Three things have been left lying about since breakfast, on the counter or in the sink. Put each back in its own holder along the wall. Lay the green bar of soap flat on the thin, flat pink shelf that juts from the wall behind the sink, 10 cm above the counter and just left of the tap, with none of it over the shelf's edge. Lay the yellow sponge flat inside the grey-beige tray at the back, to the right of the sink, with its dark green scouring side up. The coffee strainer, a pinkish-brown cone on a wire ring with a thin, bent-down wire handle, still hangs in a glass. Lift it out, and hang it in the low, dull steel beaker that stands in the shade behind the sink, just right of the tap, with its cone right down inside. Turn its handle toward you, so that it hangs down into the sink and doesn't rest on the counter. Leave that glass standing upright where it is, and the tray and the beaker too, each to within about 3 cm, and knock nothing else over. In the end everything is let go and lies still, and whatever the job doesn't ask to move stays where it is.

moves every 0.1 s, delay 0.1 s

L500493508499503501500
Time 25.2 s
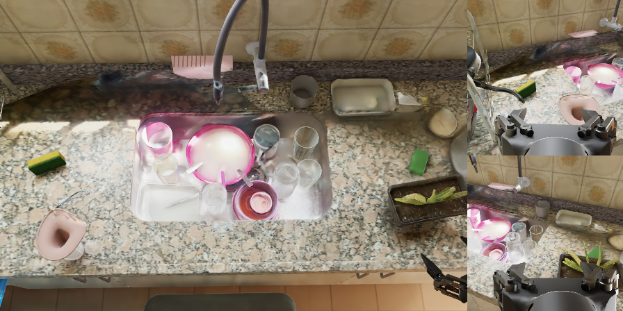C567 R602714296472559576593496537090e595682151 L377714292532557576593498463089e378682154

L500486516497505503500
L499479531495509505500e457465539
L499476541494513507500e448456556
L496496545493515509493
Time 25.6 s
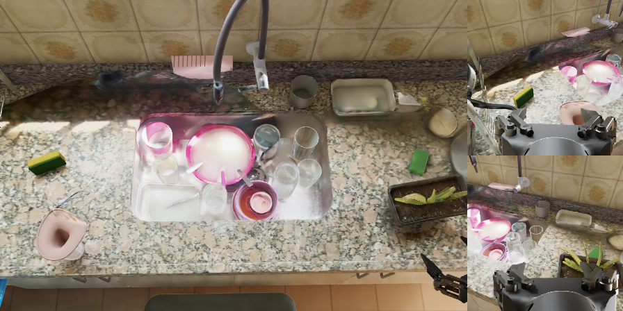C567 R602714296472559576593496537090e595682151 L378707301537563569588500453089e367675165

L495515546492514508493
L496528544492513507489
L496532542494512506492
L496537539493511506489
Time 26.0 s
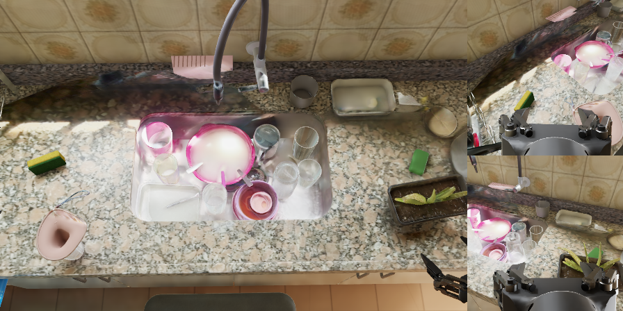C567 R602714296472559576593496537090e595682151 L377712318541573555577504436081e352666190

L496540537493511506492
L497544539493512506488
L496548540493512507491
L496550542492513507487
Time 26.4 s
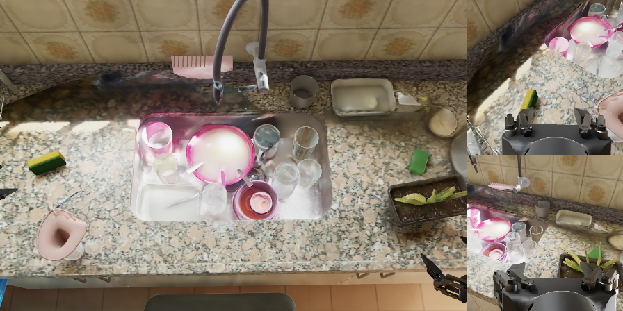C567 R602714296472559576593496537090e595682151 L377730337543582538561505421065e348666221

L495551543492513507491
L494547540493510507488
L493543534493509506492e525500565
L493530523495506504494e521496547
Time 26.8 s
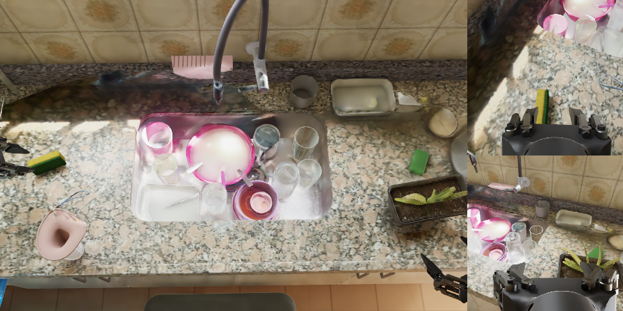C567 R602714296472559576593496537090e595682151 L378750354540589521544502410051e354669249

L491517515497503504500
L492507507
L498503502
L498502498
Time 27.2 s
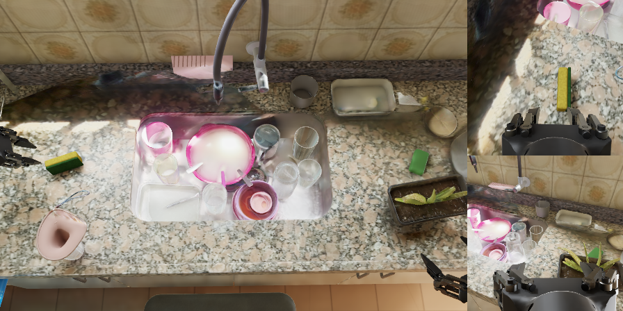C567 R602714296472559576593496537090e595682151 L376756360538591517539500408047e360668262

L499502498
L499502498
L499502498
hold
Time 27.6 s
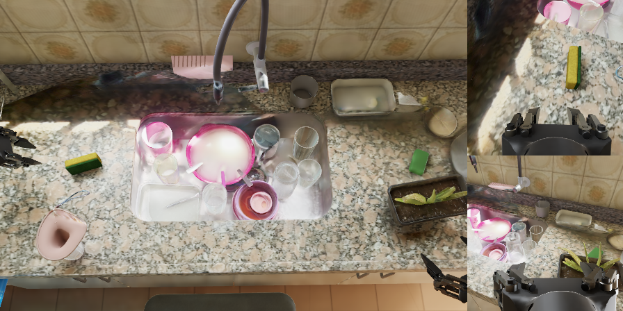C567 R602714296472559576593496537090e595682151 L376756359538591516540500408047e360668262

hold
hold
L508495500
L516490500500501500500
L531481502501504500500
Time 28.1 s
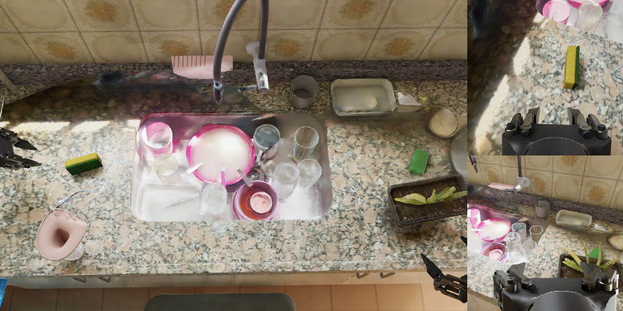C567 R602714296472559576593496537090e595682151 L378755358538591516540499408047e360668261

L542477503501504500500
L547492503501505499500
L546508503501505499500e506497510
L541526501500504500500e508501513
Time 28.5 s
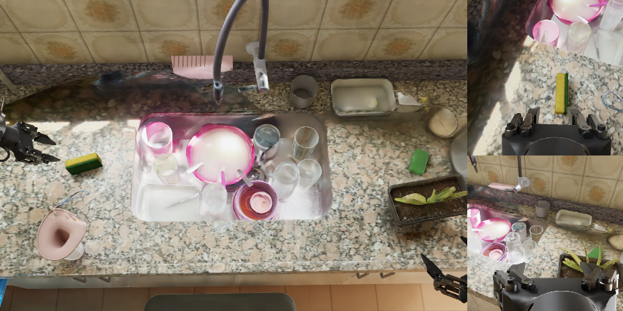C567 R602714296472559576593496537090e595682151 L393751359539591515535500406047e361666262

L535534501500504501500
L524532500
L515526501
L508517503
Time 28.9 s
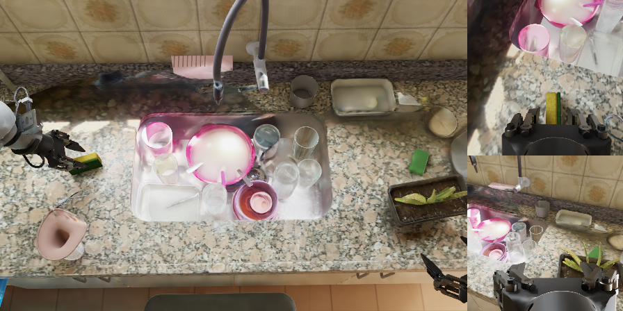C567 R602714296472559576593496537090e595682151 L406763360539591513531500405047e364669267

L507513503
L504507503500500499462
L502502502500500499462e502495503
L500499502500499500475e501494502
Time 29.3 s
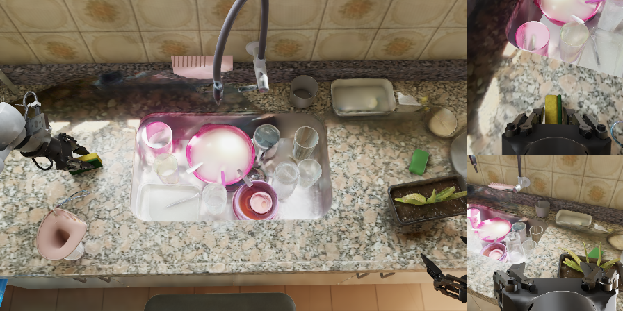C567 R602714296472559576593496537090e595682151 L408768360539591513531500405026e365671269

L500498502501500501492
L502498502501500500494
L501498501500500500494
L500499501500500500494
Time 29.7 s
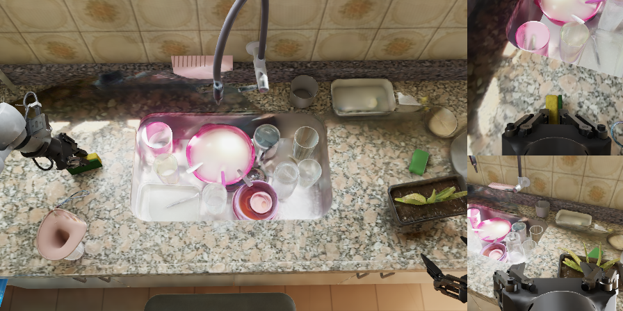C567 R602714296472559576593496537090e595682151 L408768360539591513531500405016e365669269

hold
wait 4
L500490500
L500480500
Re502478496 L504468500501498498490
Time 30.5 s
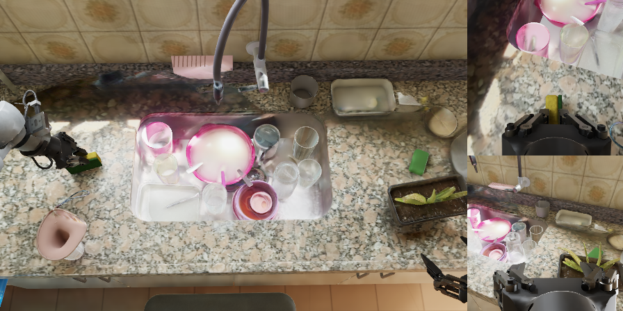C567 R602714296472559576593496537090e595681151 L408766360539591513531500405016e365668269

Re502471496 L509462499501496497490
R490506500498499502500 L523469496501492494490
R479504506500499505500 L534480493501488491490
R458508512500498511495e509483504 L544487487501485488490
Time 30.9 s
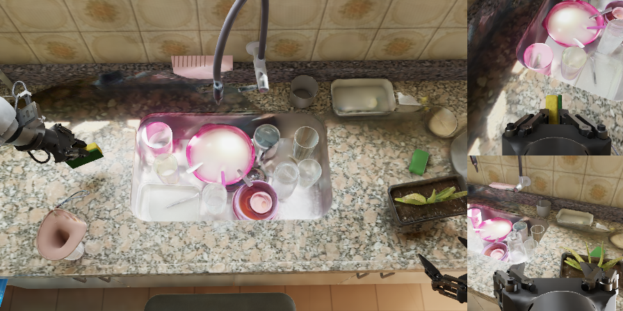C567 R600715296471559575593498537090e596676151 L414753360543588518541499409016e362665264

R443511516500497515495e514479508 L551488486501483486490
R435518515498496516494 L555489484501482485490e489502479
R434517516498497517500 L555489484502482486490e491499482
R433514518499497518494e524495523 L552490482501483487490
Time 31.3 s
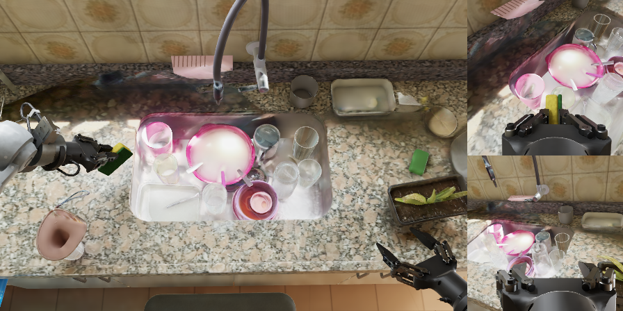C567 R578720302457553574590517540084e601674155 L434747357553577535564490424016e357668256

R433513518500497518495e528493529 L554489481501483486490
R433518515498496517494 L554488483501482485490
R433517515498497518500 L556488482501482485490e501500502
R434516516498497518494 L555488483501482486490e505498512
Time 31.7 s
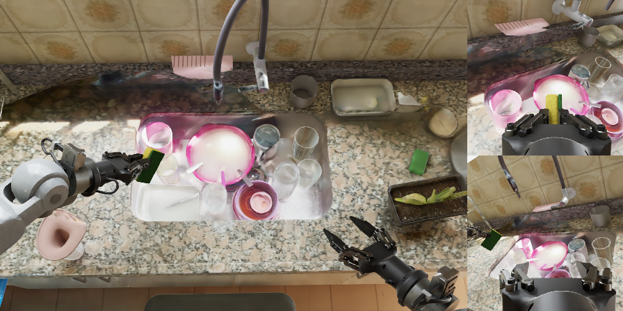C567 R555725309444542572583535544078e610675165 L453743353556566550579478443016e355671251

R434518515497497518500 L556489481501483487490
R435519516497497518494 L556488481501483486490
R435521515496497517500 L556489481501483485490
R443522512496497514495 L550489484501485487490e528506542
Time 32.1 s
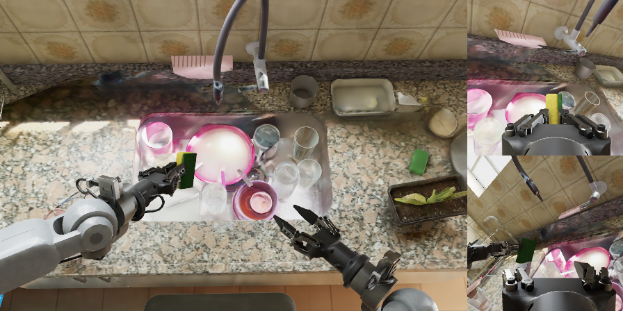C567 R524729318431523569566557548071e623675196 L476737348549552570586459470016e360674260

R449524509496497511500 L544492484500488489490e532500544
R463528505495497505500e478458634 L528494490501492493490
R466532499494497503500e478495582 L519498493500496496490
R483524495495499501500 L507501497500498498490e510495512
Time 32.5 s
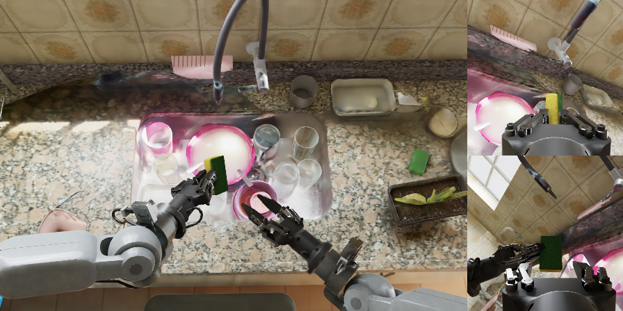C567 R507731323425512565555567551067e625659244 L491733343543544578584447484016e371677274

R501515499496502500500 L503499499e505492507
R507510503497504500500
R507508504497504500500
R507508503497504500500
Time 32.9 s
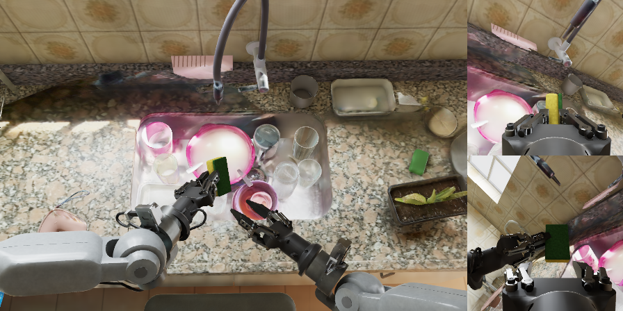C567 R503734321423512563553568551067e623660250 L492733343543544579583447485016e373676277

R508508504498505500500
R505506502498503500500
R502504500
hold
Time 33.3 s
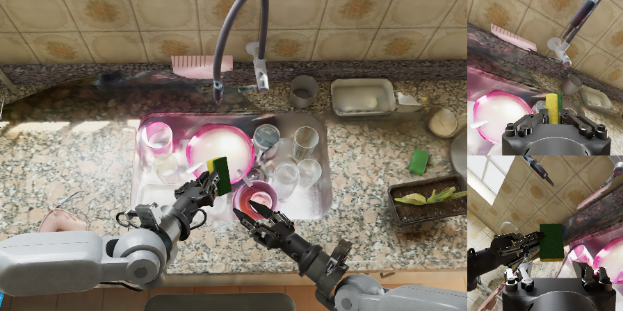C567 R505736322425514565554569548067e623660251 L492733343543544579583446484016e373676277

hold
hold
R494501507
R488501513
R479501517e492510519
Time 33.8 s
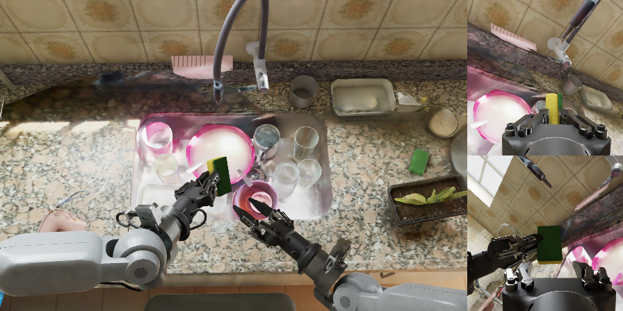C567 R504736324426514566555569547067e622661253 L492733343543544579583446484016e373676277

R475502520e491513519
R478502518
R479504514500498499500
R483503511
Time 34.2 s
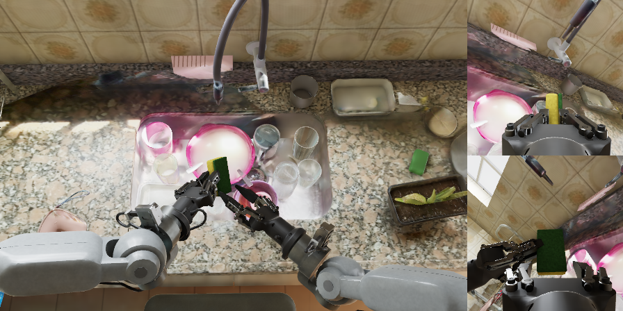C567 R496737332426514566555569547067e618665261 L492733343543544579583446484016e373676277

R486502508e497513504
R493502504500499500463e501513497
R500502501499500501463
R501502500499500500474
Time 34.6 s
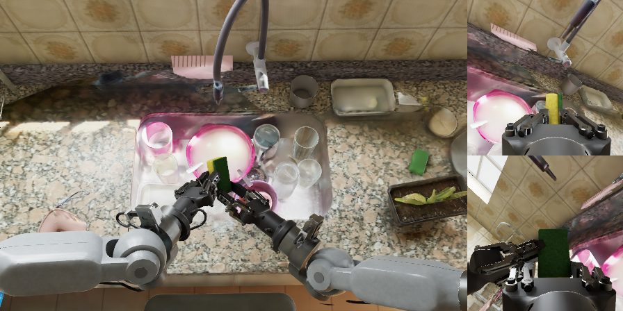C567 R492737335425514565555569548049e616667264 L492733343543544579583446484016e373676277

R499501500500500500490
R499501500500500500490
R499501499500500500490
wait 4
L500500500500500500529
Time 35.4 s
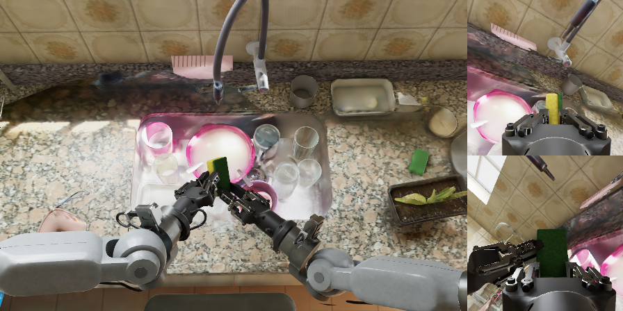C567 R492737335425514565555569548040e616668264 L492733342543544579583446484016e373676277

L500500500500500500529
L500500500500500500521
L500499500500500500505
hold
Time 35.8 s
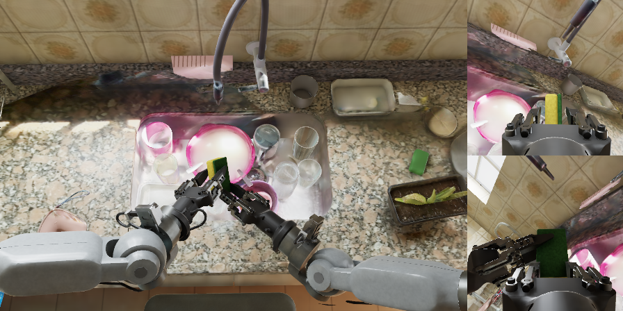C567 R492738335425515565555569547041e616668264 L492733342543544579583446484043e373676277

hold
hold
R508498496 L495496492
R515497492 L491491483
R524500501499502497490 L484486472e485482486
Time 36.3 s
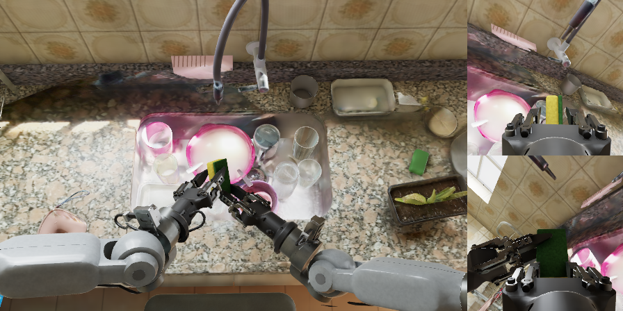C567 R493737334425514564554569548041e618667261 L491732340543544579583446484043e371674275

R528502510498503494490e515497470 L479484464e480479479
R541502525497505490490e516495465 L481491471
R551503534496507488490 L487497480
R558501543497508486490 L493500491
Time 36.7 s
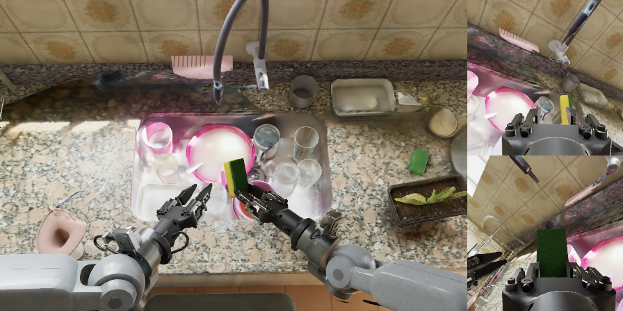C567 R505741337429527565563565543041e623665251 L484727329543543579583446484043e364669268

R560501544497507486490 L498501497
R562501545497508486490
R562502545497508485490 Le502495503
R559501543496507485490 Le502495504
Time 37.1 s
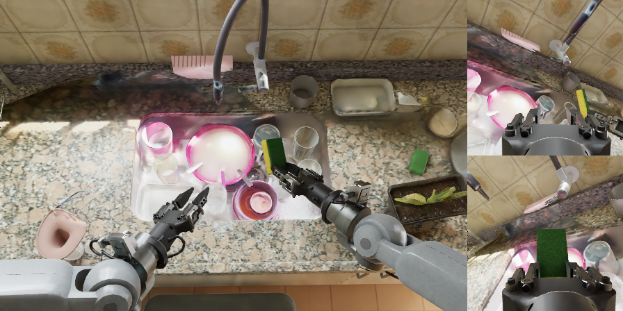C567 R528745352443546568579552532041e625661243 L483727328543543579583446484043e363669266

R560501544496507485490
R558501544496506485490
R557503543496506485490
R556503543496506485490
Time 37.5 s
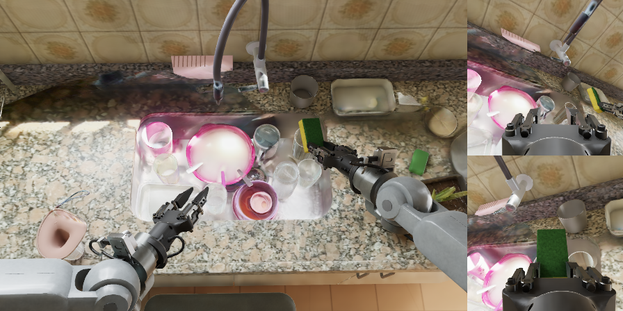C567 R553748368461563567592534521041e624658246 L483727328543543579583446484043e363668266

R556504541496506485490e490494525
R555503541496506485490e487495528
R555506540495506485490
R547507537495505486490
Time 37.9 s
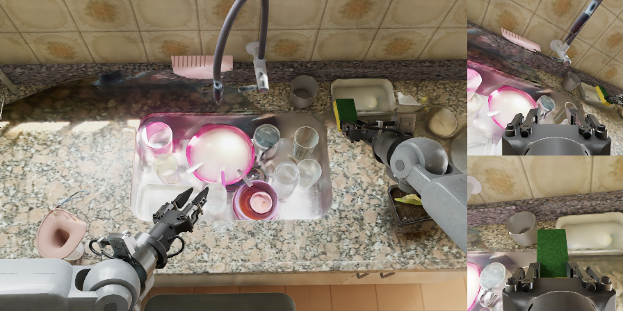C567 R577751384481574565598515511041e620655256 L483727328543544579583446484043e363667266

R540507534496504488490
R527515532497503492490
R519522534498502495490
R508522525499501497490
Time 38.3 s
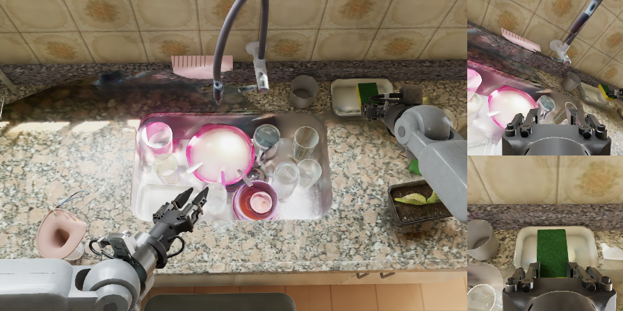C567 R592755398496579561600501506041e612654269 L483727328543544579583446484043e363667266

R502517517
R499509508
R500502503
R500499501
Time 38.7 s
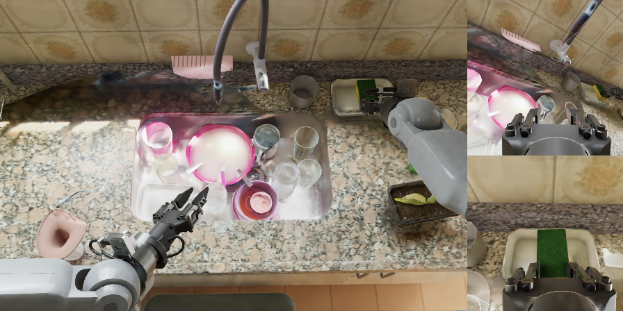C567 R593760403498579561600499505041e607657276 L483727328543544579583446484043e363667266

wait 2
R499505507
R498511512
R497518509
R498521504
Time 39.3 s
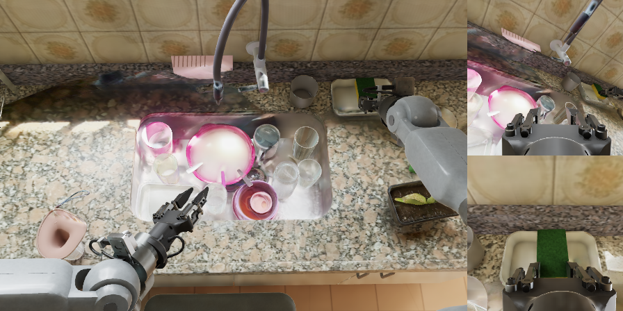C567 R593763406498579561600499505041e605659279 L483727328543544579583446484043e363667266

R499519501
R500516500
R499509500500500500526
R500504499500500500526
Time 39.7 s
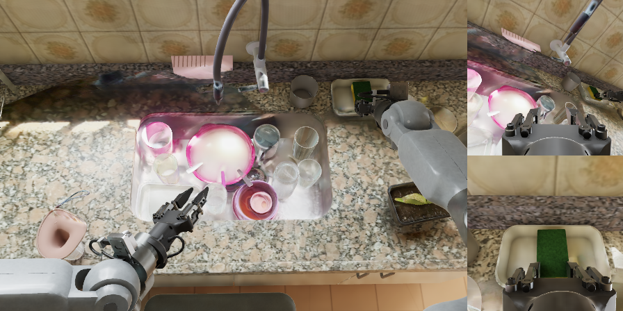C567 R593769407498579561600499505041e602662281 L483727328543544579583446484043e363667266

R500500500500500500518
hold
hold
hold
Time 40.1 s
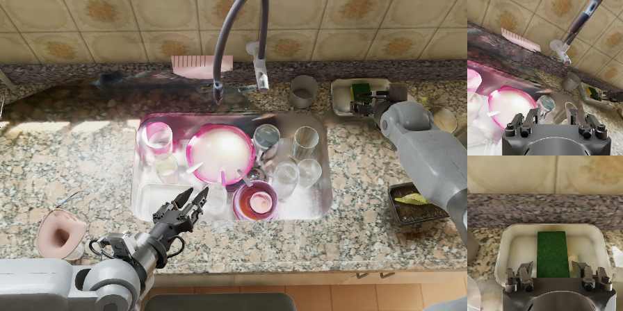C567 R593770407498579561600499505065e602662281 L483727328543544579583446484043e363667266

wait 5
R500491495
R500481491
R504465483
R507455476500501500500
R517464468498507500500
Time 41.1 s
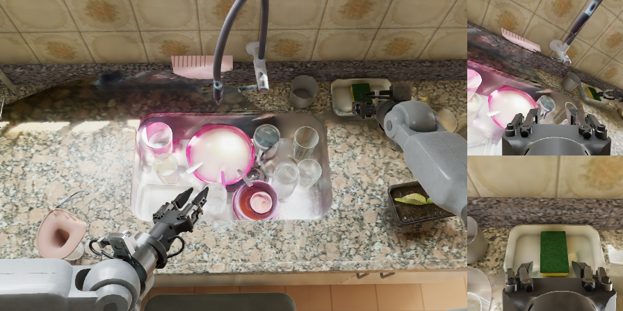C567 R592761401498580560600499505065e607657275 L483727328543544579583446484043e363667266

R525478463496511499500
R531496455493514499500
R537505452492517499500
R540510449491518499495e512495478
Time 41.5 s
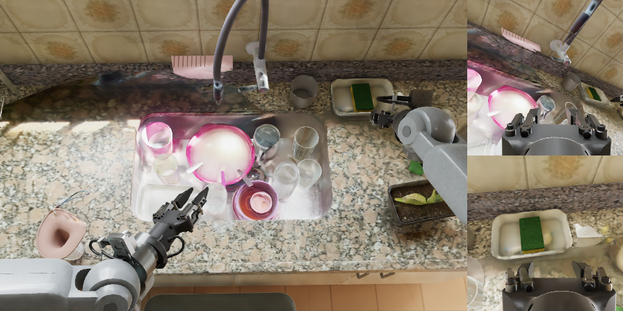C567 R603755385510584553599496488065e615652264 L483727328543544579583446484043e363667266

R540510449491519499495e510494481
R537507456492517498495
R532506461493514498500
R522505473495510499500
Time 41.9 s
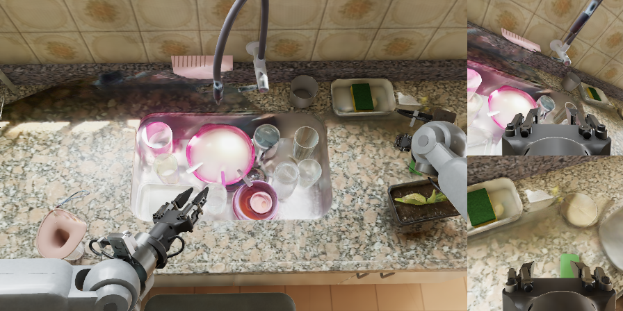C567 R618759365524590537593491464060e619651257 L483727328543544579583446484043e363667266

R514504483497506500500
R507502492499503500500
R503501497
hold
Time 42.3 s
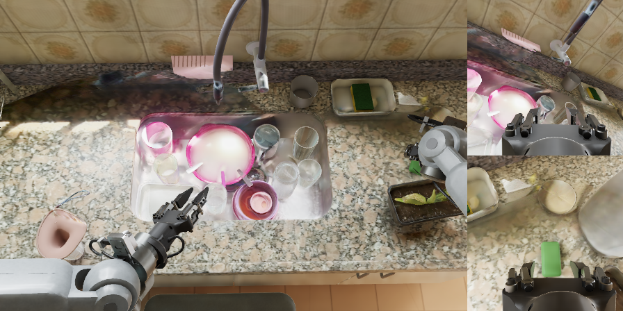C567 R623760359527591531590489457060e620652254 L483727328543544579583446484043e363667266

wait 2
R504508505500499500500
R507517511500497500500
R510522511
R509524509
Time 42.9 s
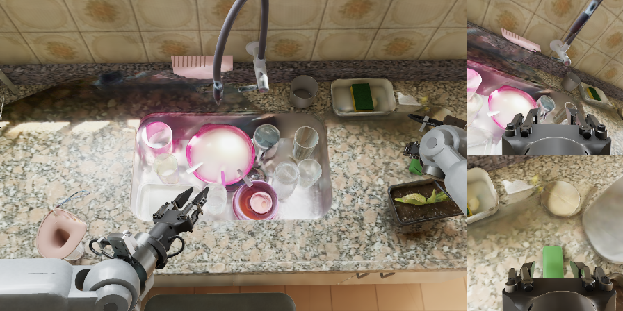C567 R625764362525591533591490459060e619652257 L483727328543544579583446484043e363667266

R507520507
R506518505
R503510503500499499464e494497510
R502504500499499499464e496495506
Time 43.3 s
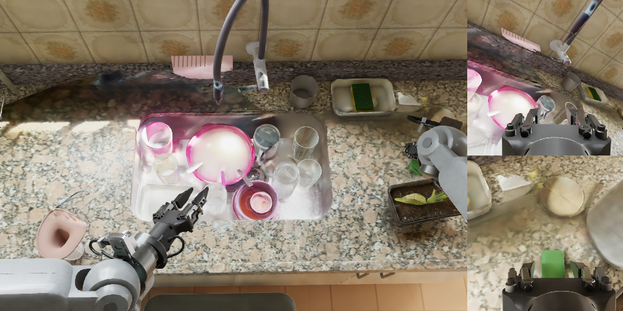C567 R627771365525591532591489459054e617654262 L483727328543544579583446484043e363667266

R500499501500499499476
R500499502500500500489
R500499501500500500489
R500499501500500500489
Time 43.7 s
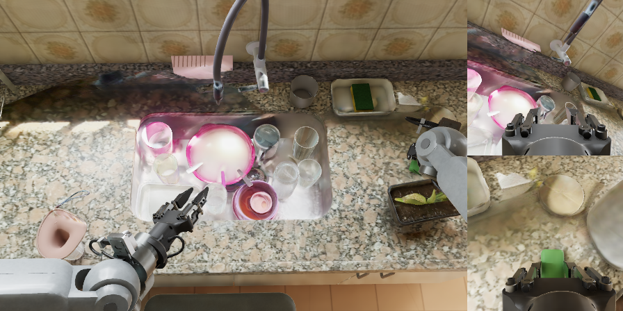C567 R627772365526591532591488460036e616653263 L483727328543544579583446484043e363667266

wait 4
R500490500
R500480500
R495469500501498500490
R489462499500497501490
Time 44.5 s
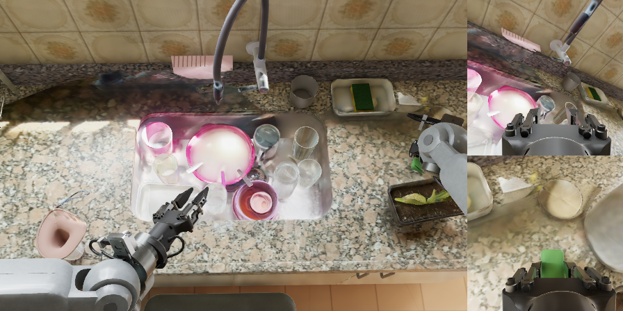C567 R627766364526591532591488461036e617651262 L483727328543544579583446484043e363667266

R475469497500493502490
R464479497500489502490
R450488491498485502490e499484494
R442489490498483503490e497481498
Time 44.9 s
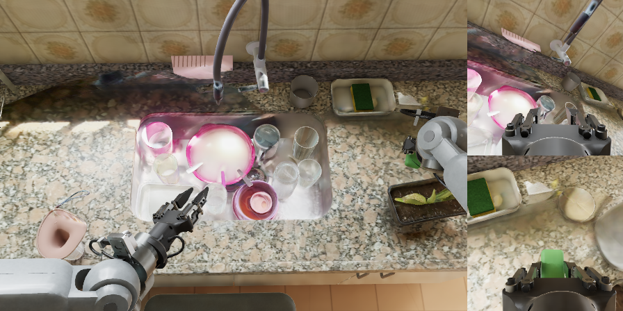C567 R615756363520592533596489473036e618647257 L483727328543544579583446484043e363667266

R439487490498481502490
R439487490498481502490
R438489489498481502490
R437488491498481502490e487476510
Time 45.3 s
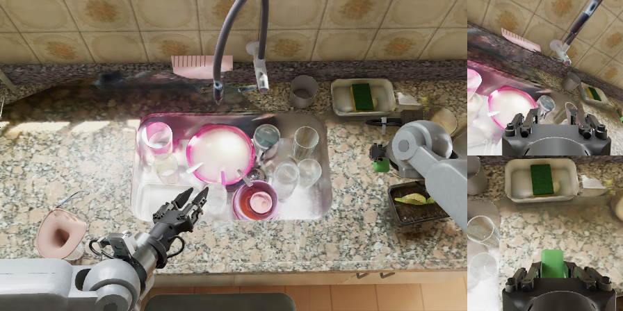C567 R593752359509594534600492496036e617642256 L483727328543544579583446484043e363667266

R437488490498481502490e481469514
R441486491498481501490
R440488490498481501490
R440489490498481501490e471469519
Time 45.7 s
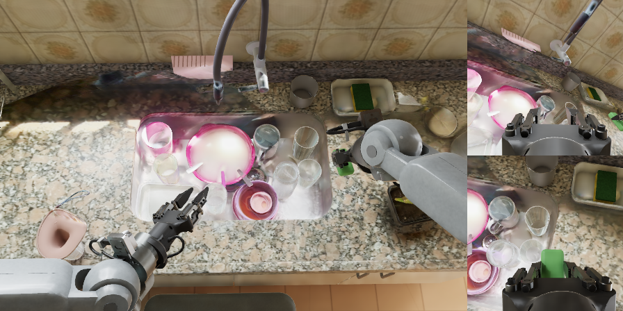C567 R567748355496595531597497523036e612633261 L483727328543544579583446484043e363667266

R439489489497481501490e467468520 L503500501501502503505
R442488490498481500490 L506499501502505505505
R440489489498481501490 L511498504503512511516
R438490488497481502490e463478520 L515497506505517516514
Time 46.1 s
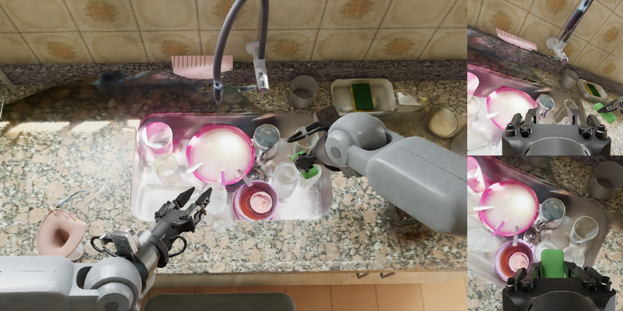C567 R539742350484596525586501551036e599622269 L485727328546545577585452478050e364665268

R439491489497481501490e459478520 L516495509506518517523
R441489492499481501490 L517496508506519517516
R446491493499483501490 L514496509505516515519
R453494492498485501490e463487514 L511496508505513513511
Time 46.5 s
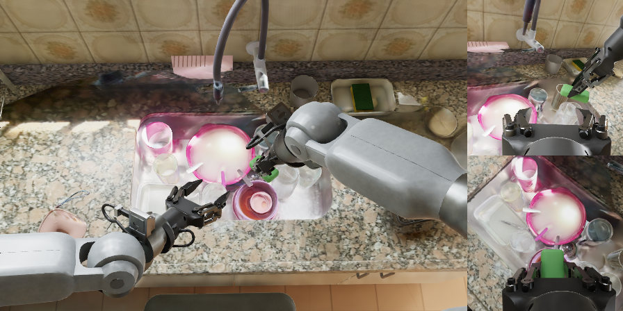C567 R514738345475596516569506572036e586615276 L492726330553552566584476452075e368657272

R468496495499490501490e465484508 L508497505503509508510
R483497499500494499490 L504498504502505505505
R494499500 L501500503501502503500
Re493496500
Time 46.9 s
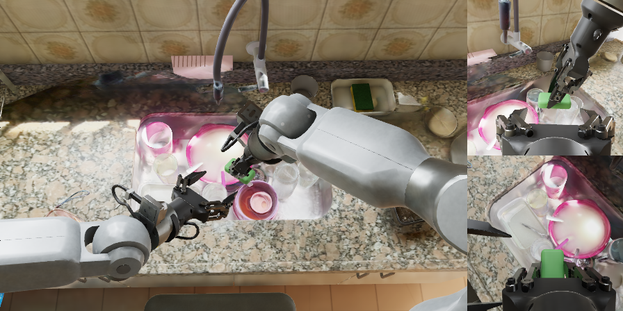C567 R502736343472596511559508580036e575611279 L495725332555556562580487441087e371653275

Re496497500
hold
hold
hold
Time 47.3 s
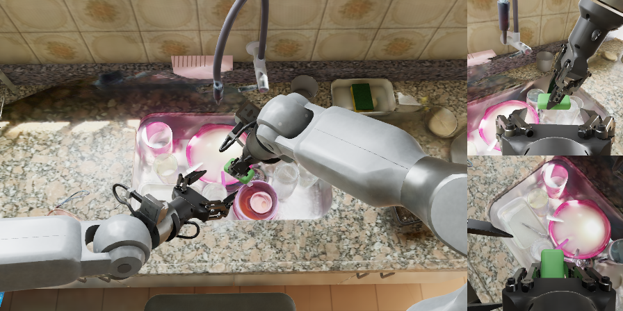C567 R502736343473596510559508581036e574610280 L495725332555556562580487441087e372652276

L504505505
L509510510
L513515515499500500500
L516518518
L514516518499500501500
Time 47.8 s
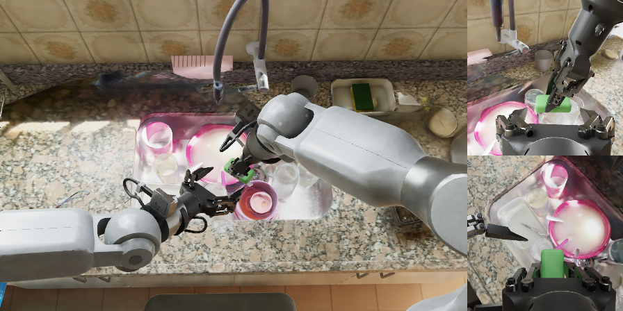C567 R502736343473596510559508580036e574610280 L500730336555556562579487440087e376654280

L512514515
L509510513
L507508510
L504504506500499499468
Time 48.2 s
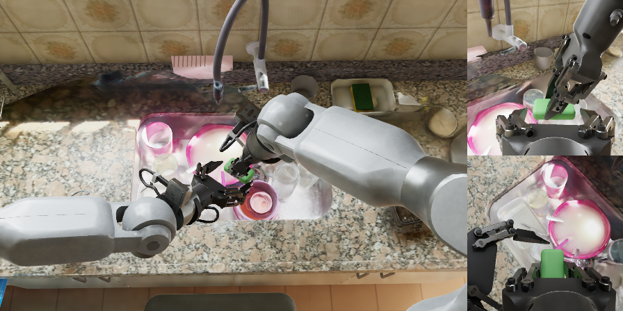C567 R502736343473596510559508580036e574610280 L504735341555558561579488440087e382656286

L502501502500499499468
L501500500500500500479
L500499500500500500491
L500499500500500500491
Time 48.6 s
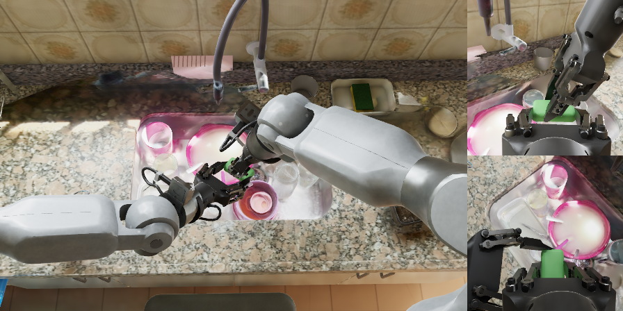C567 R502736343473596511559508580036e574610280 L505736342555557561579487441066e383656287

L500500500500500500491
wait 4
R500500500500500500521
R500500500500500500521
R500500500500500500516
hold
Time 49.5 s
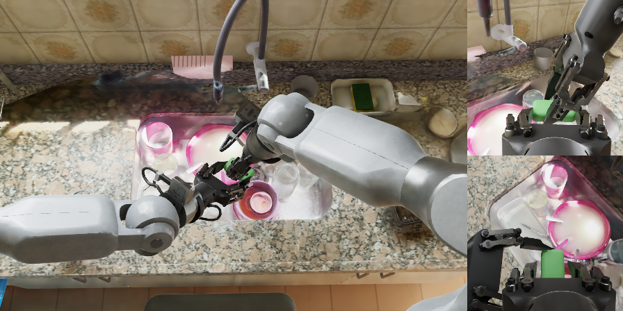C567 R502736343473596511559508580054e574610280 L505736342555557561579487441066e383656287

hold
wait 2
R502492499 L496496497
R505484498 L492492493
R513471498e499476477 L488492500501498500490
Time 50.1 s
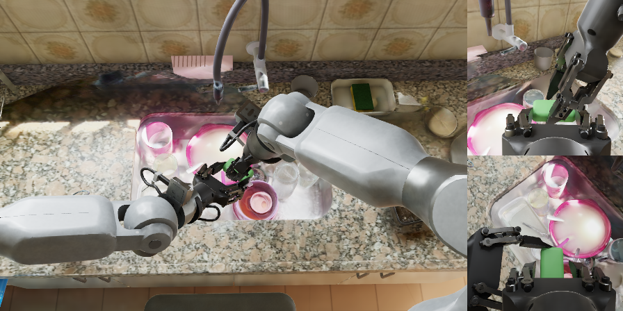C567 R502734343473596510559508580056e574609278 L504735342555557561579487441066e382656286

R521463496502501501500e500470468 L486494507502496500490
R535470497505503501500 L484497519503494500490
R543481494506505502500 L482500527503493501490
R546491491505506502500e526490464 L474502542505489501490
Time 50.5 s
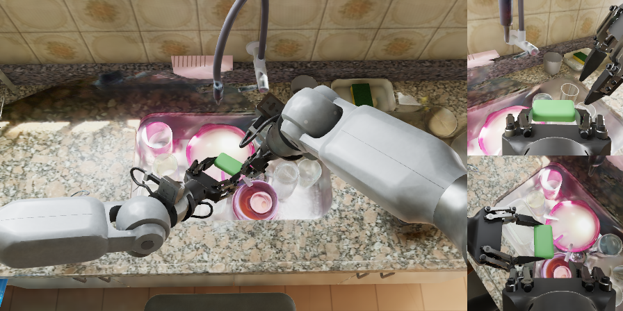C567 R512723340472595514560507579056e578601267 L499733346551555566583489445066e379656284

R542493492505505503500e519489465 L469503551506486501490
R532495494503503502500 L467504553506485502490
R521497496502502501500 L467503553506486502490
R508498499e488489492 L467503554506486501490e507513506
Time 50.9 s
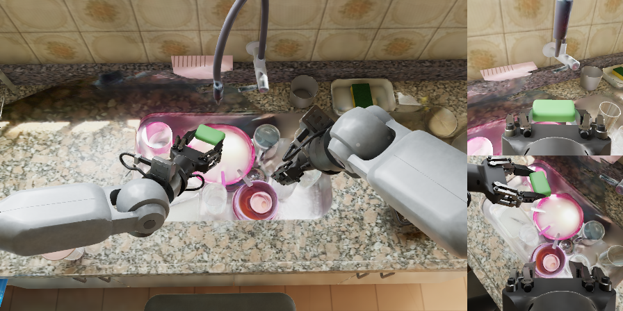C567 R526721338470593520565504576056e586598255 L488733364538551577591494459066e381657285

R502499500e478485497 L466503555506486501490e509515508
R503500500 L472504555506487501490
R502500500 L476505557506488501490
Re483491500 L488508552503493501490
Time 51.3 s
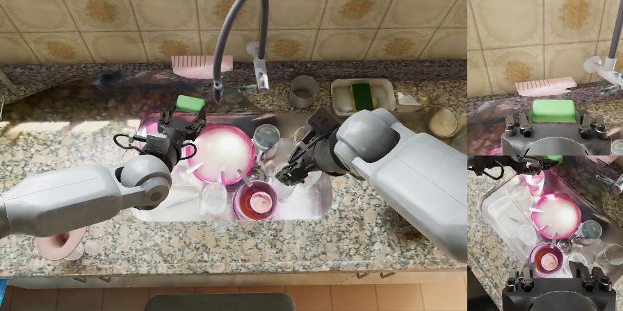C567 R528720337470593521565504576056e581594253 L474735388519543588598499479066e386663289

Re480489500 L497511547501497501490
R503501500 L500508533
L499506520
L500502509
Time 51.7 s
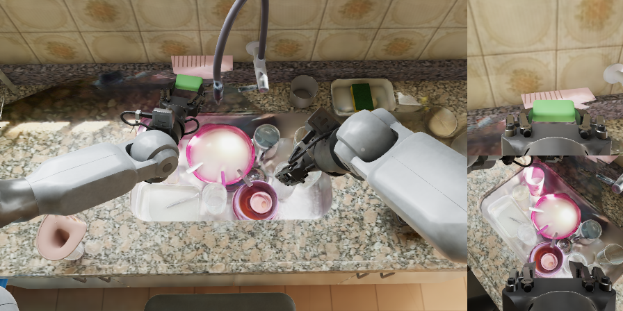C567 R528720337470593521565503576056e577592254 L473739404515542590599500483066e394666294

Re489495500 L501500503
Re489495500
hold
hold
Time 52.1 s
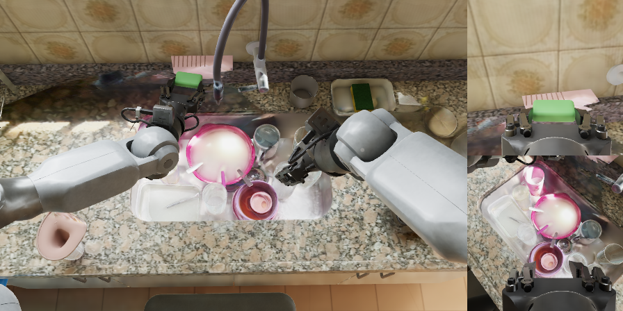C567 R528721337470593521565503576056e575591254 L472739406515542590599501484066e395667294

hold
hold
hold
hold
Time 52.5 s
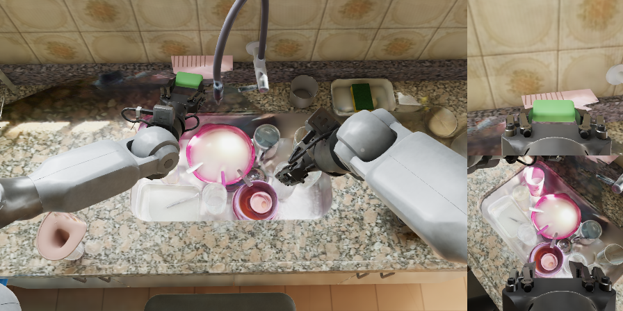C567 R528721338470593522565503576056e575591254 L473739406515542590599500484066e395667295

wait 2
L502502509
L504504517
L504506526
L504508532
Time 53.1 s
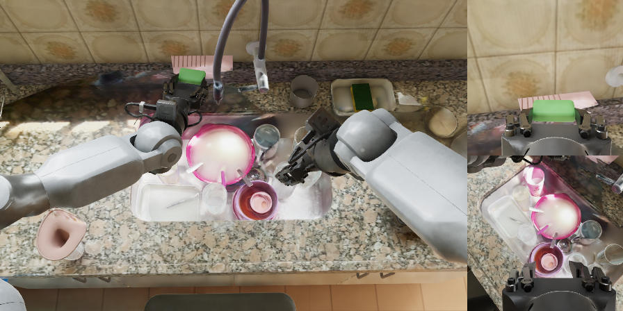C567 R528721338470593522565504576056e575591254 L475740410516542589599500483066e398668296

L502507529
L500507524
L498509515
L498511508e511501504
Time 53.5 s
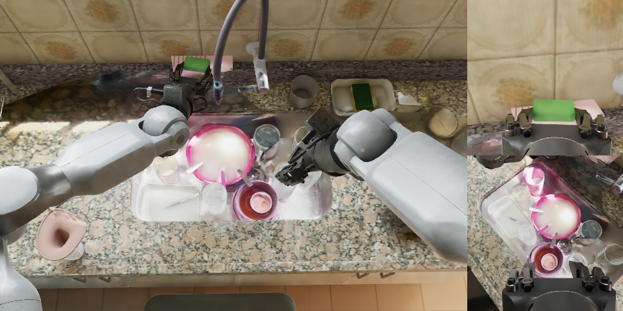C567 R528721338470593522565504576056e575591254 L477743421515542590599500483066e406671299

L498508503500499500521e507499502
L498502501501500500521
L498498501501500500515
L498500501
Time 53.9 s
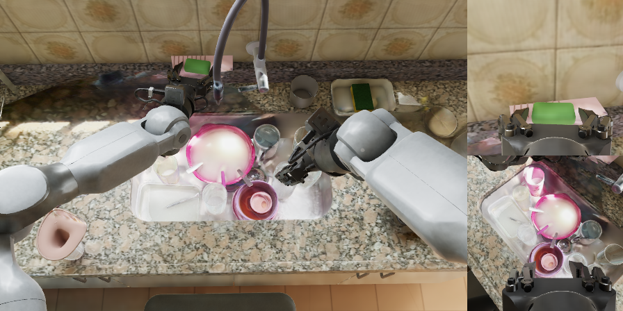C567 R528721338470593522565504576056e575591254 L477746422515542590599499484082e409672300

hold
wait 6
L498495491
L497489481
L493481463499500497500
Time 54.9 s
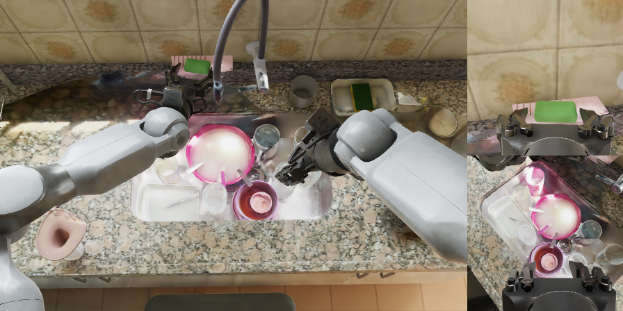C567 R528721338470593522565504576056e575591254 L476745420514542590599500484085e405670299

L489476447499500495500
L482481440498500489494
L481488438496500484494
L474493439495499483490
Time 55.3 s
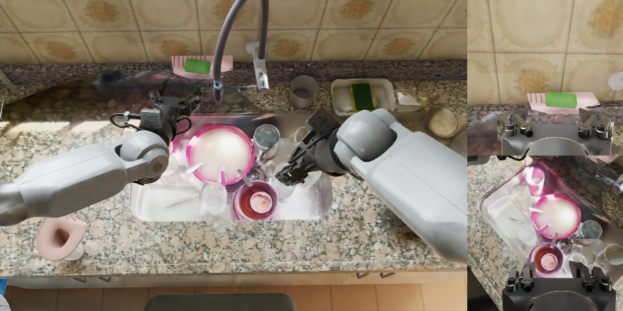C567 R528721338470593522565504576056e575591254 L467737400517542589598489486082e387665289

L476490440496500482493
L474491440496499482491
L473492440496499483494
L474493440496499482491
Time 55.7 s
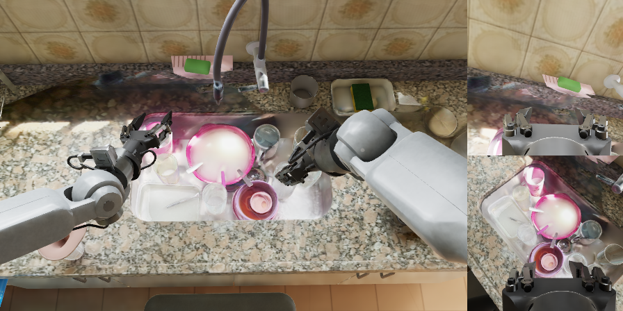C567 R528721338470593522565504576056e575591254 L454734376525541587593464490071e365665268

L473493441496499482493
L472494440496499483490
L471494440496498483494
L471494441495498483491
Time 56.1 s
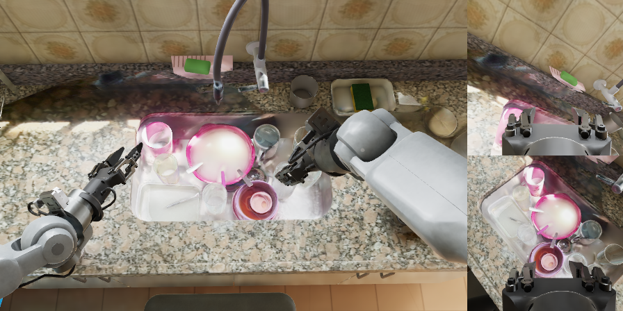C567 R528721338470593522565504576056e575591254 L441730352534538586581441494060e351666237

L471494442495498483494
L470493443496498482491
L470494442496498482494
L469495445496497484491
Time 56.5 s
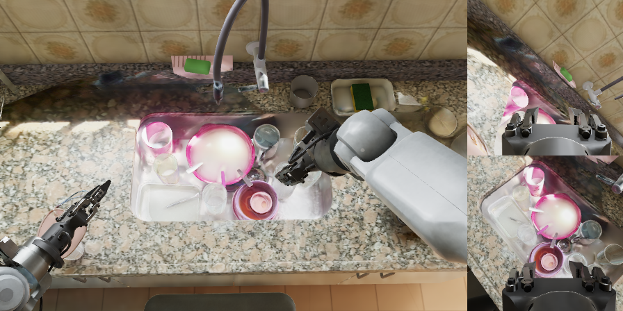C567 R528721338470593522565504576056e575591254 L428727328542533585563422499050e350665200

L469495448496497485494e533500419
L469496450496498484491e538502427
L468495454497497484494
L465501455496496484491
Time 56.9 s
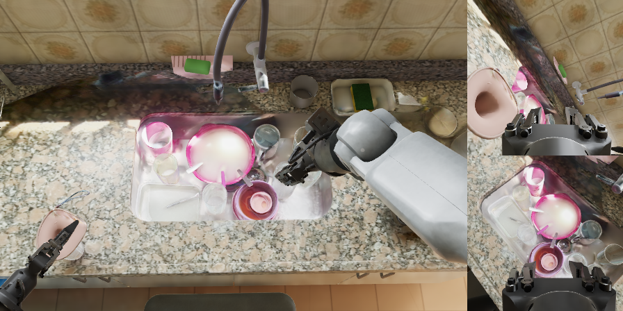C567 R528721338470593522565504576056e575591254 L417725306548527584543410505040e363663169

L465505454496497484494e531494464
L462515459495497483492e520500478
L459521466496496483494
L463533480496496485494
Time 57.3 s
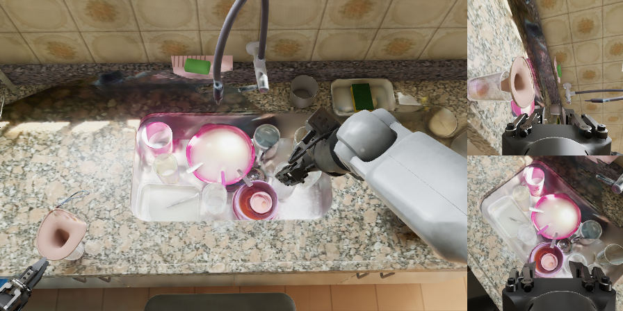C567 R528721338470593522565504576056e575591254 L404728288551519584518402511030e372661157

L468542492496497487500
L479532499497499491500e474505531
L485521499498499495500e479496527
L494511498
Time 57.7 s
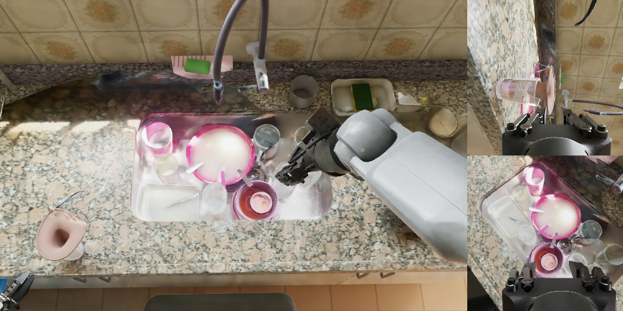C567 R528721338470593522565504576056e575591254 L393740284552514584501401516025e366664164

L497505499
hold
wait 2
L502502511
L505504521
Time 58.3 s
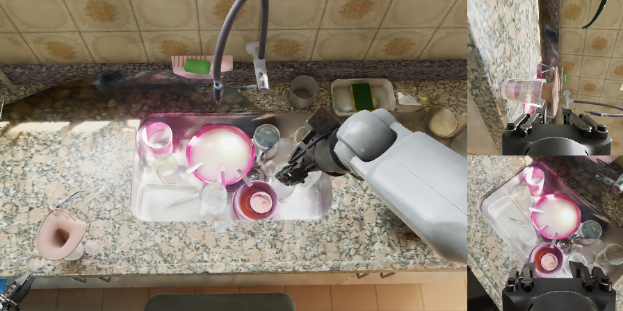C567 R528721338470593522565504576056e575591254 L392742285552514584500401517025e363664168

L509504524500499500500
L510504523e488502521
L512502518e488500521
L511502514
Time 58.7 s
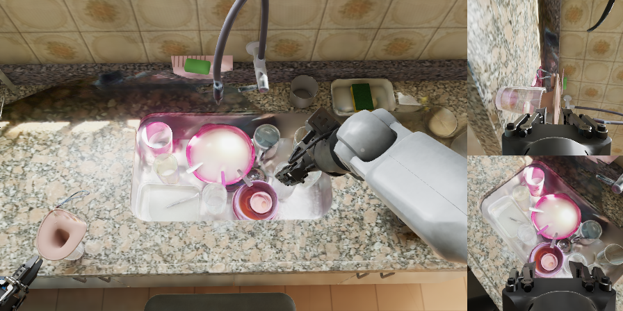C567 R528721338470593522565504576056e575591254 L394744293550514585500401517025e359666174

L506502506499500500474
L503499503500500500474
L500499501501500500486
hold
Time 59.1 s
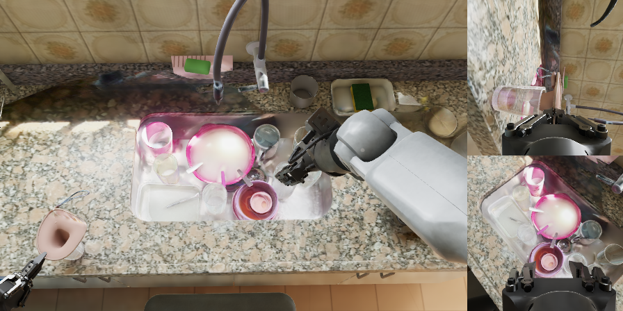C567 R528721338470593522565504576056e575591254 L397745296551515585500401517005e357666177

hold
hold
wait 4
L500495500
L500489500
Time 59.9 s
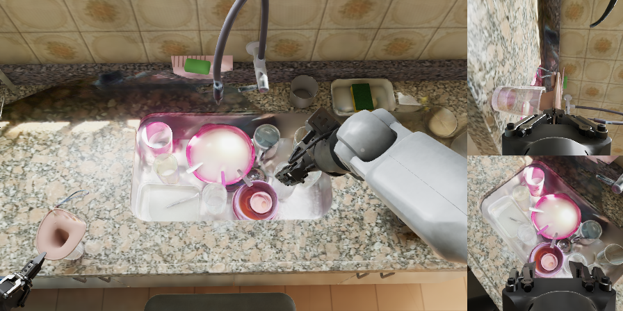C567 R528721338470593522565504576056e575591254 L397744297551514585500401517005e357666177

L501484499
L501482499
Re491496500 L501474500
Re490496500 L500468500
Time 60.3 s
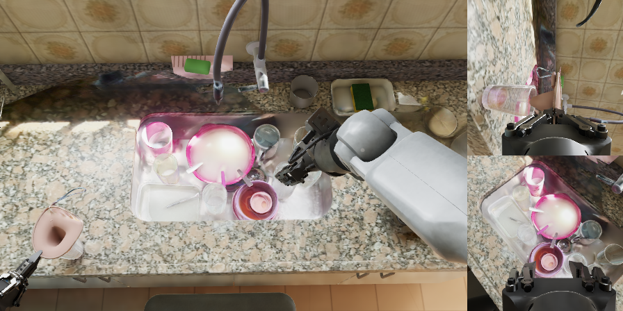C567 R528720338469593522565504576056e575591254 L397738297551515585501401517005e360664173

L509469503501503500496
L518473506502506501496
L534484512503511502496
L544496516504515502496
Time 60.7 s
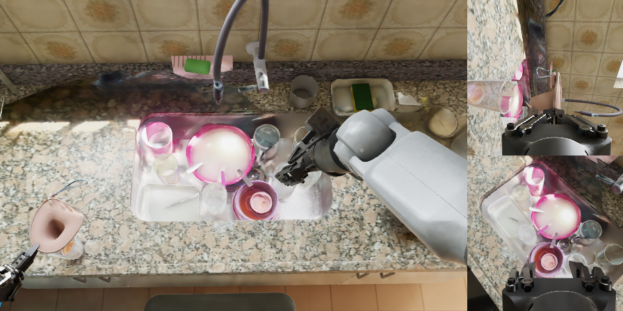C567 R528721338470593522565503576056e573590254 L402727298556514582503401515005e361662171

L554501519506519503496
L557503520507520504496
L559502522506521504496
L559503522506521504496
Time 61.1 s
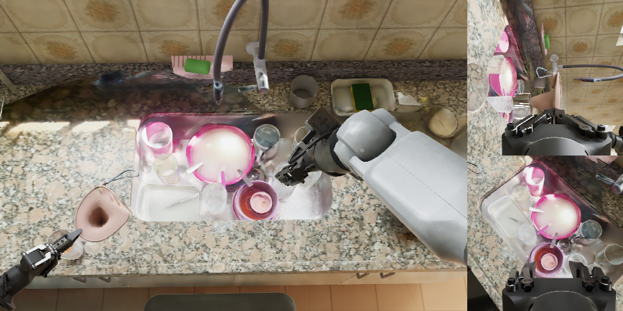C567 R528721337470593522565504576056e572590254 L422727305573511568510401506005e353665188

R499500499503497501500 L558503521506521504496
R498500498507494503500 L557504520506521504496
R496502495514488505488 L557504522507520504496
R494503492519482506488 L557505522506520505496
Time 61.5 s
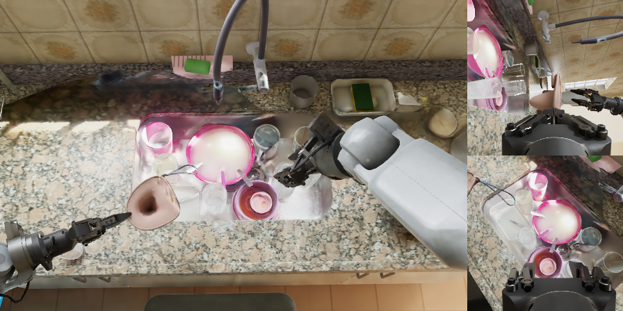C567 R527720338465590527559498581054e577591251 L450729315591511539516402491005e349665226

R493504488519481508483e552524483 L557504522506520505496
R493504489520481508489e557532484 L557504522506520504496
R491503491518484509487 L550505520505518504496
R492503491516486508492 L543504519505516504496
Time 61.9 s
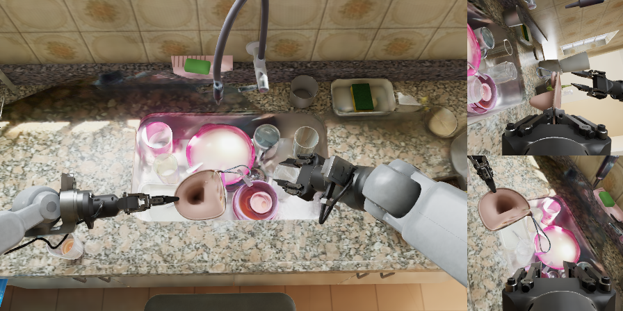C567 R524721335448575540534475591035e594599245 L475730323598515512517404477005e359664259

R497503495511490505493e532528493 L529503515504511502496
R499504496505495503500e529527493 L518502510502506501496
R498500500503498503500 L506504504e511495512
L502500501e505495506
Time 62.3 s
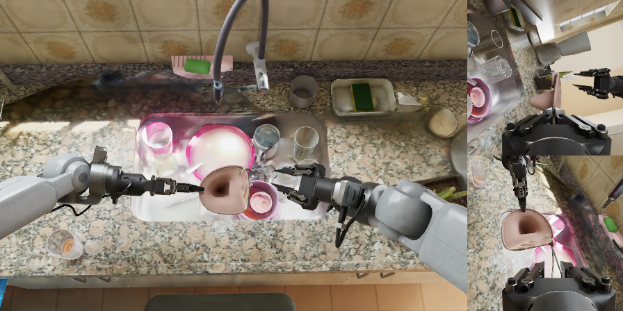C567 R522722333438566543523464590027e605608243 L486731328598517499516406470005e369665275

hold
hold
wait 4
R495504504
R489509507
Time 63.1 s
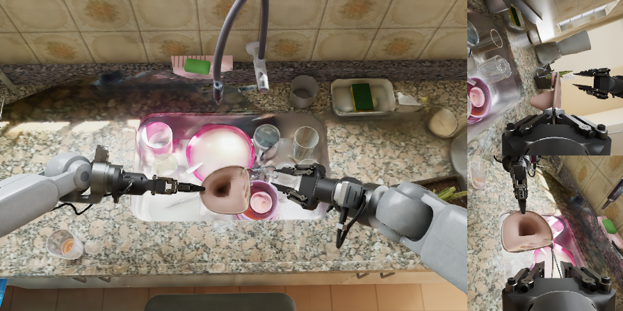C567 R522722334437565543524463590027e606610244 L486731328598517498516406470005e371663276

R484515509499499499500
R481519511e499516528
R482519511e499517526
R484516508
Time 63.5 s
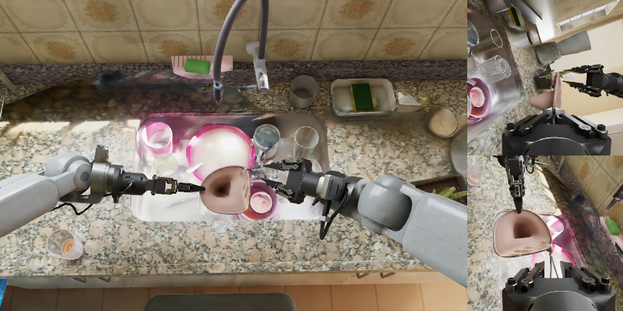C567 R516727339438565543523463590027e604613252 L486731328598517498516406470005e371663276

R489513505
R491511504
R494506502500499500473
R497503500500499500473
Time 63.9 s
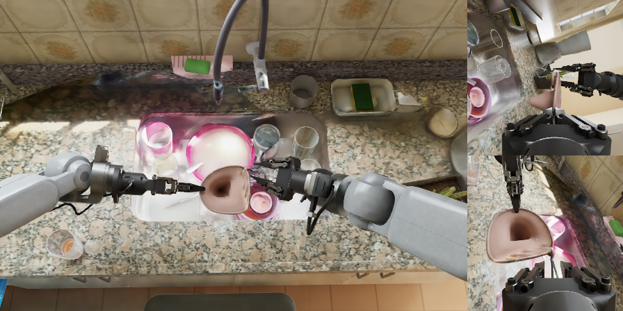C567 R512732341437565543523463590021e603617259 L486731328598517498516406470005e371663276

R499501500500500500485
R499500499499500500494
R500500499499500500494
R499500499500500500494
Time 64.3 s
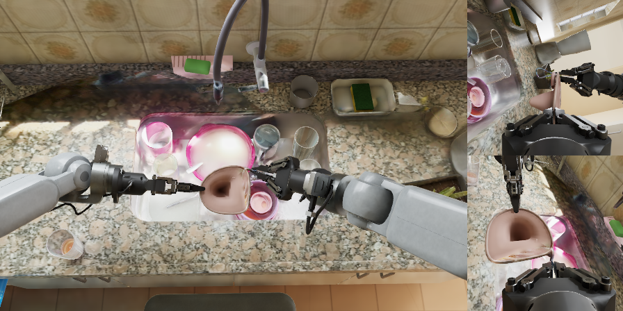C567 R511732341437565542523463590007e603617260 L486731328598517498516406470005e371663276

hold
hold
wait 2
L500501500500500500520
L500501500500500500520
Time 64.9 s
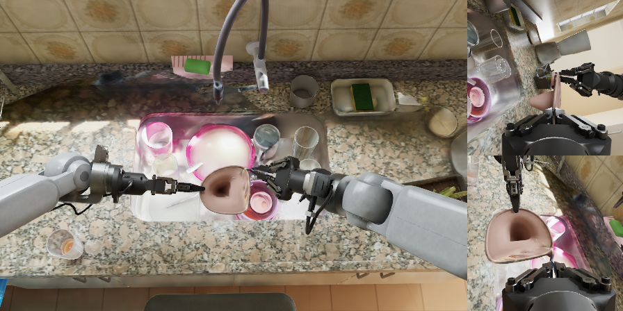C567 R511732341437565543523463590007e603617260 L486731328598517498516406470006e371663276

L500500500500500500515
R501500502
R501500502
hold
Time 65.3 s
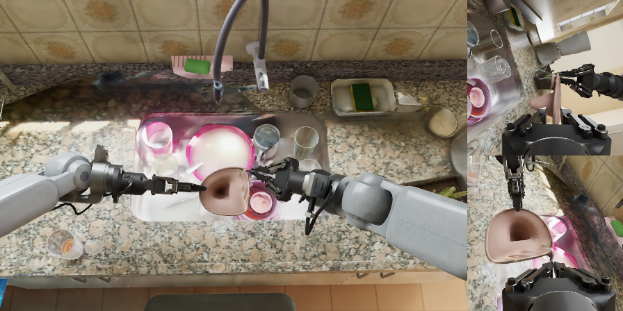C567 R511732341437565542523463590007e603617260 L486731329598517499516406470023e370663276

hold
R506495497 L489498500
R512490494 L478496500
R515491500499506501494 L466494496503498504507
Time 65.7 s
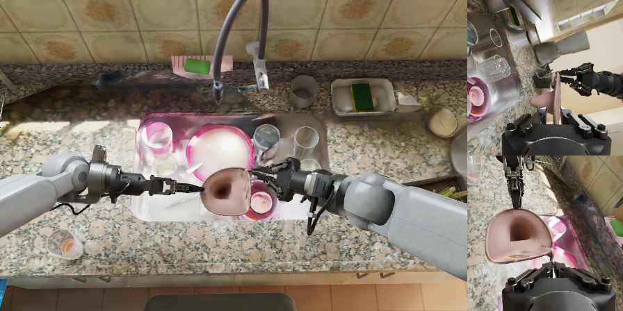C567 R512731340437565542523464590007e603617258 L483730328599517498516406470023e369662273

R515495506499511502494 L460491489505497506507
R517500511497518504494 L470487474508494510522e468475448
R521503515496524505494 L483488463512491515518e466477432
R524504517496527505494e515517494 L492483454513492515528
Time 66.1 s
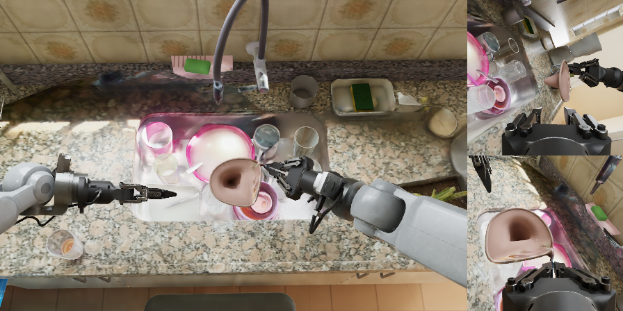C567 R519730343443565550538466586007e606617254 L469729325596528507528411465036e360657260

R524505518495528506494e515520497 L494483454512493514519
R523505518495529508494 L499486465509496509517
R524507518495529507494 L503488477506498504508
R524508518495528506494 L501495490503499502500
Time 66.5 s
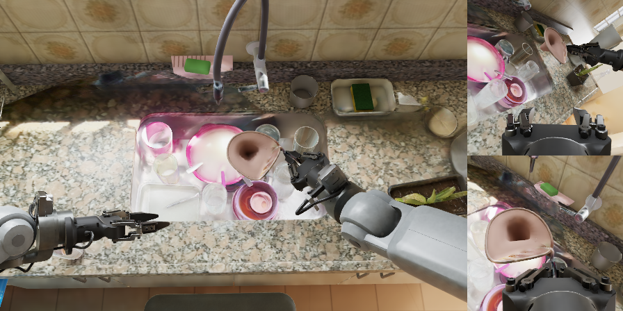C567 R532732353467565568577477559007e610623254 L465724309586545524551427455067e349659229

R524508518495528505494 L501497496
R524507520495529505494
R523506520495529506494e491512525
R523506521496528506494e489513526
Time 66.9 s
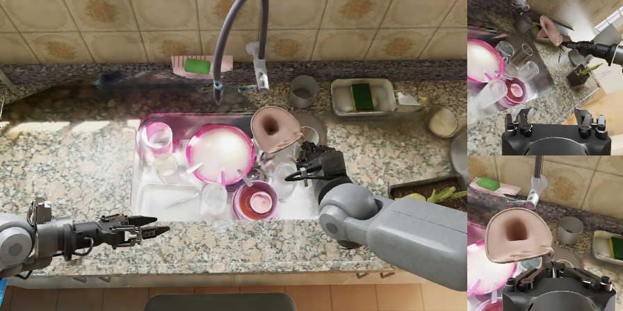C567 R544734361493569572597488521007e607626262 L465723307586545525551428454069e348661225

R523507522496528506494
R523507522495528505494
R522505522496527504494
R517507528497523504494
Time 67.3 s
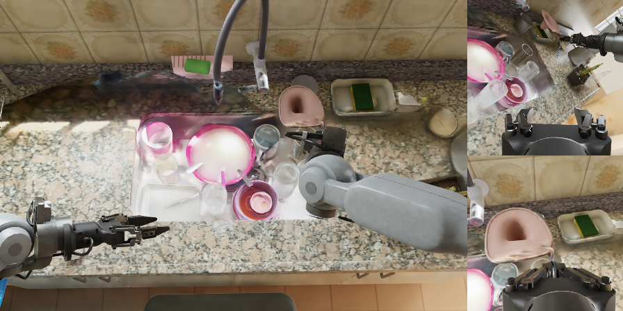C567 R555737369517574565598496478007e601630272 L465723307586545525552428454069e348661224

R512510534497520504494e483525529
R503512541498512502494e484532529
R492516544499505501494 Le500494502
R492514532 Le500494502
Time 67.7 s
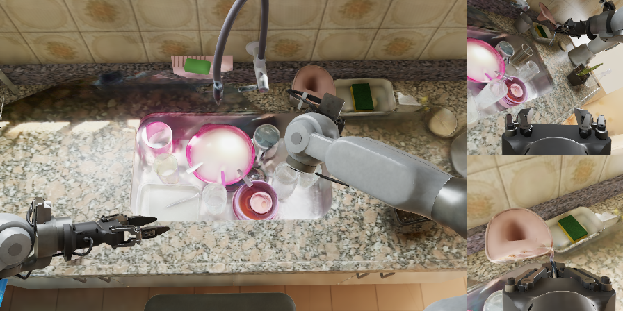C567 R559740383529577557590499456007e594638283 L465723307586545525552428454069e348661224

R493509521e492521512
R497505509e501517504
R500504501
R502501499
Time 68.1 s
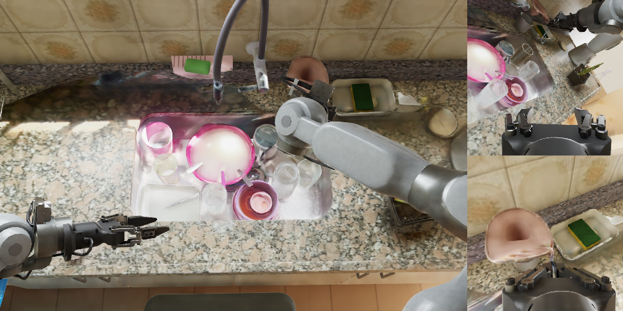C567 R557743391529577557590499456007e590644288 L465723307586545525552428454069e348660225

hold
hold
hold
hold
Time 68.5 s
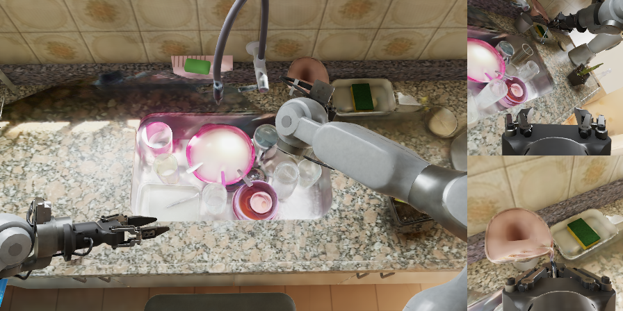C567 R557743391529577557590499455007e590645288 L465723307586545525552428454069e348659225

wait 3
R500508502
R501516504
R500522504
R499524502e501523504
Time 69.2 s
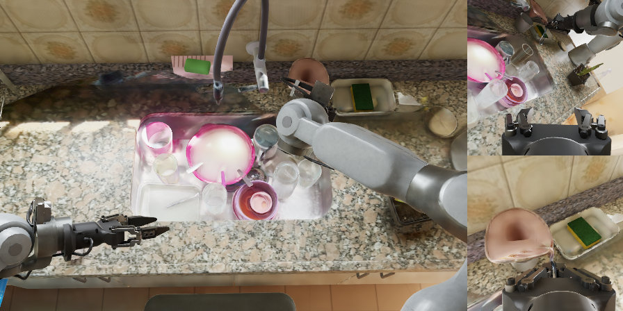C567 R558747392529577557589499455007e590647289 L465723307586545525552428454069e348659225

R499523501e503524503
R499524498
R500522498
R499521500
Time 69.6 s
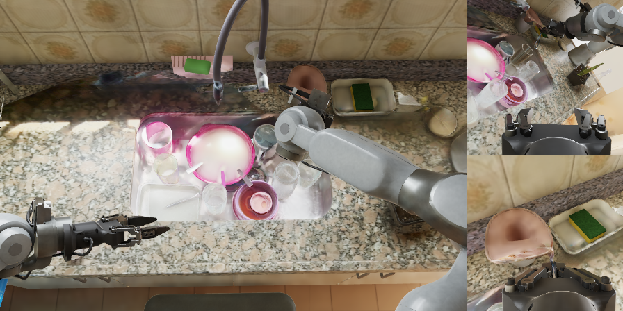C567 R558755392529577557589499455007e590654291 L465723307586545525552428454069e348659225

R498519499
R499516499e500514501
R498509500500499500514e502510500
R499505499499500501510
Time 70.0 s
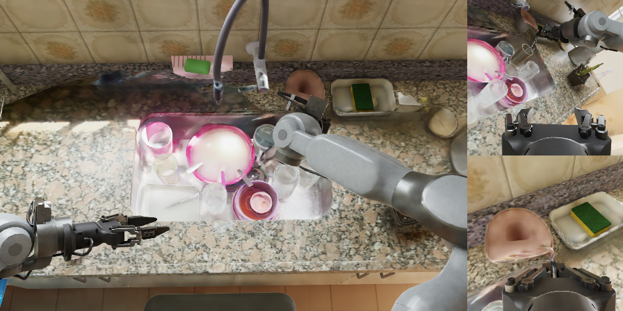C567 R557762393529577557590499455007e589658291 L465723307586545525552428454069e348659225

R500501500500500501507
hold
hold
hold
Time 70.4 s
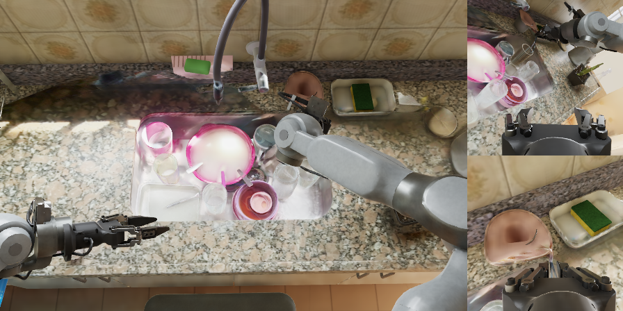C567 R558762393529577557590499456016e590659291 L465723307586545525552428454069e348659225

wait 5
R497491494
R495483489
R493467476502500500507
R493456464504500500507
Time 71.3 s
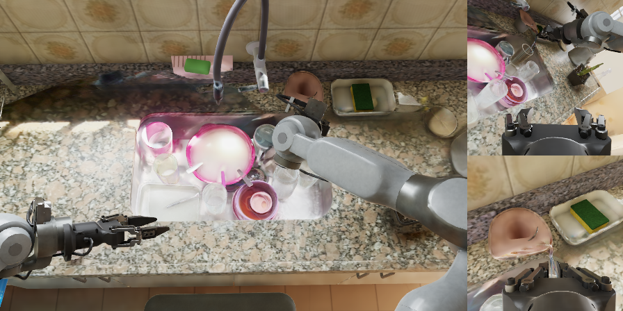C567 R556760390529577557590499456016e591657290 L465723307586545525552428454069e348659225

R500460452509499500528
R511469446514500500525
R517482443512500501534e540501460
R515485449511499501522e534505462
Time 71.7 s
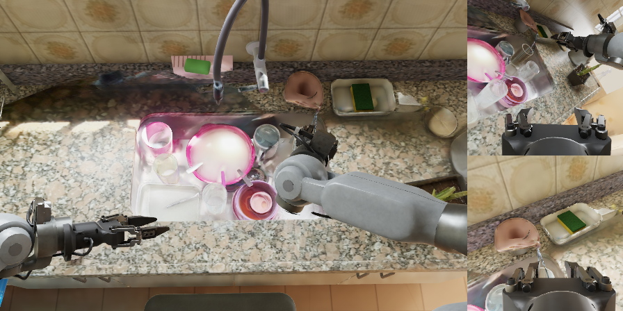C567 R557743370529567568590506456047e603651278 L465723307586545525552428454069e348659225

R512489465507500501519
R508495476503501500509
R505495492503501500505
R501499497
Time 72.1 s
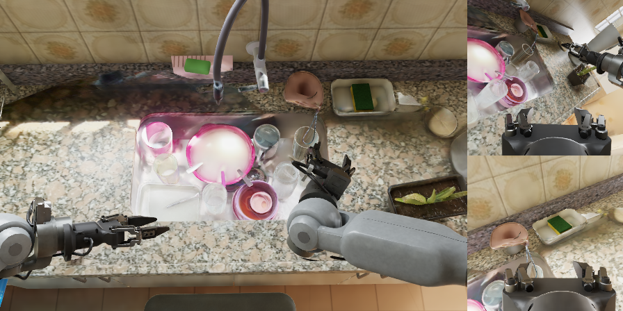C567 R561739357529560574589511457069e612652269 L465723307586545525552428454069e348659225

hold
hold
hold
hold
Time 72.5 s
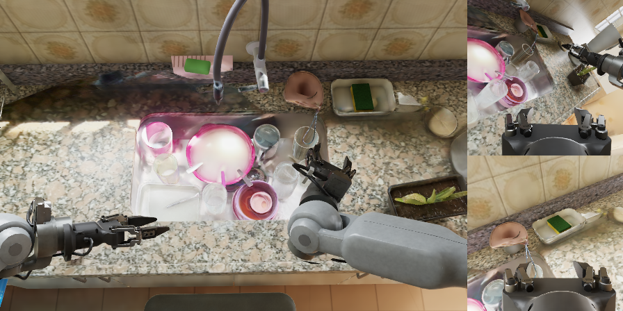C567 R561739357529560575589511457070e612652268 L465723307586545525552428454069e348659225

hold
hold
hold
hold
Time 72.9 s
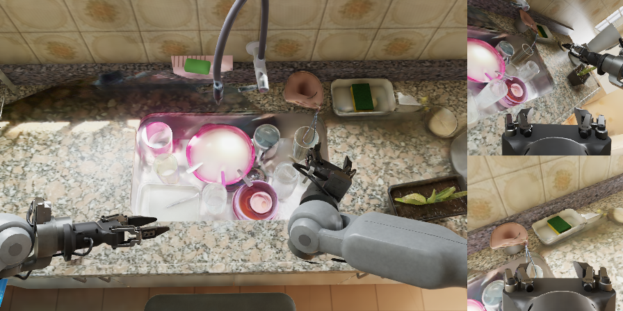C567 R561739357529560575589511457070e612652268 L465723307586545525552428454069e348659225

hold
hold
hold
hold
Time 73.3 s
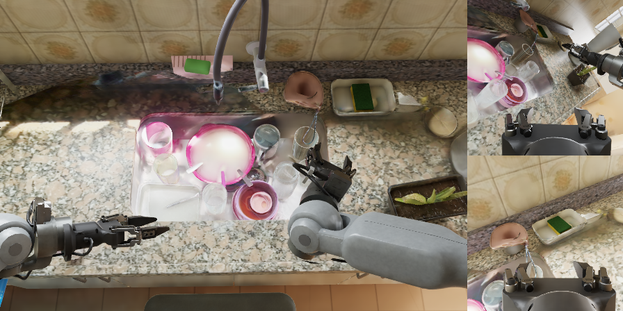C567 R561739357529560575589511457070e612652268 L465723307586545525552428454069e348659225

done
